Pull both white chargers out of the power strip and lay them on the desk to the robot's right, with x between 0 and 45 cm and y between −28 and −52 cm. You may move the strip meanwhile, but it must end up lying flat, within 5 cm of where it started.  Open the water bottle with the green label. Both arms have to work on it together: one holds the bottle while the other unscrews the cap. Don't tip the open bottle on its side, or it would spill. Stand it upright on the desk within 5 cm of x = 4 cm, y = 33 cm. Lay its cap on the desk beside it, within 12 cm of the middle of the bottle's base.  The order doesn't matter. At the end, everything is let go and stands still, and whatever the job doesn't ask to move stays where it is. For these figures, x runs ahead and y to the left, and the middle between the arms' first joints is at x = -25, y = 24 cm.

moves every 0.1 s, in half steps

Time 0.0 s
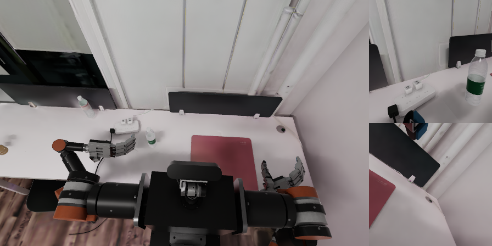C557 R634766349501537593400498502141e634781264 L396774389503533594594467508144e366774319

L509510503498500501500e506502498
L539538510493500504500e520510497
L577570515488502508500e538518494
L608590515485504513500e552522491
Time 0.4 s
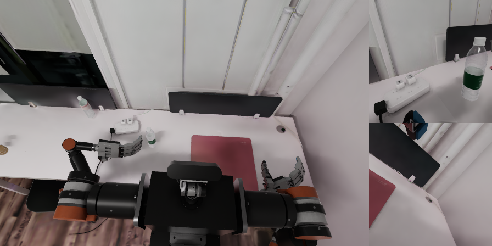C557 R634766349501537593400498502142e634781264 L408785391502539592596473510144e372777318

L631598507489508518500e562522490
L643594499496512520500e568520488
L642580491503514520500e565516487
L628558487506514519500e557512487
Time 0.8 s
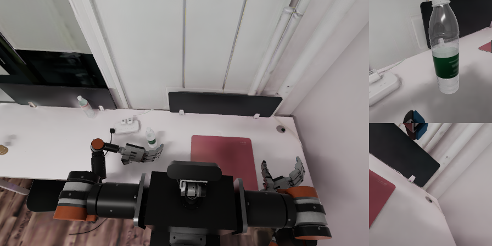C557 R634766349501537593400498502142e634781264 L437803391503541591599488502144e385781316

L603536487509512514500e546508491
L562516490507508508500e527504493
L523504494e509502497
L504500501
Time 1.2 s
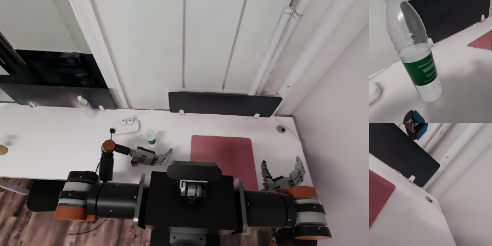C557 R634766349501537593400498502142e634781264 L448807390505538593600494497144e390781315

hold
hold
hold
R497498503497496497460 L501502508
R494498508494492494460 L499502517
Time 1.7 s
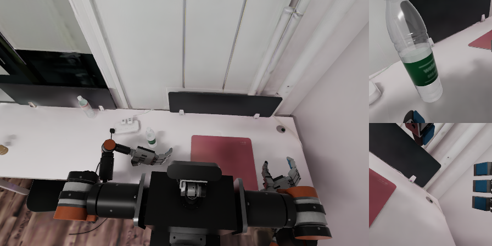C557 R634766350500538592400500500095e635781263 L448807391505538593600494497144e390781316

R491498511493488492463 L499502522
R489498512492484490460e511492469 L499502522
R486498515491484491500e510490467 L501502521
R489500516488486489506 L501502521
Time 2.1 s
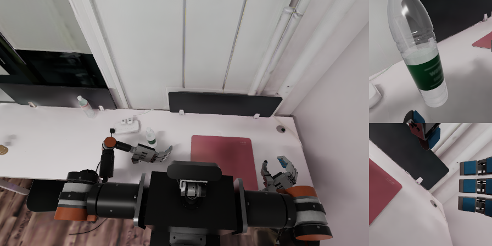C557 R631766353493545589401506489054e638779259 L448808396505538593600494497144e391780320

R485496520490484489500 L499502522
R485496518490484489500 L499502522
R485498518490484489500 L501502521500500500492
R485498518491484491500 L501502521500500500492
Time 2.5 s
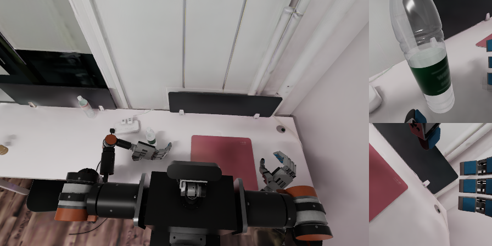C557 R628765357487552585403513478054e645778258 L448808400505538593600494497133e391778323

R485496520491484491500 L501500521
R485496520490482489500 L501500521
R485498518490482489500 L503502520
R485498518492484488500 L503502520
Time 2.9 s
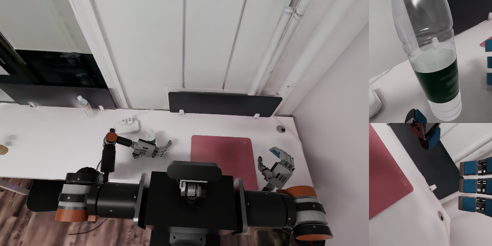C557 R624765362480560577409519462054e653774259 L448809404505538593600494497131e392776327

R485496520492484488500 L501500521
R485496520490484489500 L501500523
R485496520490484489500 L501500516500500500495
R485496520491484491500 L501500510500500500495
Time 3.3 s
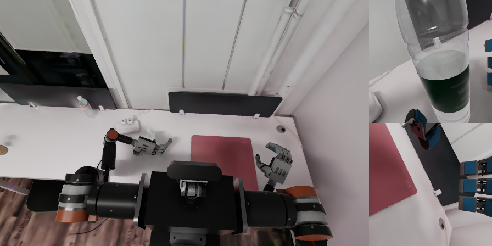C557 R620764366477568570416523450055e660771260 L448809408505538593600494497129e393774330

R485496520491484491500 L500500506500500500460
R485496520490484489500 L501500502500500500460
R485496520490484489500 L500500500500500500461
R485496520490484489500 L500500500500500500460
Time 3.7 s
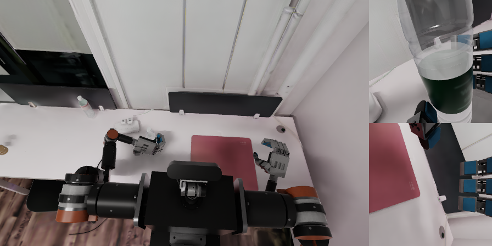C557 R617764370474575561425525438055e666768262 L448809409505538593600494497043e393774331

R485496520490484489500 L500500500500500500505
R485496520492484488500
R487496519492484490500e521486506
R487496519491484491500e518486504
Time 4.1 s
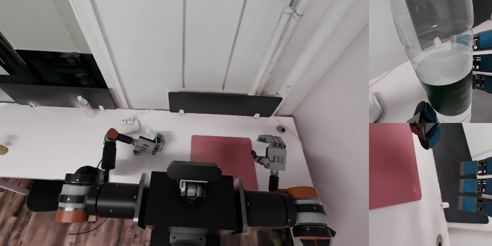C557 R613763374474581552436525427055e671765266 L448809409505538593600494497044e393774331

R480482528490484489500 L500486500
R472468537490484489500 L500472500
R460452551492484490500 L534456487
R449442563492484490500 L565446472
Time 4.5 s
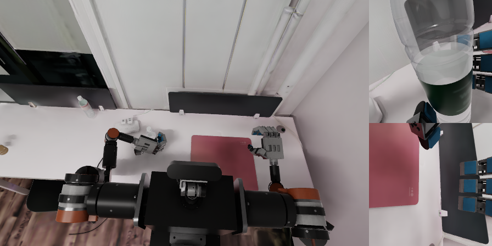C557 R606757384477588541448525418055e671766275 L453802407504538592600494498044e395774331

R444436567491482492500e452538592 L577444466
R442434566492482494500e454524608 L578444468
R442434566492484494500 L578444468
R439436564493482492500 L577442466
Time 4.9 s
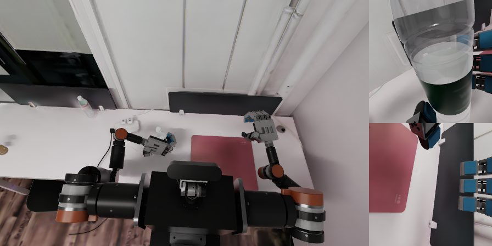C557 R595745398478592531460521411056e664768299 L469790399504538592600494498044e405774330

R442436566492482490500 L577442466
R444436567492482490500 L578442468
R468458538496490495500 L547466482
R492484509 L513488496
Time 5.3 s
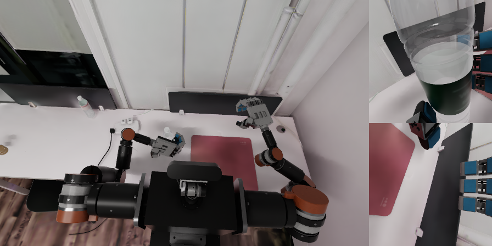C557 R586735408481595525470519407056e662758320 L481781394505538592600494497044e413773330

hold
hold
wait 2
L504506499500496500500e502504493
L514526497495490504500e510506484
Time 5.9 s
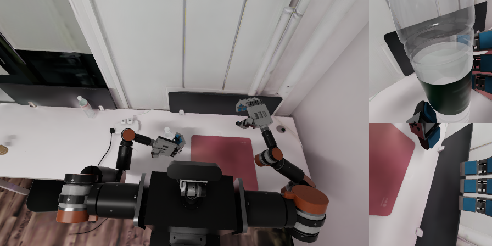C557 R586735408481595525470519407056e662758320 L482783394502538592600494500044e414773329

L527548491490480508500e519510475
L537560485489472510500e527512461
L546566479489470510500e535512453
L554562472490468508500e537510448
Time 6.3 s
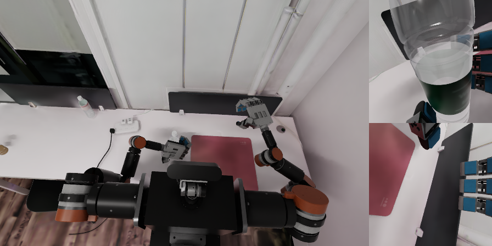C557 R586735408481595525470519407056e662758320 L490796391479545587597502522044e420775320

L557552468496466506500e538508443
L559534468501466504500e537506441
L558516466506470498500e534502444
L555500469509476495500e530500450
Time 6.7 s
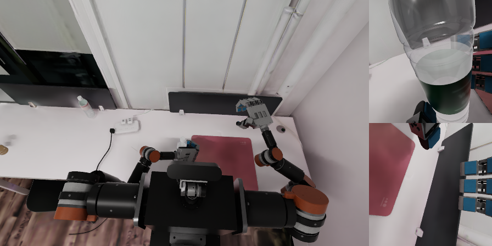C557 R586735408481595525470519407056e662758320 L501802385457544579589502546044e427776309

L548490473508480493500e527498460
L538484481508486493500e519496468
L523488488504492494500e511498482
L509496495e504500492
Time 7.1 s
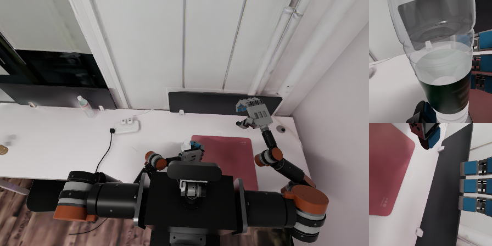C557 R586735408481595525470519407056e662758320 L508799382452542577584496554044e431776303

hold
hold
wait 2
R490504501e493502504
R459514503494496502500e473504520
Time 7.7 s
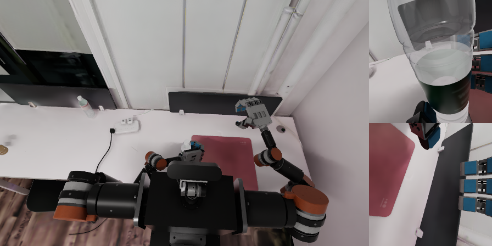C557 R585736408481595525470519407056e662758320 L508799382452542577584496554044e431776303

R418526502488492502500e443504538
R381532497484490501500e416502553
R351534484481488500500e395496558
R329530466482486496500e378488557
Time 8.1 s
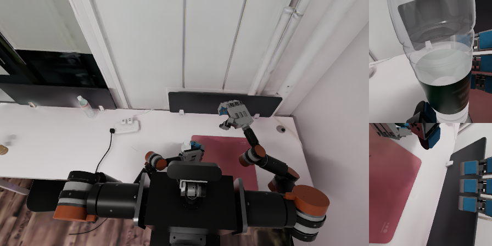C557 R562743407479597512476507403056e645759330 L508799382452542577584496554044e431776303

R320526448484482489500e367478550
R323520430489482485500e365470538
R338512419492484484500e369464525
R360506416496484480500e382462512
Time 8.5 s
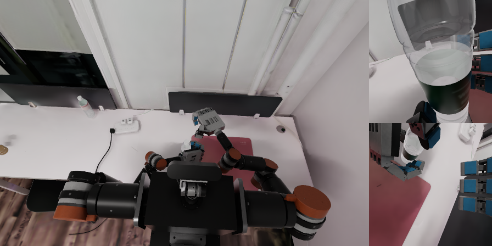C557 R522748392491600500489499401056e615752339 L508799382452542577584496554044e431776303

R388502421498486482500e400464504
R420500436502490487500e427472497
R456500462502494493500e459484497
R485500486e485494499
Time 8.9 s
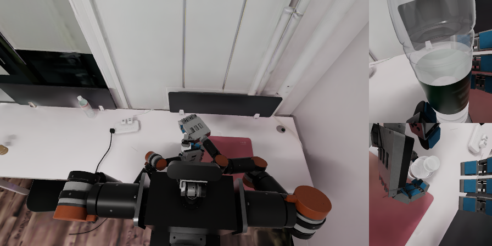C557 R508749381499600500495500400056e601747339 L508799382452542577584496554044e431776303

hold
hold
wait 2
R500512500
R501524502
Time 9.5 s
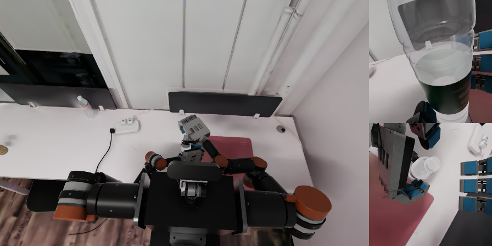C557 R508750381499600500495500400056e601748339 L508799382452542577584496554044e431776303

R501528504 Le476504529
R501528502 Le471504539
R502530499 L499498504
R502530499
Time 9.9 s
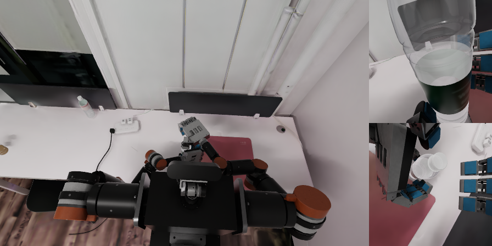C557 R508756381499600500495500400056e603751337 L508799382452542577584496554044e428776307

R501524502 Le474500536
R501516502 Le468500544
R500510500
R500506500500500500460
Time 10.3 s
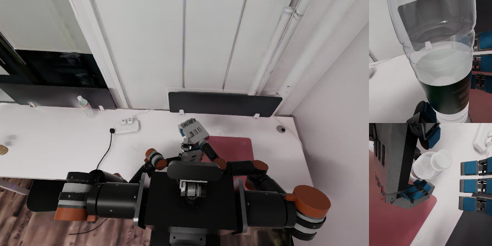C557 R508759381500600500495500400056e604752336 L508799382452542577584496554044e425776311

R500502500500500500460
R502500499500500500489
R502500499500500500484
hold
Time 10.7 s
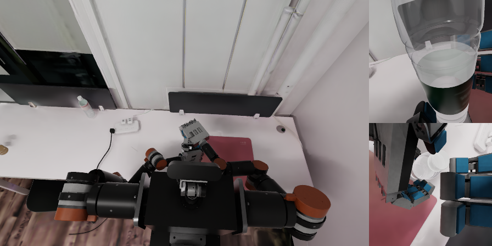C557 R508759381499600500495500400000e604752336 L508800382452543577584496554044e424776312

hold
hold
R500500500500494500500 L500500500500516500500
R500500500500486500500 L502500499500532500500
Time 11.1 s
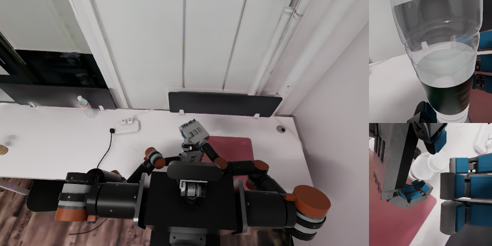C557 R507759381499600500499500400000e606752337 L509800381459543581588496547044e421776316

R501500502500484500500 L499498504503534501500e440486573
R503500501500484500500 L499500504501534502500e447480568
R503500501500484500500 L497500505501534502500
R503500501500484500500 L499500503500534500500
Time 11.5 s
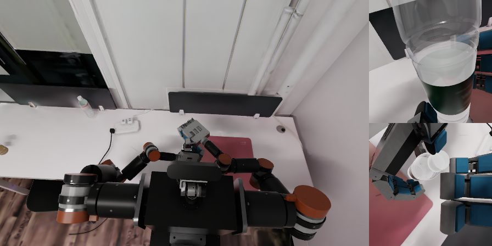C557 R507759380499600500512500401000e612752339 L509800382482542589598497521044e411772328

R503500501499484498500 L501500502500534500500
R501500502499484498500 L501500502500532500500
R501500502502484499500e519504500 L501498502500532500500
R503500501502484499500e518506498 L499500503500534500500
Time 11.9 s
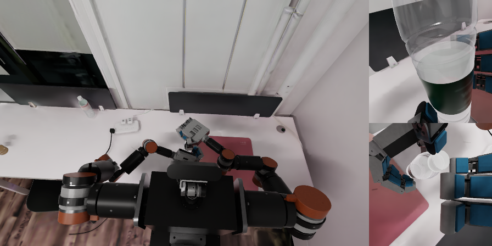C557 R507759380500600500525500403000e617750340 L509800381506542591600496495044e409768335

R502500499498484501500 L501500502500534500500
R503498501498484501500 L501498504498534501500
R501494502500484500500 L501498502498534501500
R501494502500484500500 L501496502500532500500
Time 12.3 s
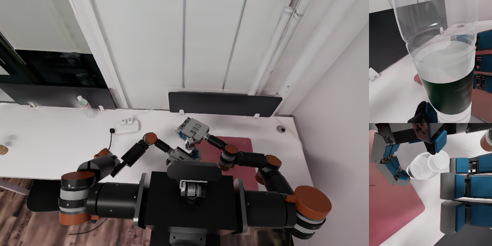C557 R507758380500600499537500407000e621748342 L510800381530542586595496469044e411762342

R503494501500484500500e512494504 L503498501500532500500
R503494503502486499500e511496503 L503498501500534500500
R500494500499484503500 L503496501500534500500
R500498500500484500500 L503498501498534501500
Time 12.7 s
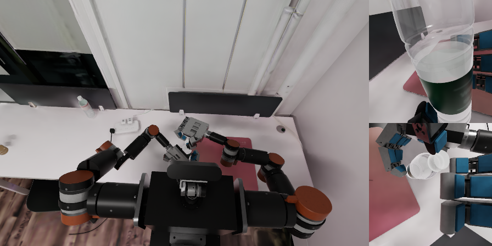C557 R507757380500600500548500412000e624745344 L510800381552541575583496444044e417753349

R501482502500492500500 L501488502498518501500
R501466502 L501478502
R500450500 L500474500
R500438500e490470514 L500470500
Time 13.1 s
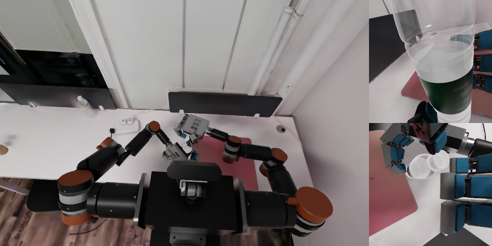C557 R508749380500600500550500413000e625738348 L510795381555542572581496441044e420748351

R500462500e489490504 L499482503
R496488495 L499494503
L500500500
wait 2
L491508492503502501500e489508497
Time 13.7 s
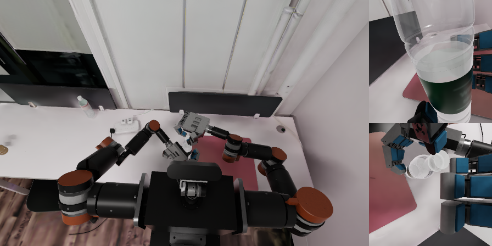C557 R507746380500600500550500413000e624737348 L510794381555542572581496441044e419747352

L473532469504508501500e463528491
L453556435504516501500e437548481
L443566403502522499500e424554473
L445560392497522499500e427546470
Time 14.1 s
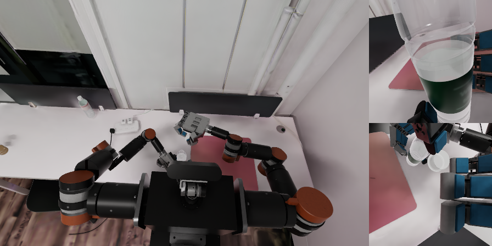C557 R507746380500600500550500413000e624737348 L501804366564540566572497431044e407756348

L460540418496514501500e451530478
L484516465498506501500e480512490
L497504492
hold
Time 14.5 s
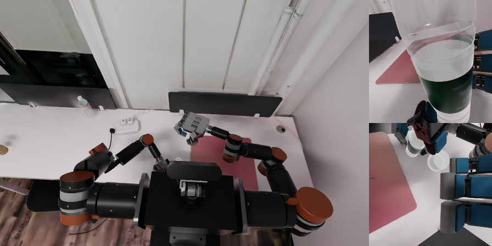C557 R507746380500600500550500413000e624738348 L497808358567541562569496428044e402760345

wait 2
R499508504e497506497
R495526516501500502500e492528488
R489554529501500504500e485554473
R489588535500502506500e477576457
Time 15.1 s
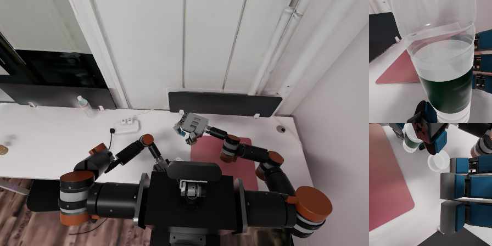C557 R506755385498600501550502413000e621746343 L497808358567541562569496428044e402760345

R492620534500504506500e474590441
R496648525e469592426
R499668504497504499500e466588416
R504676480495504497500e468580410
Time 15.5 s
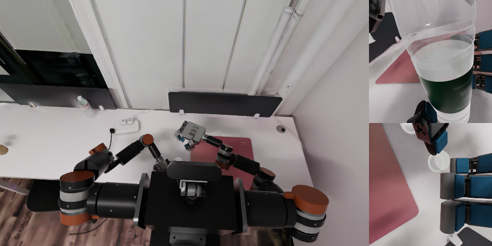C557 R506787389497600503548504412000e615764328 L497808358567541562569496428044e402760345

R508674460e470566411
R505652446495500497500e475550420
R505616446494498496500e479534437
R504570463e487518462
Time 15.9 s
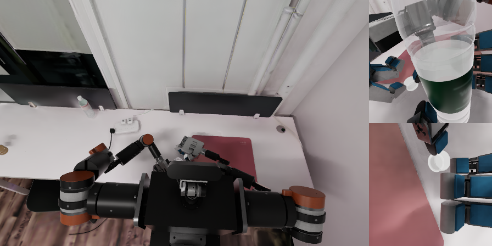C557 R507815379499600501549501413000e610774313 L497808358567541562569496428044e402760345

R502528487e495506485
R499504496
hold
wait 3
R500506500 L500504500
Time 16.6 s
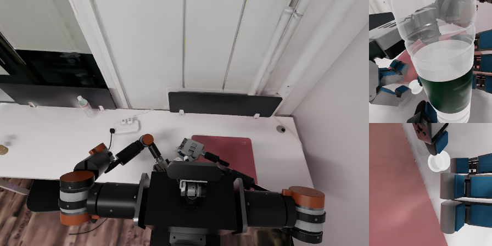C557 R507817378500600500549500413000e609774311 L497808358567541562569496428044e402760345

R500512500 L500510500
R500512500 L500512500
R500510500 L500510500
R500506500500500500540 L500504500500500500540
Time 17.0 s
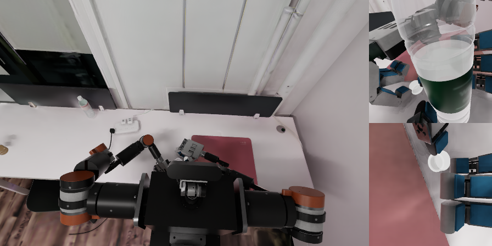C557 R507819378500600500549500413000e609774311 L497810358567540562569496428044e402760345

R500502500500500500540 L500502500500500500540
R500500500500500500529 L500502500500500500540
R500500500500500500508 L500500500500500500540
L500500500500500500528
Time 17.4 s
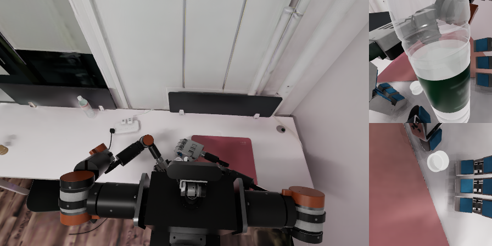C557 R507820378500600500549500413042e609774311 L497810358567540562569496428109e402760345

L500500500500500500511
hold
hold
hold
hold
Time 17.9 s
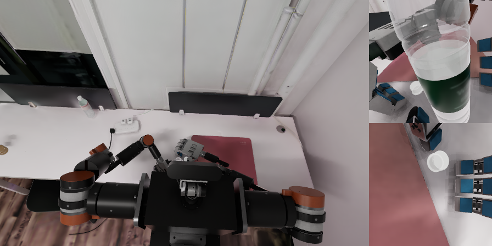C557 R507820378500600500549500413042e609774311 L497810358567540562569496428115e401760345

R500476500500500500512 L476466478500500500514
R500450500500500500512 L452432457500500500514
R503442501500500500506 L443424449500500500507
R503442501 L444424451
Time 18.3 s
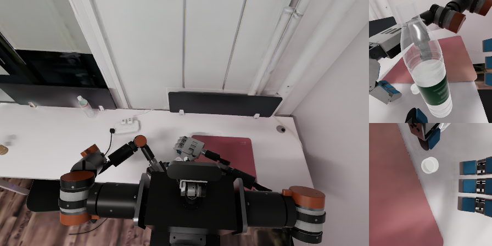C557 R507810378499600499549500413052e612774313 L488796349567541562569496428127e390760344

R511456507502504499520 L461446490514510504500
R520470510502508499519 L476468529528518510500
R522474510500508500509 L482472542531518511500
R523472511500508500500 L484472541529518511500
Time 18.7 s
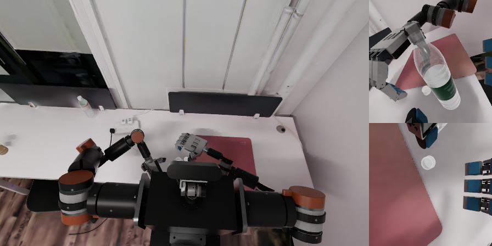C557 R511802380500600500544500410070e616774314 L482789354571535561560514421127e388752350

R525472511500508500500 L484470541529518511500
R524474509500508500500e524498509 L484470541529520511500
R523474511500508500500e525496511 L482472542529520511500
R526476515503508497500 L482472542531518511500
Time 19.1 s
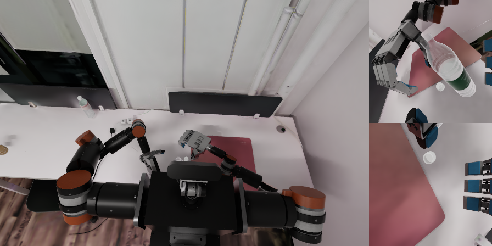C557 R516797382500600500538500408070e620774315 L478783363578528557546537419127e390742357

R523472511500508500500 L482472540531518511500
R523472511500508500500 L484470539529518511500
R525472511500508500500 L484470541529518511500
R525472511500508500500 L482472540529518511500e514478510
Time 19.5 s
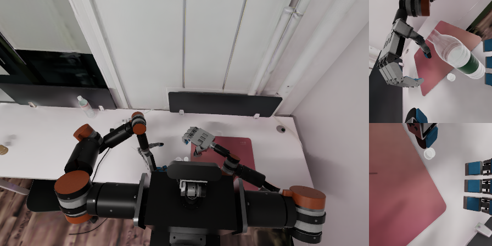C557 R521791385500600500532500405070e623773316 L474777371583523551530558424127e392732361

R523474511500508500500 L482472540529518511500e515486506
R523474511500508500500 L485472539529518511500
R523472511500508500500 L484472539531518511500
R522472510500508500500 L482472540531518511500
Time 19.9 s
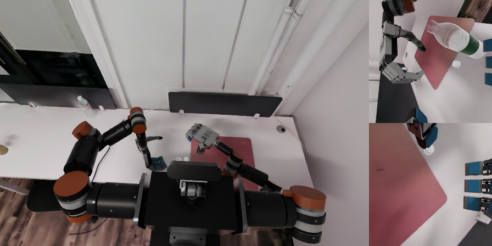C557 R526785387500600500527500404070e626772318 L471771380588519543515576437127e393727363

R522472510500508500500 L482472540529518511500e500480506
R523472511500508500500 L482472540529518511500e501486504
R523472511502508499500 L484472539529518511500
R523472511503508501500 L482472540529518511500
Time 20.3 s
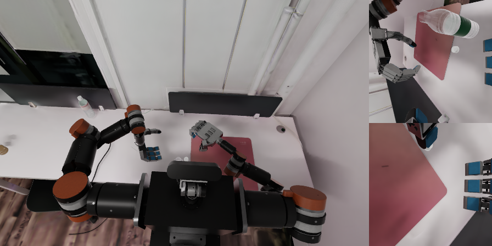C557 R530779389500600500521500402070e628771319 L467765388592518534499589454128e391722364

R525472511501508502500 L480472540529518511500
R525474511500508500500 L480472540529518511500e487488500
R523472511500508500500 L482472540529518511500e487496498
R523472511500508500500 L484472539529518511500
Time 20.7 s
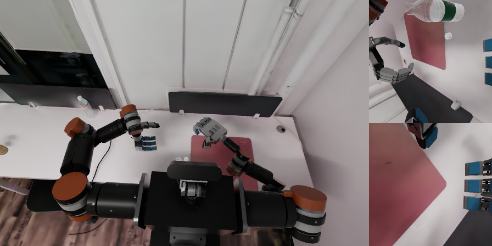C557 R536773391500600500515500401070e630770321 L463759397595520525486596476128e388719364

R523472511500508500500 L482472540531518511500
R522472510500508500500 L480472540531518511500
R522472510500508500500 L479472539529518511500e475504494
R523472511500508500500 L481472538529518511500
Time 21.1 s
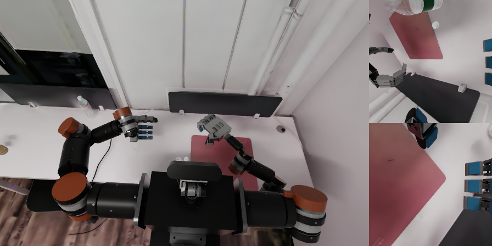C557 R541768394500600500508500400070e631769323 L459753405596524516476597501128e382717363

R513484506 L489486523516508505500
R503494501 L496496506
hold
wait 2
L497502505e497500499
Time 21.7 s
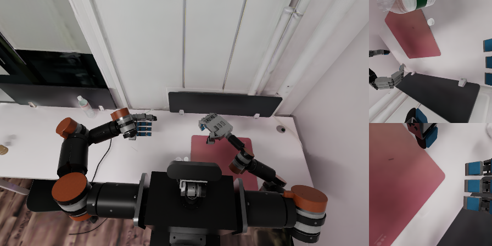C557 R542766394500600500507500400071e631768324 L458752407596524515475597506128e380716362

L490508520505500503500e493502498
L477514539511498507500e486504496
L463522554516496511500e481506494
L451528567521496514500e473508490
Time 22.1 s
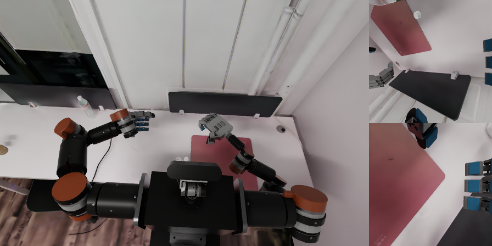C557 R542766394500600500507500400071e631768324 L452755417594528519469594515128e377717361

L440532575525498519500e468510487
L427536579529502524500e465510484
L418538578529506530500e460510482
L410542572530510539500e460510482
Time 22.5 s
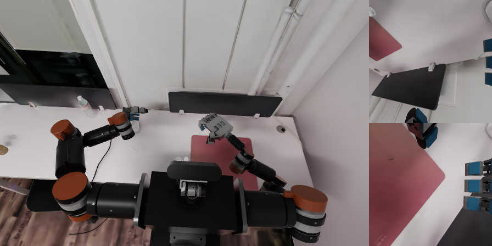C557 R542766394500600500507500400071e631768324 L436763434588542524452580537128e369719358

L408544564530514545500e459510478
L407548550527520550500e458508476
L408554535522524554500e456506475
L410562521518528559500e460504473
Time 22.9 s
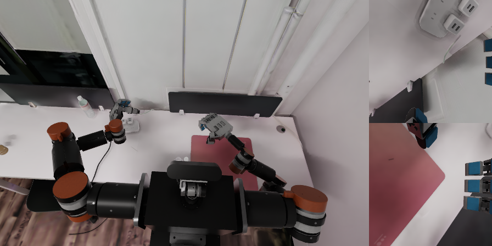C557 R542766394500600500507500400071e631768324 L417773445570568522435547560128e360721353

L416568507512530561500e462502475
L420574493506532561500e464502474
L422578482501532559500e464500474
L424580475497532556500e469500477
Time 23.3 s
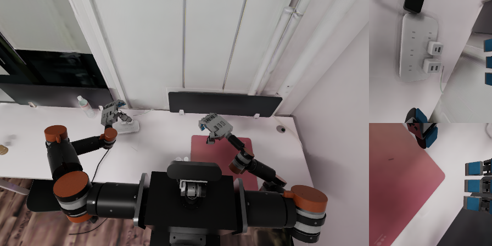C557 R542766394500600500507500400071e631768324 L401789443536592511439515578128e353721348

L430576468496530550500e474498479
L436570465494524544500e477498482
L445558468493520536500e482498485
L458542474494514525500e485498488
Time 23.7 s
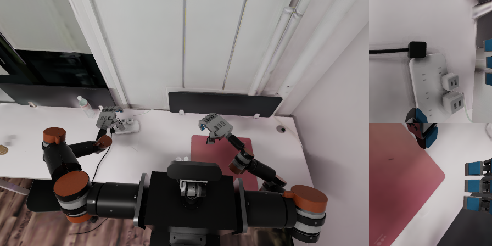C557 R542766394500600500507500400071e631768324 L388802436508600503451501587128e348721344

L476524485495508516500e491498492
L492508494497504505500e497498497
hold
hold
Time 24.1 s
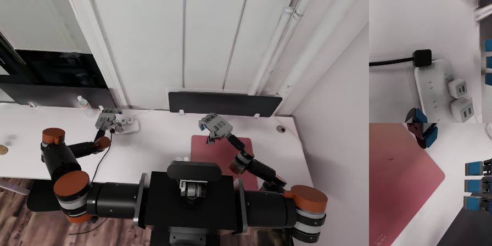C557 R542766394500600500507500400071e631768324 L386804435504600501454501589128e347720343

hold
hold
L499512498
L499524496
L501530496
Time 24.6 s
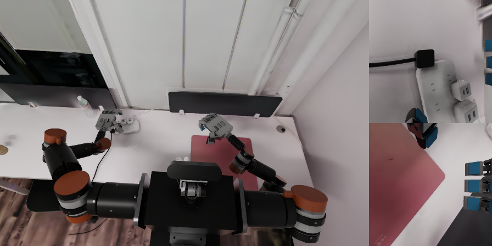C557 R542766394500600500507500400071e631768324 L386806434504600501453501589128e348722343

L503530495e501532491
L501522496e498528488
L499522496
L499526498
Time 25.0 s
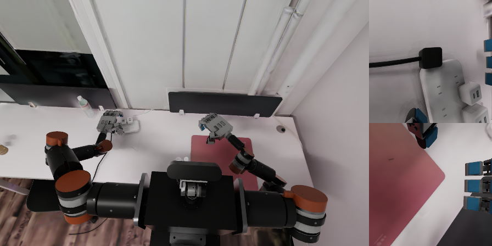C557 R542766394500600500507500400071e631768324 L386812434504600501453501589129e349728342

L502530499
L500530500
L499524498
L501518497
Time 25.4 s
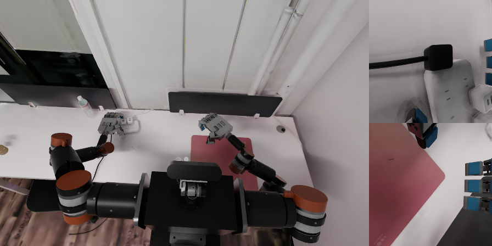C557 R542766394500600500507500400071e631768324 L386818434504600501453501589129e351732343

L502514499
L500508500500500500460
L500502500500500500460
L500500500500500500470
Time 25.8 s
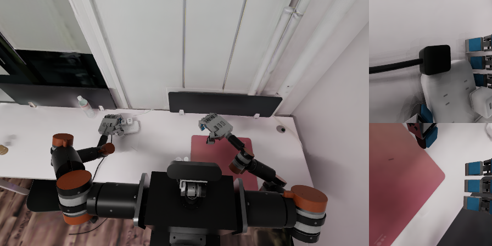C557 R542766394500600500507500400071e631768324 L386819434504600501453501588078e352733343

L500500500500500500464
L500500500500500500490
hold
hold
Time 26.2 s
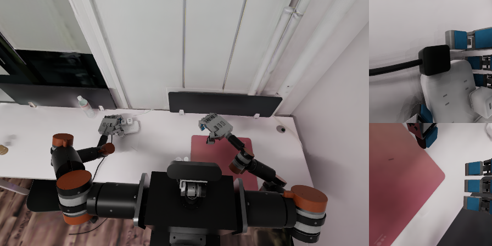C557 R542766394500600500507500400071e631768324 L386819434504600501453501588059e352733343

hold
hold
hold
L500478500
L500456500
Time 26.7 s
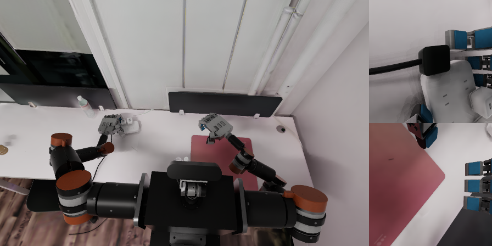C557 R542766394500600500507500400071e631768324 L386816434503600501454501589059e350731343

L525448494
L553452487e487482494
L563452486e492490496
L560454484
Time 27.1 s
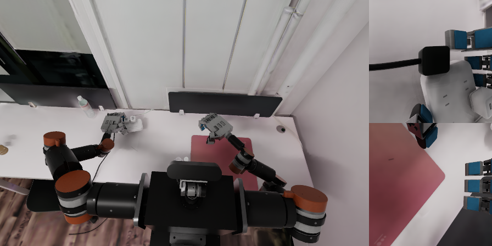C557 R542766394500600500507500400071e631768324 L396806431503600501453500588059e348726342

L562452484
L562452484
L535472492
L510492499e496508495
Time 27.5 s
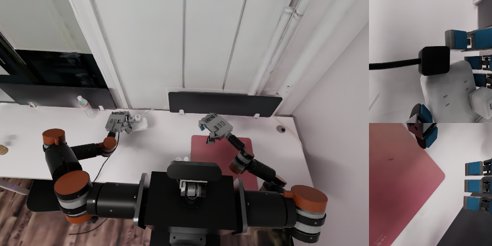C557 R542766394500600500507500400071e631768324 L406799428503600501454500589058e349724344

Le495510491
hold
hold
hold
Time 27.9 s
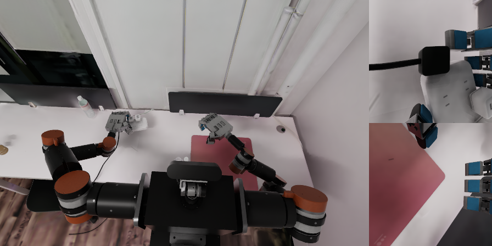C557 R542766394500600500507500400071e631768324 L406799428504600501453501589058e349725343

hold
hold
hold
L513504502500504500500e506504504
L553514508500512500500e525516517
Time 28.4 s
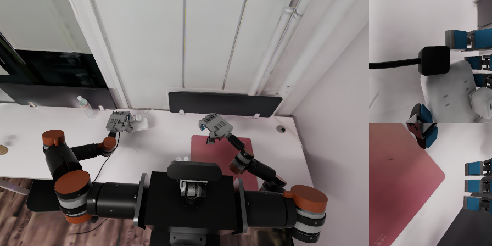C557 R542766394500600500507500400071e631768324 L409800429504600501456500590058e351726344

L602528510500520500500e551532532
L647538506500530500500e575542541
L684542496500536500500e597550544
L711542481500540500500e614554538
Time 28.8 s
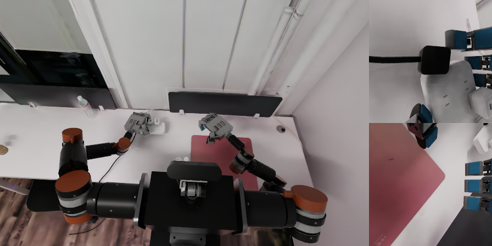C557 R542766394500600500507500400071e631768324 L442808429503600501478500598059e368735352

L725540461500542500500e626554530
L726534444500542500500e632548517
L717524430499540498500e630540505
L694514425499534498500e619530496
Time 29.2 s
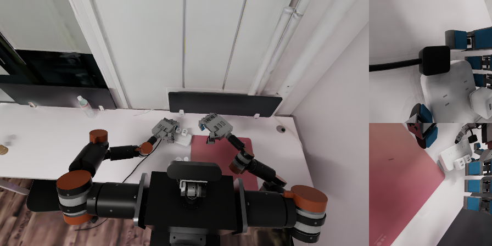C557 R542766394500600500507500400071e631768324 L488814417503600500508500600059e394744355

L661506427499530498500e602522489
L619502439499522498500e576514487
L568500463500512500500e546508491
L527500485e516502497
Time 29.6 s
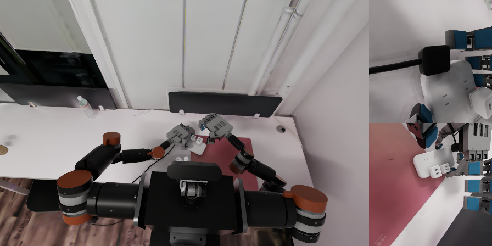C557 R542766394500600500507500400071e631768324 L510815406504600499522500598059e408747354

L505500496
hold
hold
hold
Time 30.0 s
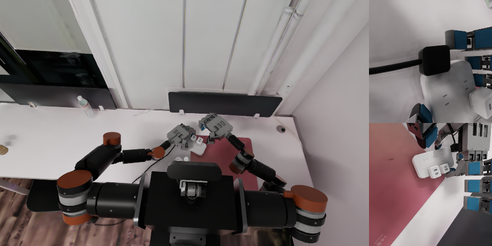C557 R542766394500600500507500400071e631768324 L510815406504600499522500598059e408747353

hold
L500508500e503504497
L500522500e509514491
L500524500e511516488
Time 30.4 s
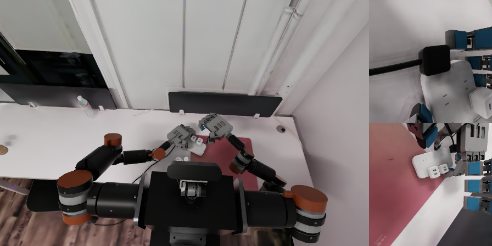C557 R542766394500600500507500400071e631768324 L510817406504600499522500598059e409748352

L500512500e504508494
hold
hold
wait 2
R499506503498502501500e497502499
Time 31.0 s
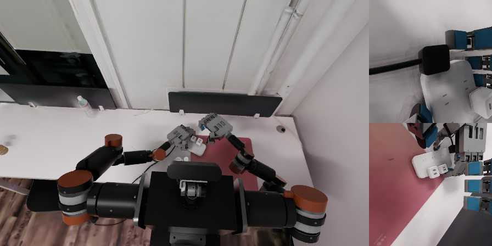C557 R542766394500600500507500400071e631768324 L510818406504600499522500598059e410749352

R495522504494506500500e491502499
R490544508489512497500e483502499
R485560511486516496500e475500502
R481570513484522497500e471500501
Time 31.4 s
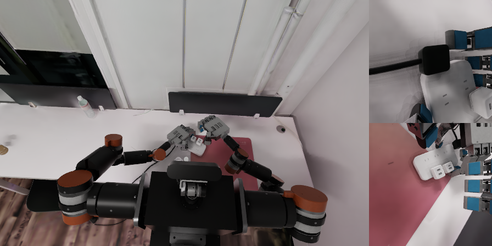C557 R539777396500600490496490401071e627768324 L510818406504600499522500598059e410749352

R482578515484526497500e466500501
R482578516489528497500e462500500
R485572520495528497500e461498498
R486564521499528496500e460498499
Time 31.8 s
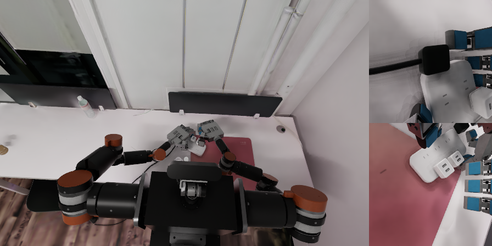C557 R536792401498599483474483405071e619768324 L510818406504600499522500598059e410749352

R488554521504528499500e457496497
R486540521509524501500e461496496
R488530521513520500500e463496496
R489516518515518499500e467496496
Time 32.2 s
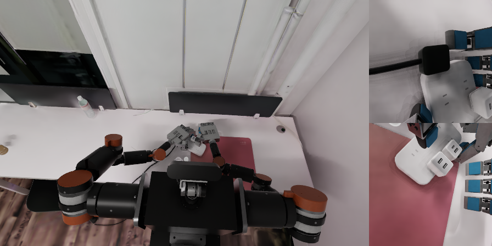C557 R533800406494599491457489410072e611767323 L510818406504600499522500598059e410749352

R490508516513512502500e473496496
R491502511511508503500e482498496
R496502506506504500500e489498497
Re496500499
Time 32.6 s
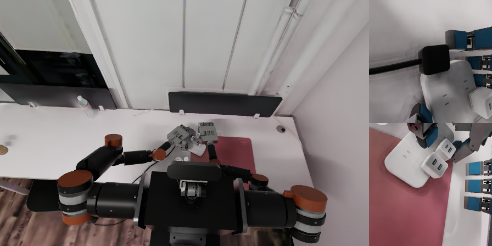C557 R532801408493600498453495412072e607767323 L510818406504600499522500598059e410749352

hold
hold
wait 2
R500512500
R498524501
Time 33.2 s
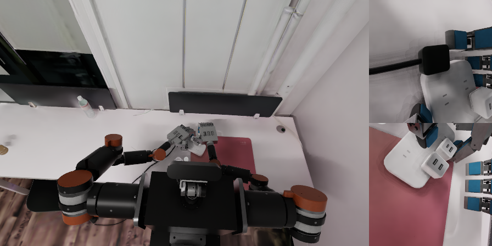C557 R532803408493600498453495412072e607767323 L510818406504600499522500598059e410749352

R498524501
R500524500
R500526500
R500528500e499492511
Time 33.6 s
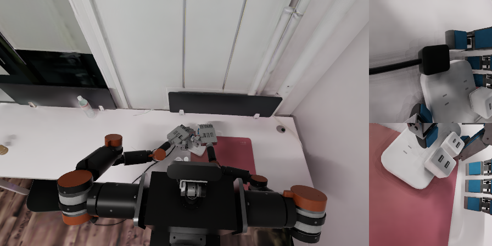C557 R531808408492600498453494412072e606767322 L510818406504600499522500598059e410749352

R500524500e500490513
R503516501
R502510499
R500506500500502500460
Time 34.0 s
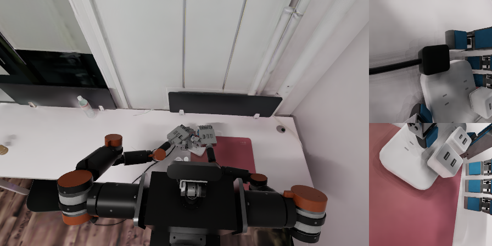C557 R532811408493600498453495412050e606766323 L510818406504600499522500598059e410749352

R500502500500502500460
R499500498500500500485
R500500500500498500478
hold
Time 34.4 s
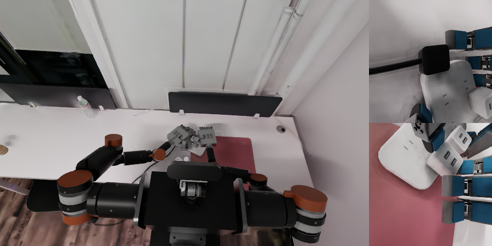C557 R532811408493600498453495412011e606766323 L510818406504600499522500598059e410749352

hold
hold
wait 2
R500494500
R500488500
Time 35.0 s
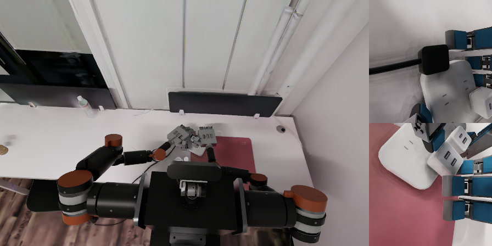C557 R532811408493600498453495412012e606766324 L510818406504600499522500598058e410749352

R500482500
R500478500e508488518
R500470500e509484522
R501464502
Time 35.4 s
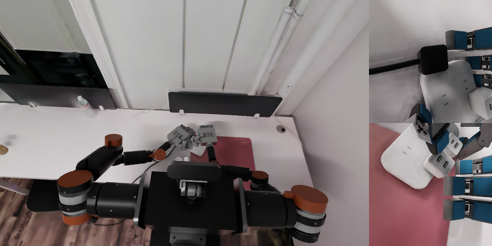C557 R532805408493600498453495412009e608764326 L510818406504600499522500598058e410749352

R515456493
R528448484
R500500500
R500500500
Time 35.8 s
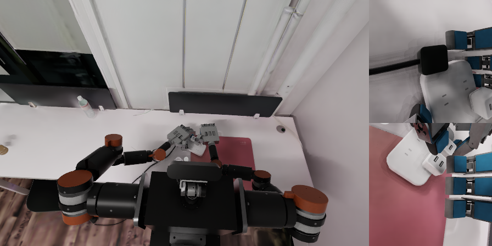C557 R534800406493600498453495412009e611764327 L510818406504600499522500598058e410749352

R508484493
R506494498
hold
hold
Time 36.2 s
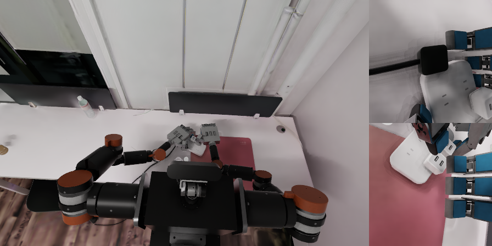C557 R534798406493600498453495412009e612764327 L510818406504600499522500598058e410749352

R497508503499500498540
R494518506499500498540
R493520504500500500540
R495518504500500500527
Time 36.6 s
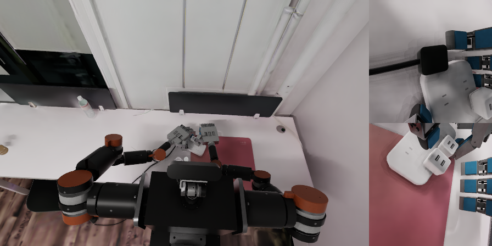C557 R533802407493600498453495412063e610764327 L510818406504600499522500598058e410749352

R495516504500500500514
R495514504e497492509
R496514501e497490511
R499512503
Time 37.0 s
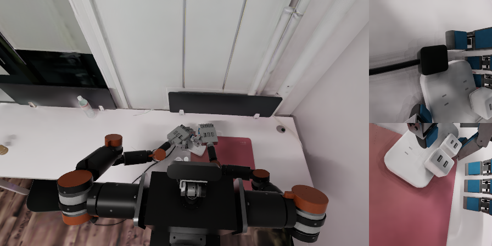C557 R532805407493600498453495412070e609763328 L510818406504600499522500598058e410749352

R501512502
R500510500
R500510500
R500508500
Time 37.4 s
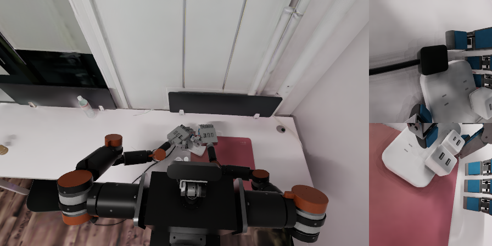C557 R533807407493600498453495412070e609763328 L510818406504600499522500598058e410749352

R500508500
R500508500
R500506500e503492509
R499504498e504492511
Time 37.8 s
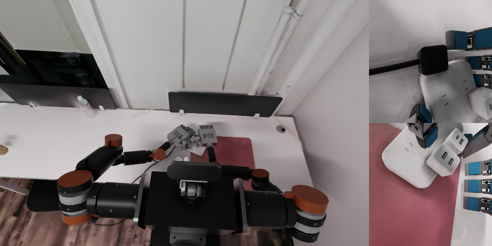C557 R532809407493600498453494412070e609763328 L510818406504600499522500598058e410749352

R500504500
R500506500
R501504502
R500504500
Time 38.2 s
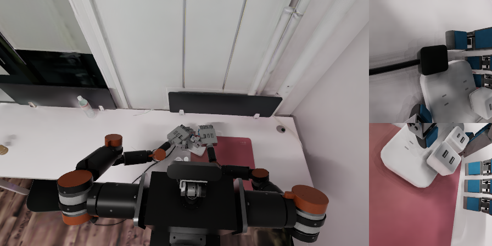C557 R532809407493600498453495412070e609762329 L510818406504600499522500598058e410749352

R500504500
R500506500
hold
R499502498e503494509
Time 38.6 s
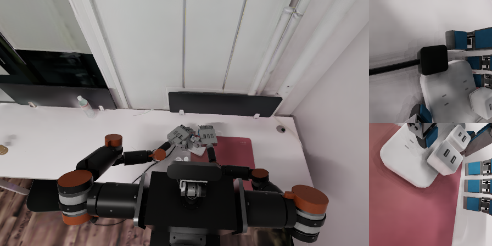C557 R533810408493600498453495412070e608762328 L510818406504600499522500598058e410749352

R500504500e503492509
R503504501
R502504499
hold
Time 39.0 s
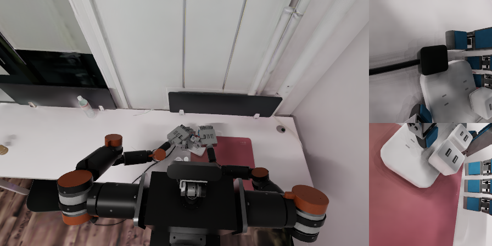C557 R532811407493600498453495412070e609762329 L510818406504600499522500598058e410749352

R500502500500500500460
R500502500500500500460
R500500500500498500474
R500500500500498500469
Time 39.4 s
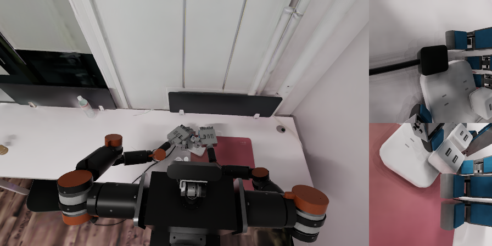C557 R533811407493600498453495412003e609762330 L510818406504600499522500598058e410749352

hold
hold
hold
hold
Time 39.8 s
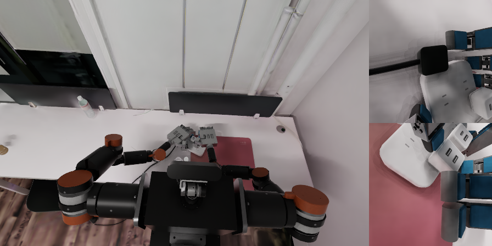C557 R533811407493600498453495412000e609761330 L510818406504600499522500598058e410749352

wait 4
R501500502
R501498504
hold
R501496502
R501494502
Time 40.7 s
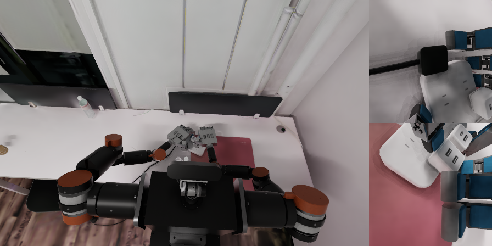C557 R533811408493600498454495412000e609761330 L510818406504600499522500598058e410749352

R501492502
R501492502
R501496502
hold
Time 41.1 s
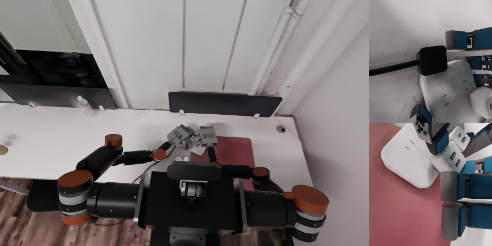C557 R532810408493600498454495412000e609761330 L510818406504600499522500598058e410749352

hold
hold
hold
R500496500
R499494498
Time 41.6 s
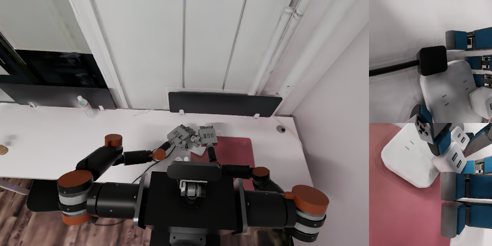C557 R532809408493600498453495412000e609761330 L510818406504600499522500598058e410749352

R499492498
R500490500
R501490502
R501490502
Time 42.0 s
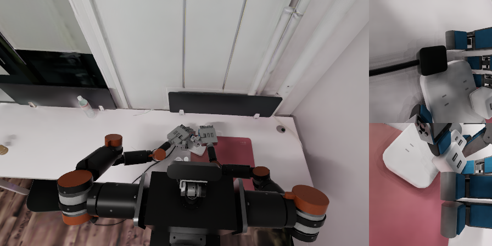C557 R532807407493600498454495412000e610761331 L510818406504600499522500598058e410749352

R500494500
R500498500
hold
hold
R551508532499512498500e515502501
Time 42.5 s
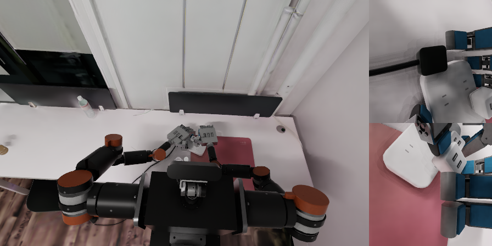C557 R532807407493600498453495412000e610761331 L510818406504600499522500598058e410749352

R681530602494538496500e559506506
R843548656491568492500e607506505
R740530595496546495500e572502501
R788522569496552495500e585500495
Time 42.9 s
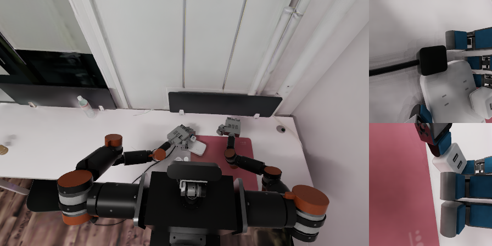C557 R589814432496600495423494436000e627761331 L510818406504600499522500598058e410749352

R723516548495540497500e562498496
R789510526497552497500e578494489
R711506514499538498500e556496492
R730498493499540496500e561492486
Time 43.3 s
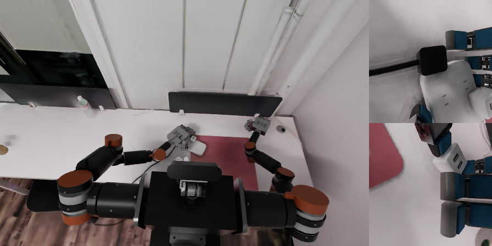C557 R640816437496600495407494464000e641761330 L510818406504600499522500598058e410749352

R714496484497538499500e556492486
R612496488500520500500e531496492
R518498498
hold
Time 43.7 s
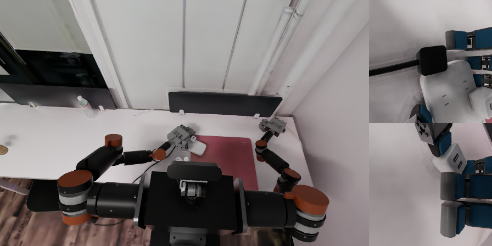C557 R661815436495600495403494476000e647760328 L510818406504600499522500598058e410749352

hold
hold
R500508500499500498514
R500516500499500498510
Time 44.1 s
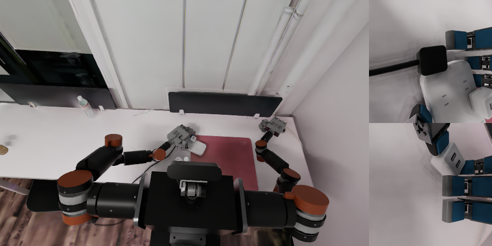C557 R661816436496600495403495476009e647760328 L510818406504600499522500598058e410749352

R500516500
R500512500
R498506501500500500540 L500500500500500500540
R497502499500500500540 L500500500500500500540
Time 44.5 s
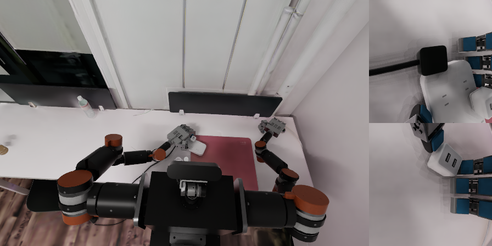C557 R661818436496600495403495476038e645760328 L510818406504600499522500598081e410749352

R500500500500500500534 L500500500500500500538
R500500500500500500518 L500500500500500500526
R500500500500500500508 L500500500500500500512
hold
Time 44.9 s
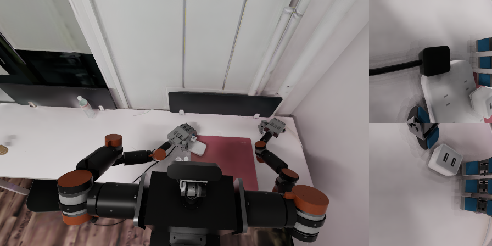C557 R661819436496600495403495476061e645760328 L510818406504600499522500598111e410749352

hold
hold
hold
R500472500 L492478496
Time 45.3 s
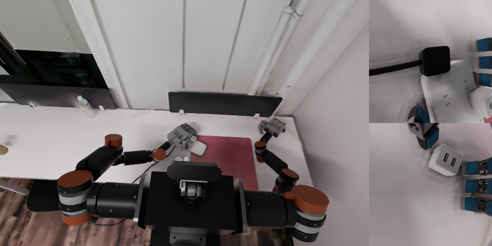C557 R661817435496600494403495476062e646760328 L510817406504600499522500598111e409748352

R500444500 L485456494
R501430502 L478448490
R501426502 L473448482
R501456502 L482470489e469488508
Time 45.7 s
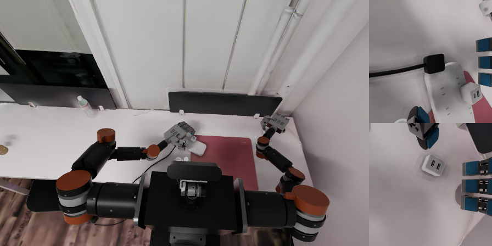C557 R661804435497600494403495476062e651757328 L505808403504600499522500598112e401742357

R501488502 L496492499e489504497
hold
hold
hold
L482510485499504503500e484496501
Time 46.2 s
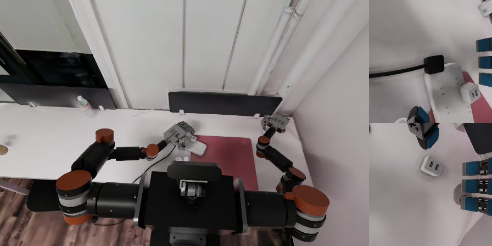C557 R661804436496600495403495476062e652757328 L504808402504600499522500597113e399743357

L448530456496510506500e453492503
L439534451495510504500e448492501
L467518477499506503500e473496501
L492506496
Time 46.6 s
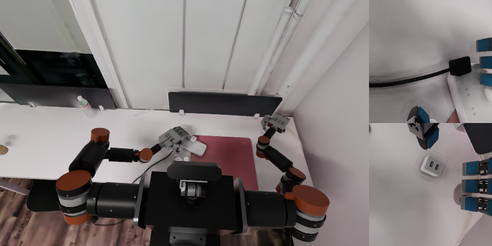C557 R661804436496600495403495476062e652757328 L496812396501600496528503596114e392741357

hold
hold
hold
R463502508501492502500e491502503
R362506529504470501500e462506513
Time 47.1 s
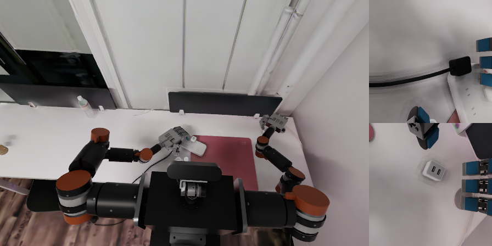C557 R653804437496600495405495470062e649757329 L496812396501600497528503596114e392741357

R233508540509442501500e424510525
R132506521512422504500e396508528
R269502501508452504500e434504516
R251496467507448502500e426502512
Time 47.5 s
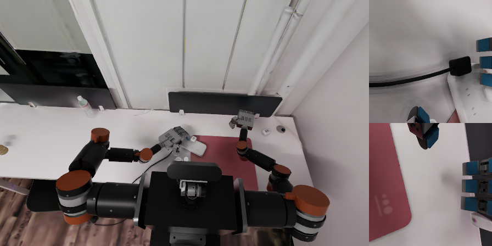C557 R594804440494600500427496432063e633759333 L496812396501600496528503596114e392741357

R131488418510422505500e390500511
R261492434506448504500e428498505
R305490419505454503500e439496499
R267486388507446502500e425494497
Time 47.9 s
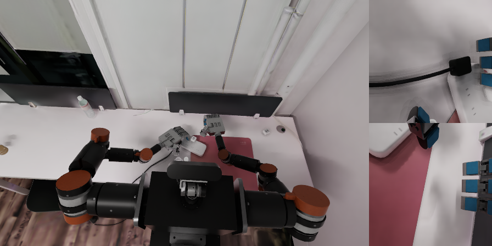C557 R537802422491600502463499407063e618758334 L496812396501600496528503596114e392741357

R327488404505460503500e440494497
R437496462503484501500e478498499
R489500493
hold
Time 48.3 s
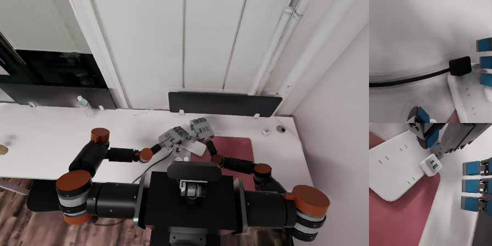C557 R522801414490599503474500403063e611758334 L496812396501600496528503596114e392741357

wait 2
R500510500
R501520497500502500500
R501522496
R499516496500502500500
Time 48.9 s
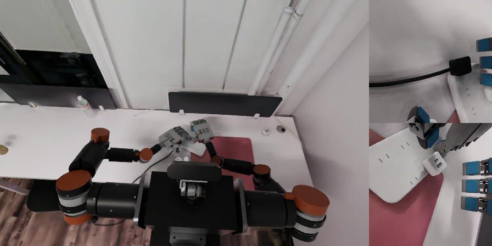C557 R522805414490599503473500404063e610759333 L496812396501600496528503596114e392741357

R500514500
R500516500
R499514498
R499512498
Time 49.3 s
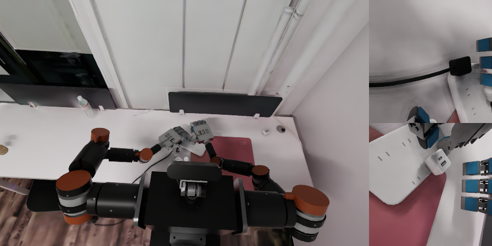C557 R522808414489599503473500404063e608759332 L496812396501600496528503596114e392741357

R500512500
R500512500
R498510501
R498508501e496492506
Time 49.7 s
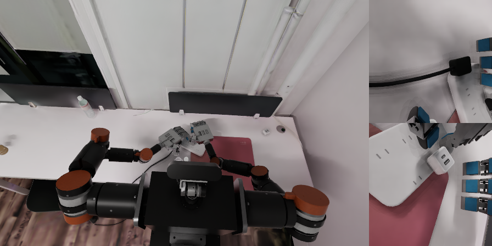C557 R522810414489599503473500404063e607759331 L496812396501600496528503596114e392741357

R499508498e496492508
R502504499
R500504500
R500506500
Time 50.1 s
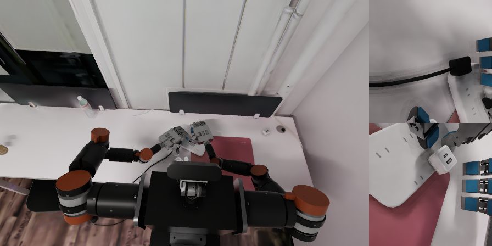C557 R522811414489599503473500404063e607759332 L496812396501600496528503596114e392741357

R500506500
R500504500
R500502500499500498460
R499500498500500500460
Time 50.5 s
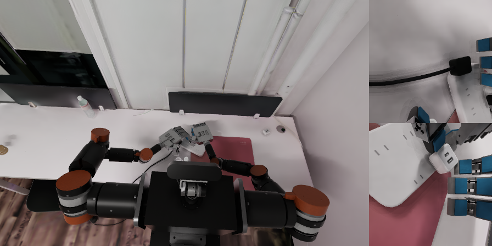C557 R522812414490599503473500404022e607759332 L496812396501600496528503596114e392741357

R497500499500500500490
R500500500500500500484
hold
hold
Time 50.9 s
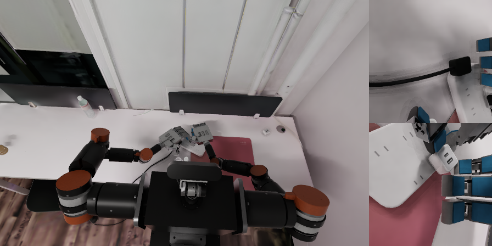C557 R522812414490599503473500404008e607759332 L496812396501600496528503596114e392741357

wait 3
R498498501
R498496501
R500494500
R500492500
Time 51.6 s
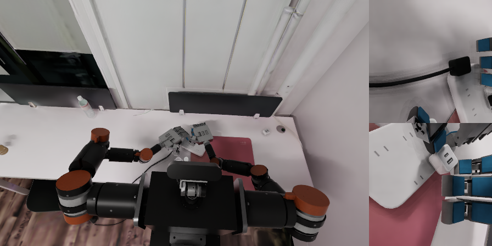C557 R522811413490599503473500404008e607759332 L496812396501600496528503596114e392741357

R500492500
R500490500
R500494500
hold
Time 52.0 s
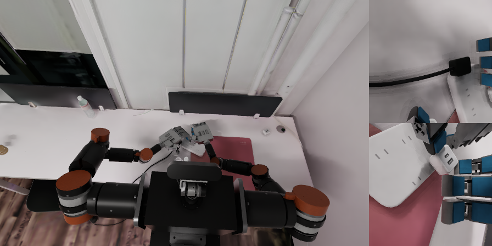C557 R522810413490599503473500404007e608758333 L496812396501600496528503596114e392741357

hold
hold
R500482500
R500462500
R511450494
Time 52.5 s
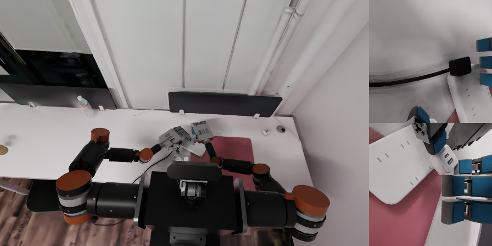C557 R522804413490599503473501404007e610758334 L496812396501600496528503596114e392742357

R523446488
R517468494
R506492500
hold
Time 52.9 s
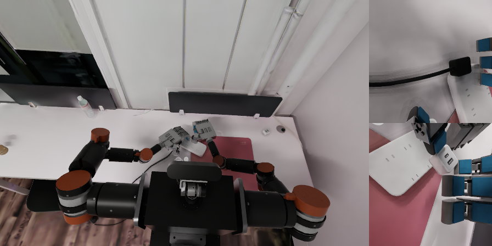C557 R525799412490599503473500404007e615757335 L496812396501600496528503596114e392742357

hold
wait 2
R527506512498508501500e508502499
R603522544494530502500e535508497
R701544572491556503500e567514492
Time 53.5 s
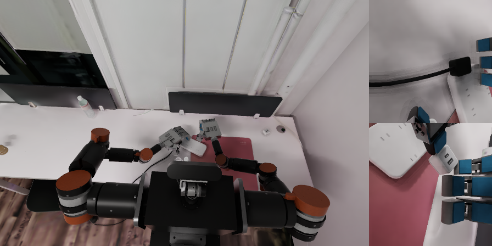C557 R542802419489599502457497410007e620758334 L496812396501600496528503596114e392742357

R791558576489574499500e594516486
R854562551488588496500e612512475
R712536518493552498500e566506484
R718528489496552495500e566502478
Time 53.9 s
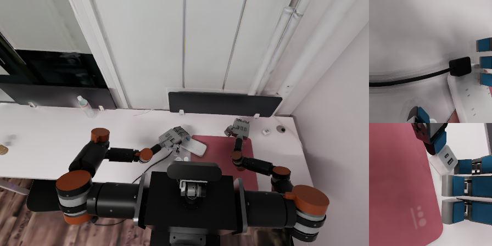C557 R600812427491600501418493442007e638760331 L496812396501600496528503596114e392742357

R821532459492580490500e594500465
R706520465494550494500e561498475
R666508453496540493500e551496477
R701504433496552489500e559494470
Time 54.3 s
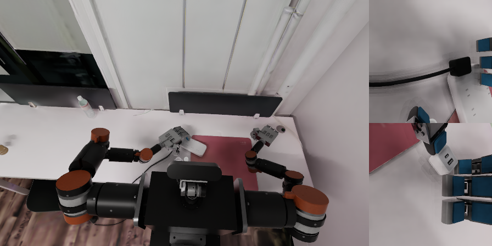C557 R649816417498600499402498482007e652760325 L496812396501600496528503596114e392742357

R648500445497538492500e543494477
R554500478499512498500e518498490
R509500495
hold
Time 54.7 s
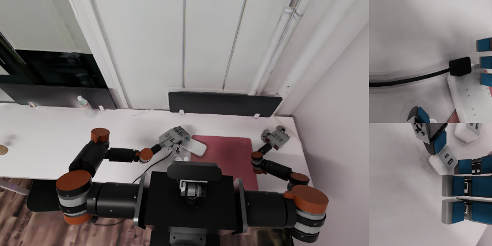C557 R661815412500600499400500493007e657759322 L496812396501600496528503596114e392741357

hold
hold
R500502500 L505494503500500500508
R500504500 L510486505500500500508
R500504500 L518488509499498498505
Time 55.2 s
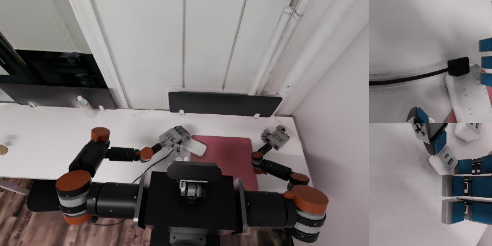C557 R661816412500600499400500493007e657759322 L497811396501600496527503596118e393741357

L523494513501496497500
R500502500 L525496513
R500504500 L525496513502496499500
L526496515
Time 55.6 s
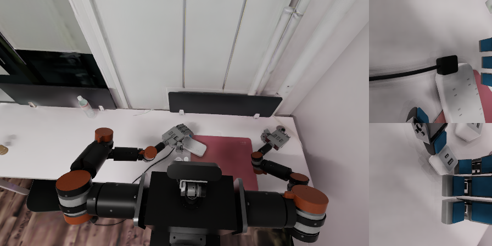C557 R662816412500600499400500493007e657760322 L502810400502600498525502597119e398742357

L519498506e510514492
L517496507499498498500e509516491
R500502500 L521496512499496496500
R500502500 L525496513501496497500
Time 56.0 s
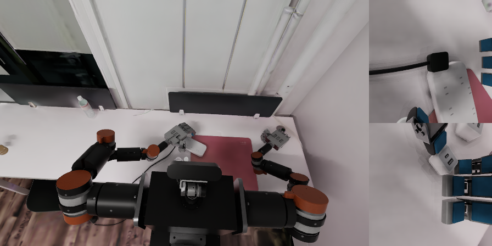C557 R662816412500600499400500493007e657760322 L507810402503600498523501597119e402744356

R500502500 L527496512
R500502500 L527496512502496499500
R500502500 L517496507
R500502500 L506510500
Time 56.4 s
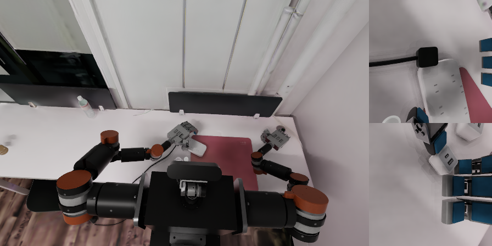C557 R662817412500600499400500493007e657760322 L511809404503600499521500598119e406745355

R500504500 L500524500
L502528499
L502528499
R500502500 L502526499e504528482
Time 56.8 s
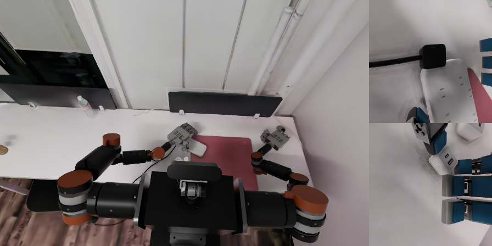C557 R662817412500600499400500493007e656760322 L511815404503600499521500598120e408749352

R500508500 L499518498e501524483
R500512500 L499514498
R500506500500500500540 L500506500499500498460
R500502500500500500540 L502502499499500498460
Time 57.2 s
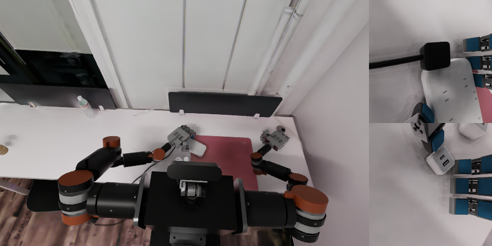C557 R661819412500600499400500493034e656760322 L511818404504600499521500598079e408752350

R500500500500500500525 L500500500500500500478
R500500500500500500510 L500500500500500500471
R500500500500500500505 L500500500500500500491
hold
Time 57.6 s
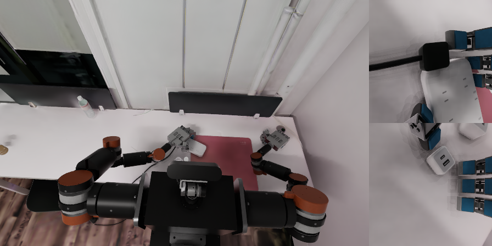C557 R661819412500600499400500493049e656760322 L511818404504600499521500598058e408752350

hold
hold
hold
hold
R500478500500500500516 L500476500
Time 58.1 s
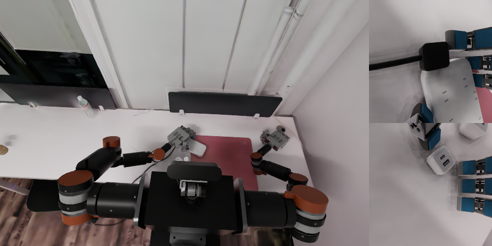C557 R661818412500600498400500493053e656760322 L511817404504600499521500598058e407751351

R500456500500500500516 L500454500
R501452502500502500508 L476450510
R501454502 L449454519
R499454503 L438454523
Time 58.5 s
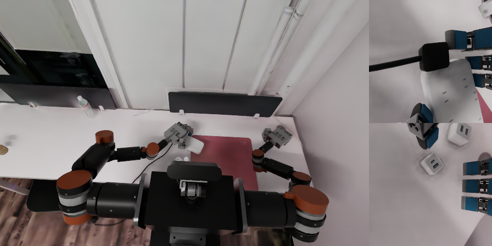C557 R661808412500600498400500493064e659757323 L504807406504600499521501598058e399744356

R501454502 L440454522
R500454500 L440454522
R500454500 L438454523
R501474502 L465472514
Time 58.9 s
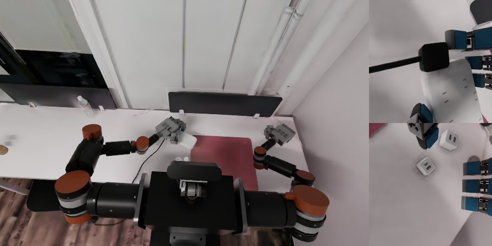C557 R661800412500600498400500493064e662755324 L493799409504600499521501598057e388736359

R501494502 L491492505e486502496
Le494510496
hold
hold
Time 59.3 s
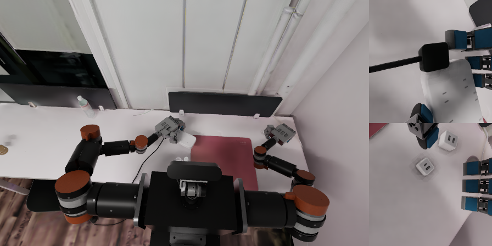C557 R661799412500600498400500493064e662754324 L491798410504600499521500598058e386736358

hold
L475508515498494501500e487502498
L403532551496478499500e456502489
L313556590494460500500e420502476
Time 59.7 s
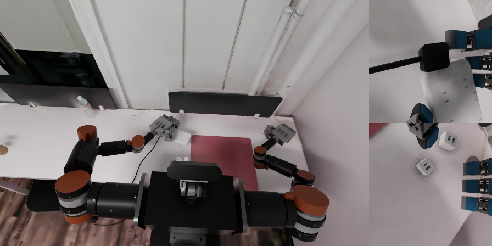C557 R661799412500600498400500493064e662754324 L477802418505600497509503600058e379736356

L237568602495446504500e395498463
L189560593497440503500e384492450
L174542566501442504500e385484439
L193522534506450504500e400478439
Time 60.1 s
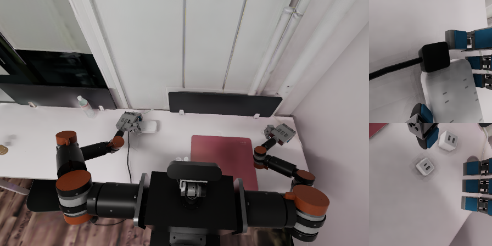C557 R661799412500600498400500493064e662754324 L413812435505600498467503594058e357734347

L255506510506462504500e423478446
L350498499504478505500e455486465
L442498498503492501500e483494487
L489500499
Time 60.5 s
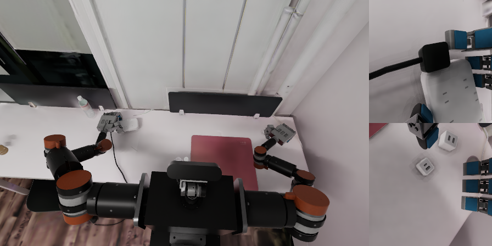C557 R661799412500600498400500493064e662754324 L386812436504600502454500589058e348731340

hold
hold
hold
L500512500
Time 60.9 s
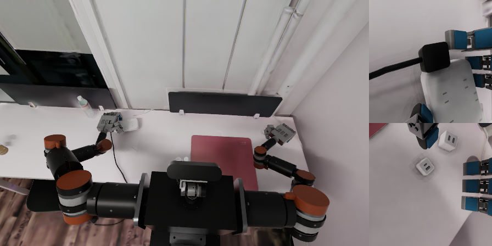C557 R661799412500600498400500493064e662754324 L386813436504600502454500589058e348732340

L500524500
L499530498
L499524498
L500516500
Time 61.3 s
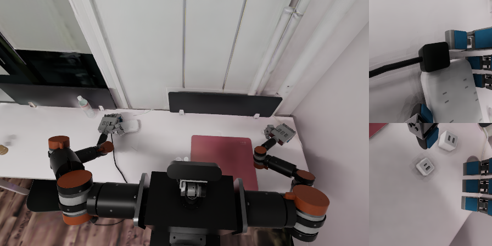C557 R661799412500600498400500493064e662754324 L386817435504600502454500589058e350735340

L500512500
L500508500501500502540
L500504500501500502540
L501502497498500501540
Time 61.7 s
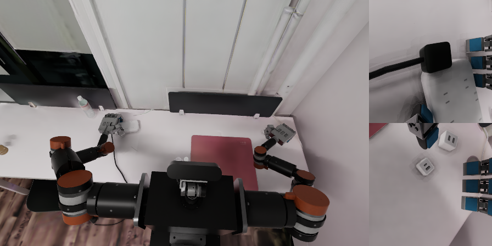C557 R661799412500600498400500493064e662754324 L386819436503600502454499589085e351736340

L499500498498500501531
L500498500500500500516
hold
hold
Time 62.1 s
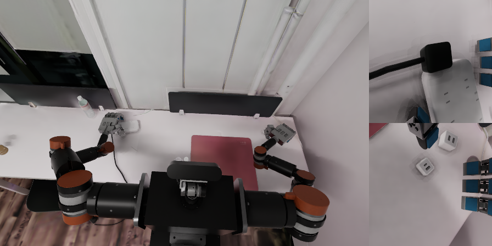C557 R661799412500600498400500493064e662754324 L386819435503600502454500589115e350735340

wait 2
L501476496
L501450491
L502422487
L503404482
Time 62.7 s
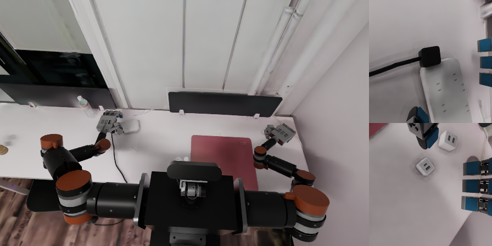C557 R661799412500600498400500493064e662754324 L387807433503600501454500589115e345728339

L501440491
L500482500
hold
hold
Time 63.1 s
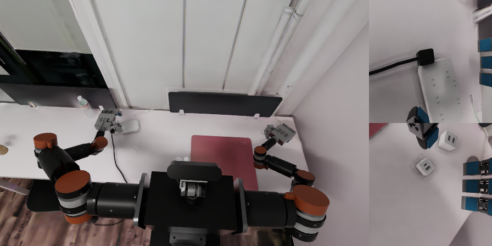C557 R661799412500600498400500493064e662754324 L387802432503600501454500589116e343723338

hold
hold
hold
hold
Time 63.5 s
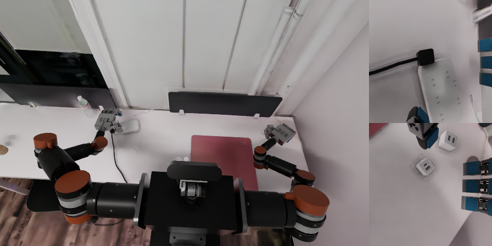C557 R661799412500600498400500493064e662754324 L387802432503600501454500589116e343723338

hold
hold
hold
hold
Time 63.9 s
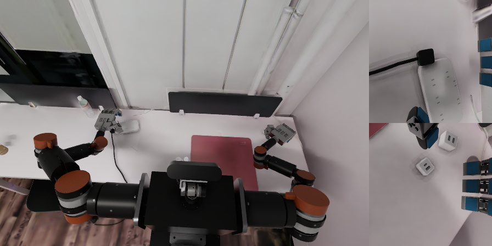C557 R661799412500600498400500493064e662754324 L387802432503600501454500589116e343723338

hold
hold
hold
hold
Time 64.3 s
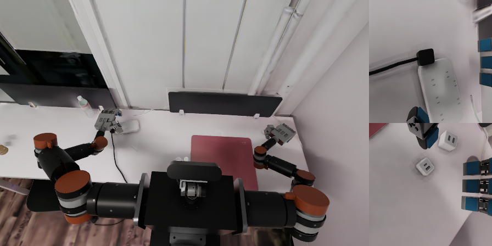C557 R661799412500600498400500493064e662754324 L387802432503600501454500589116e343723338

done
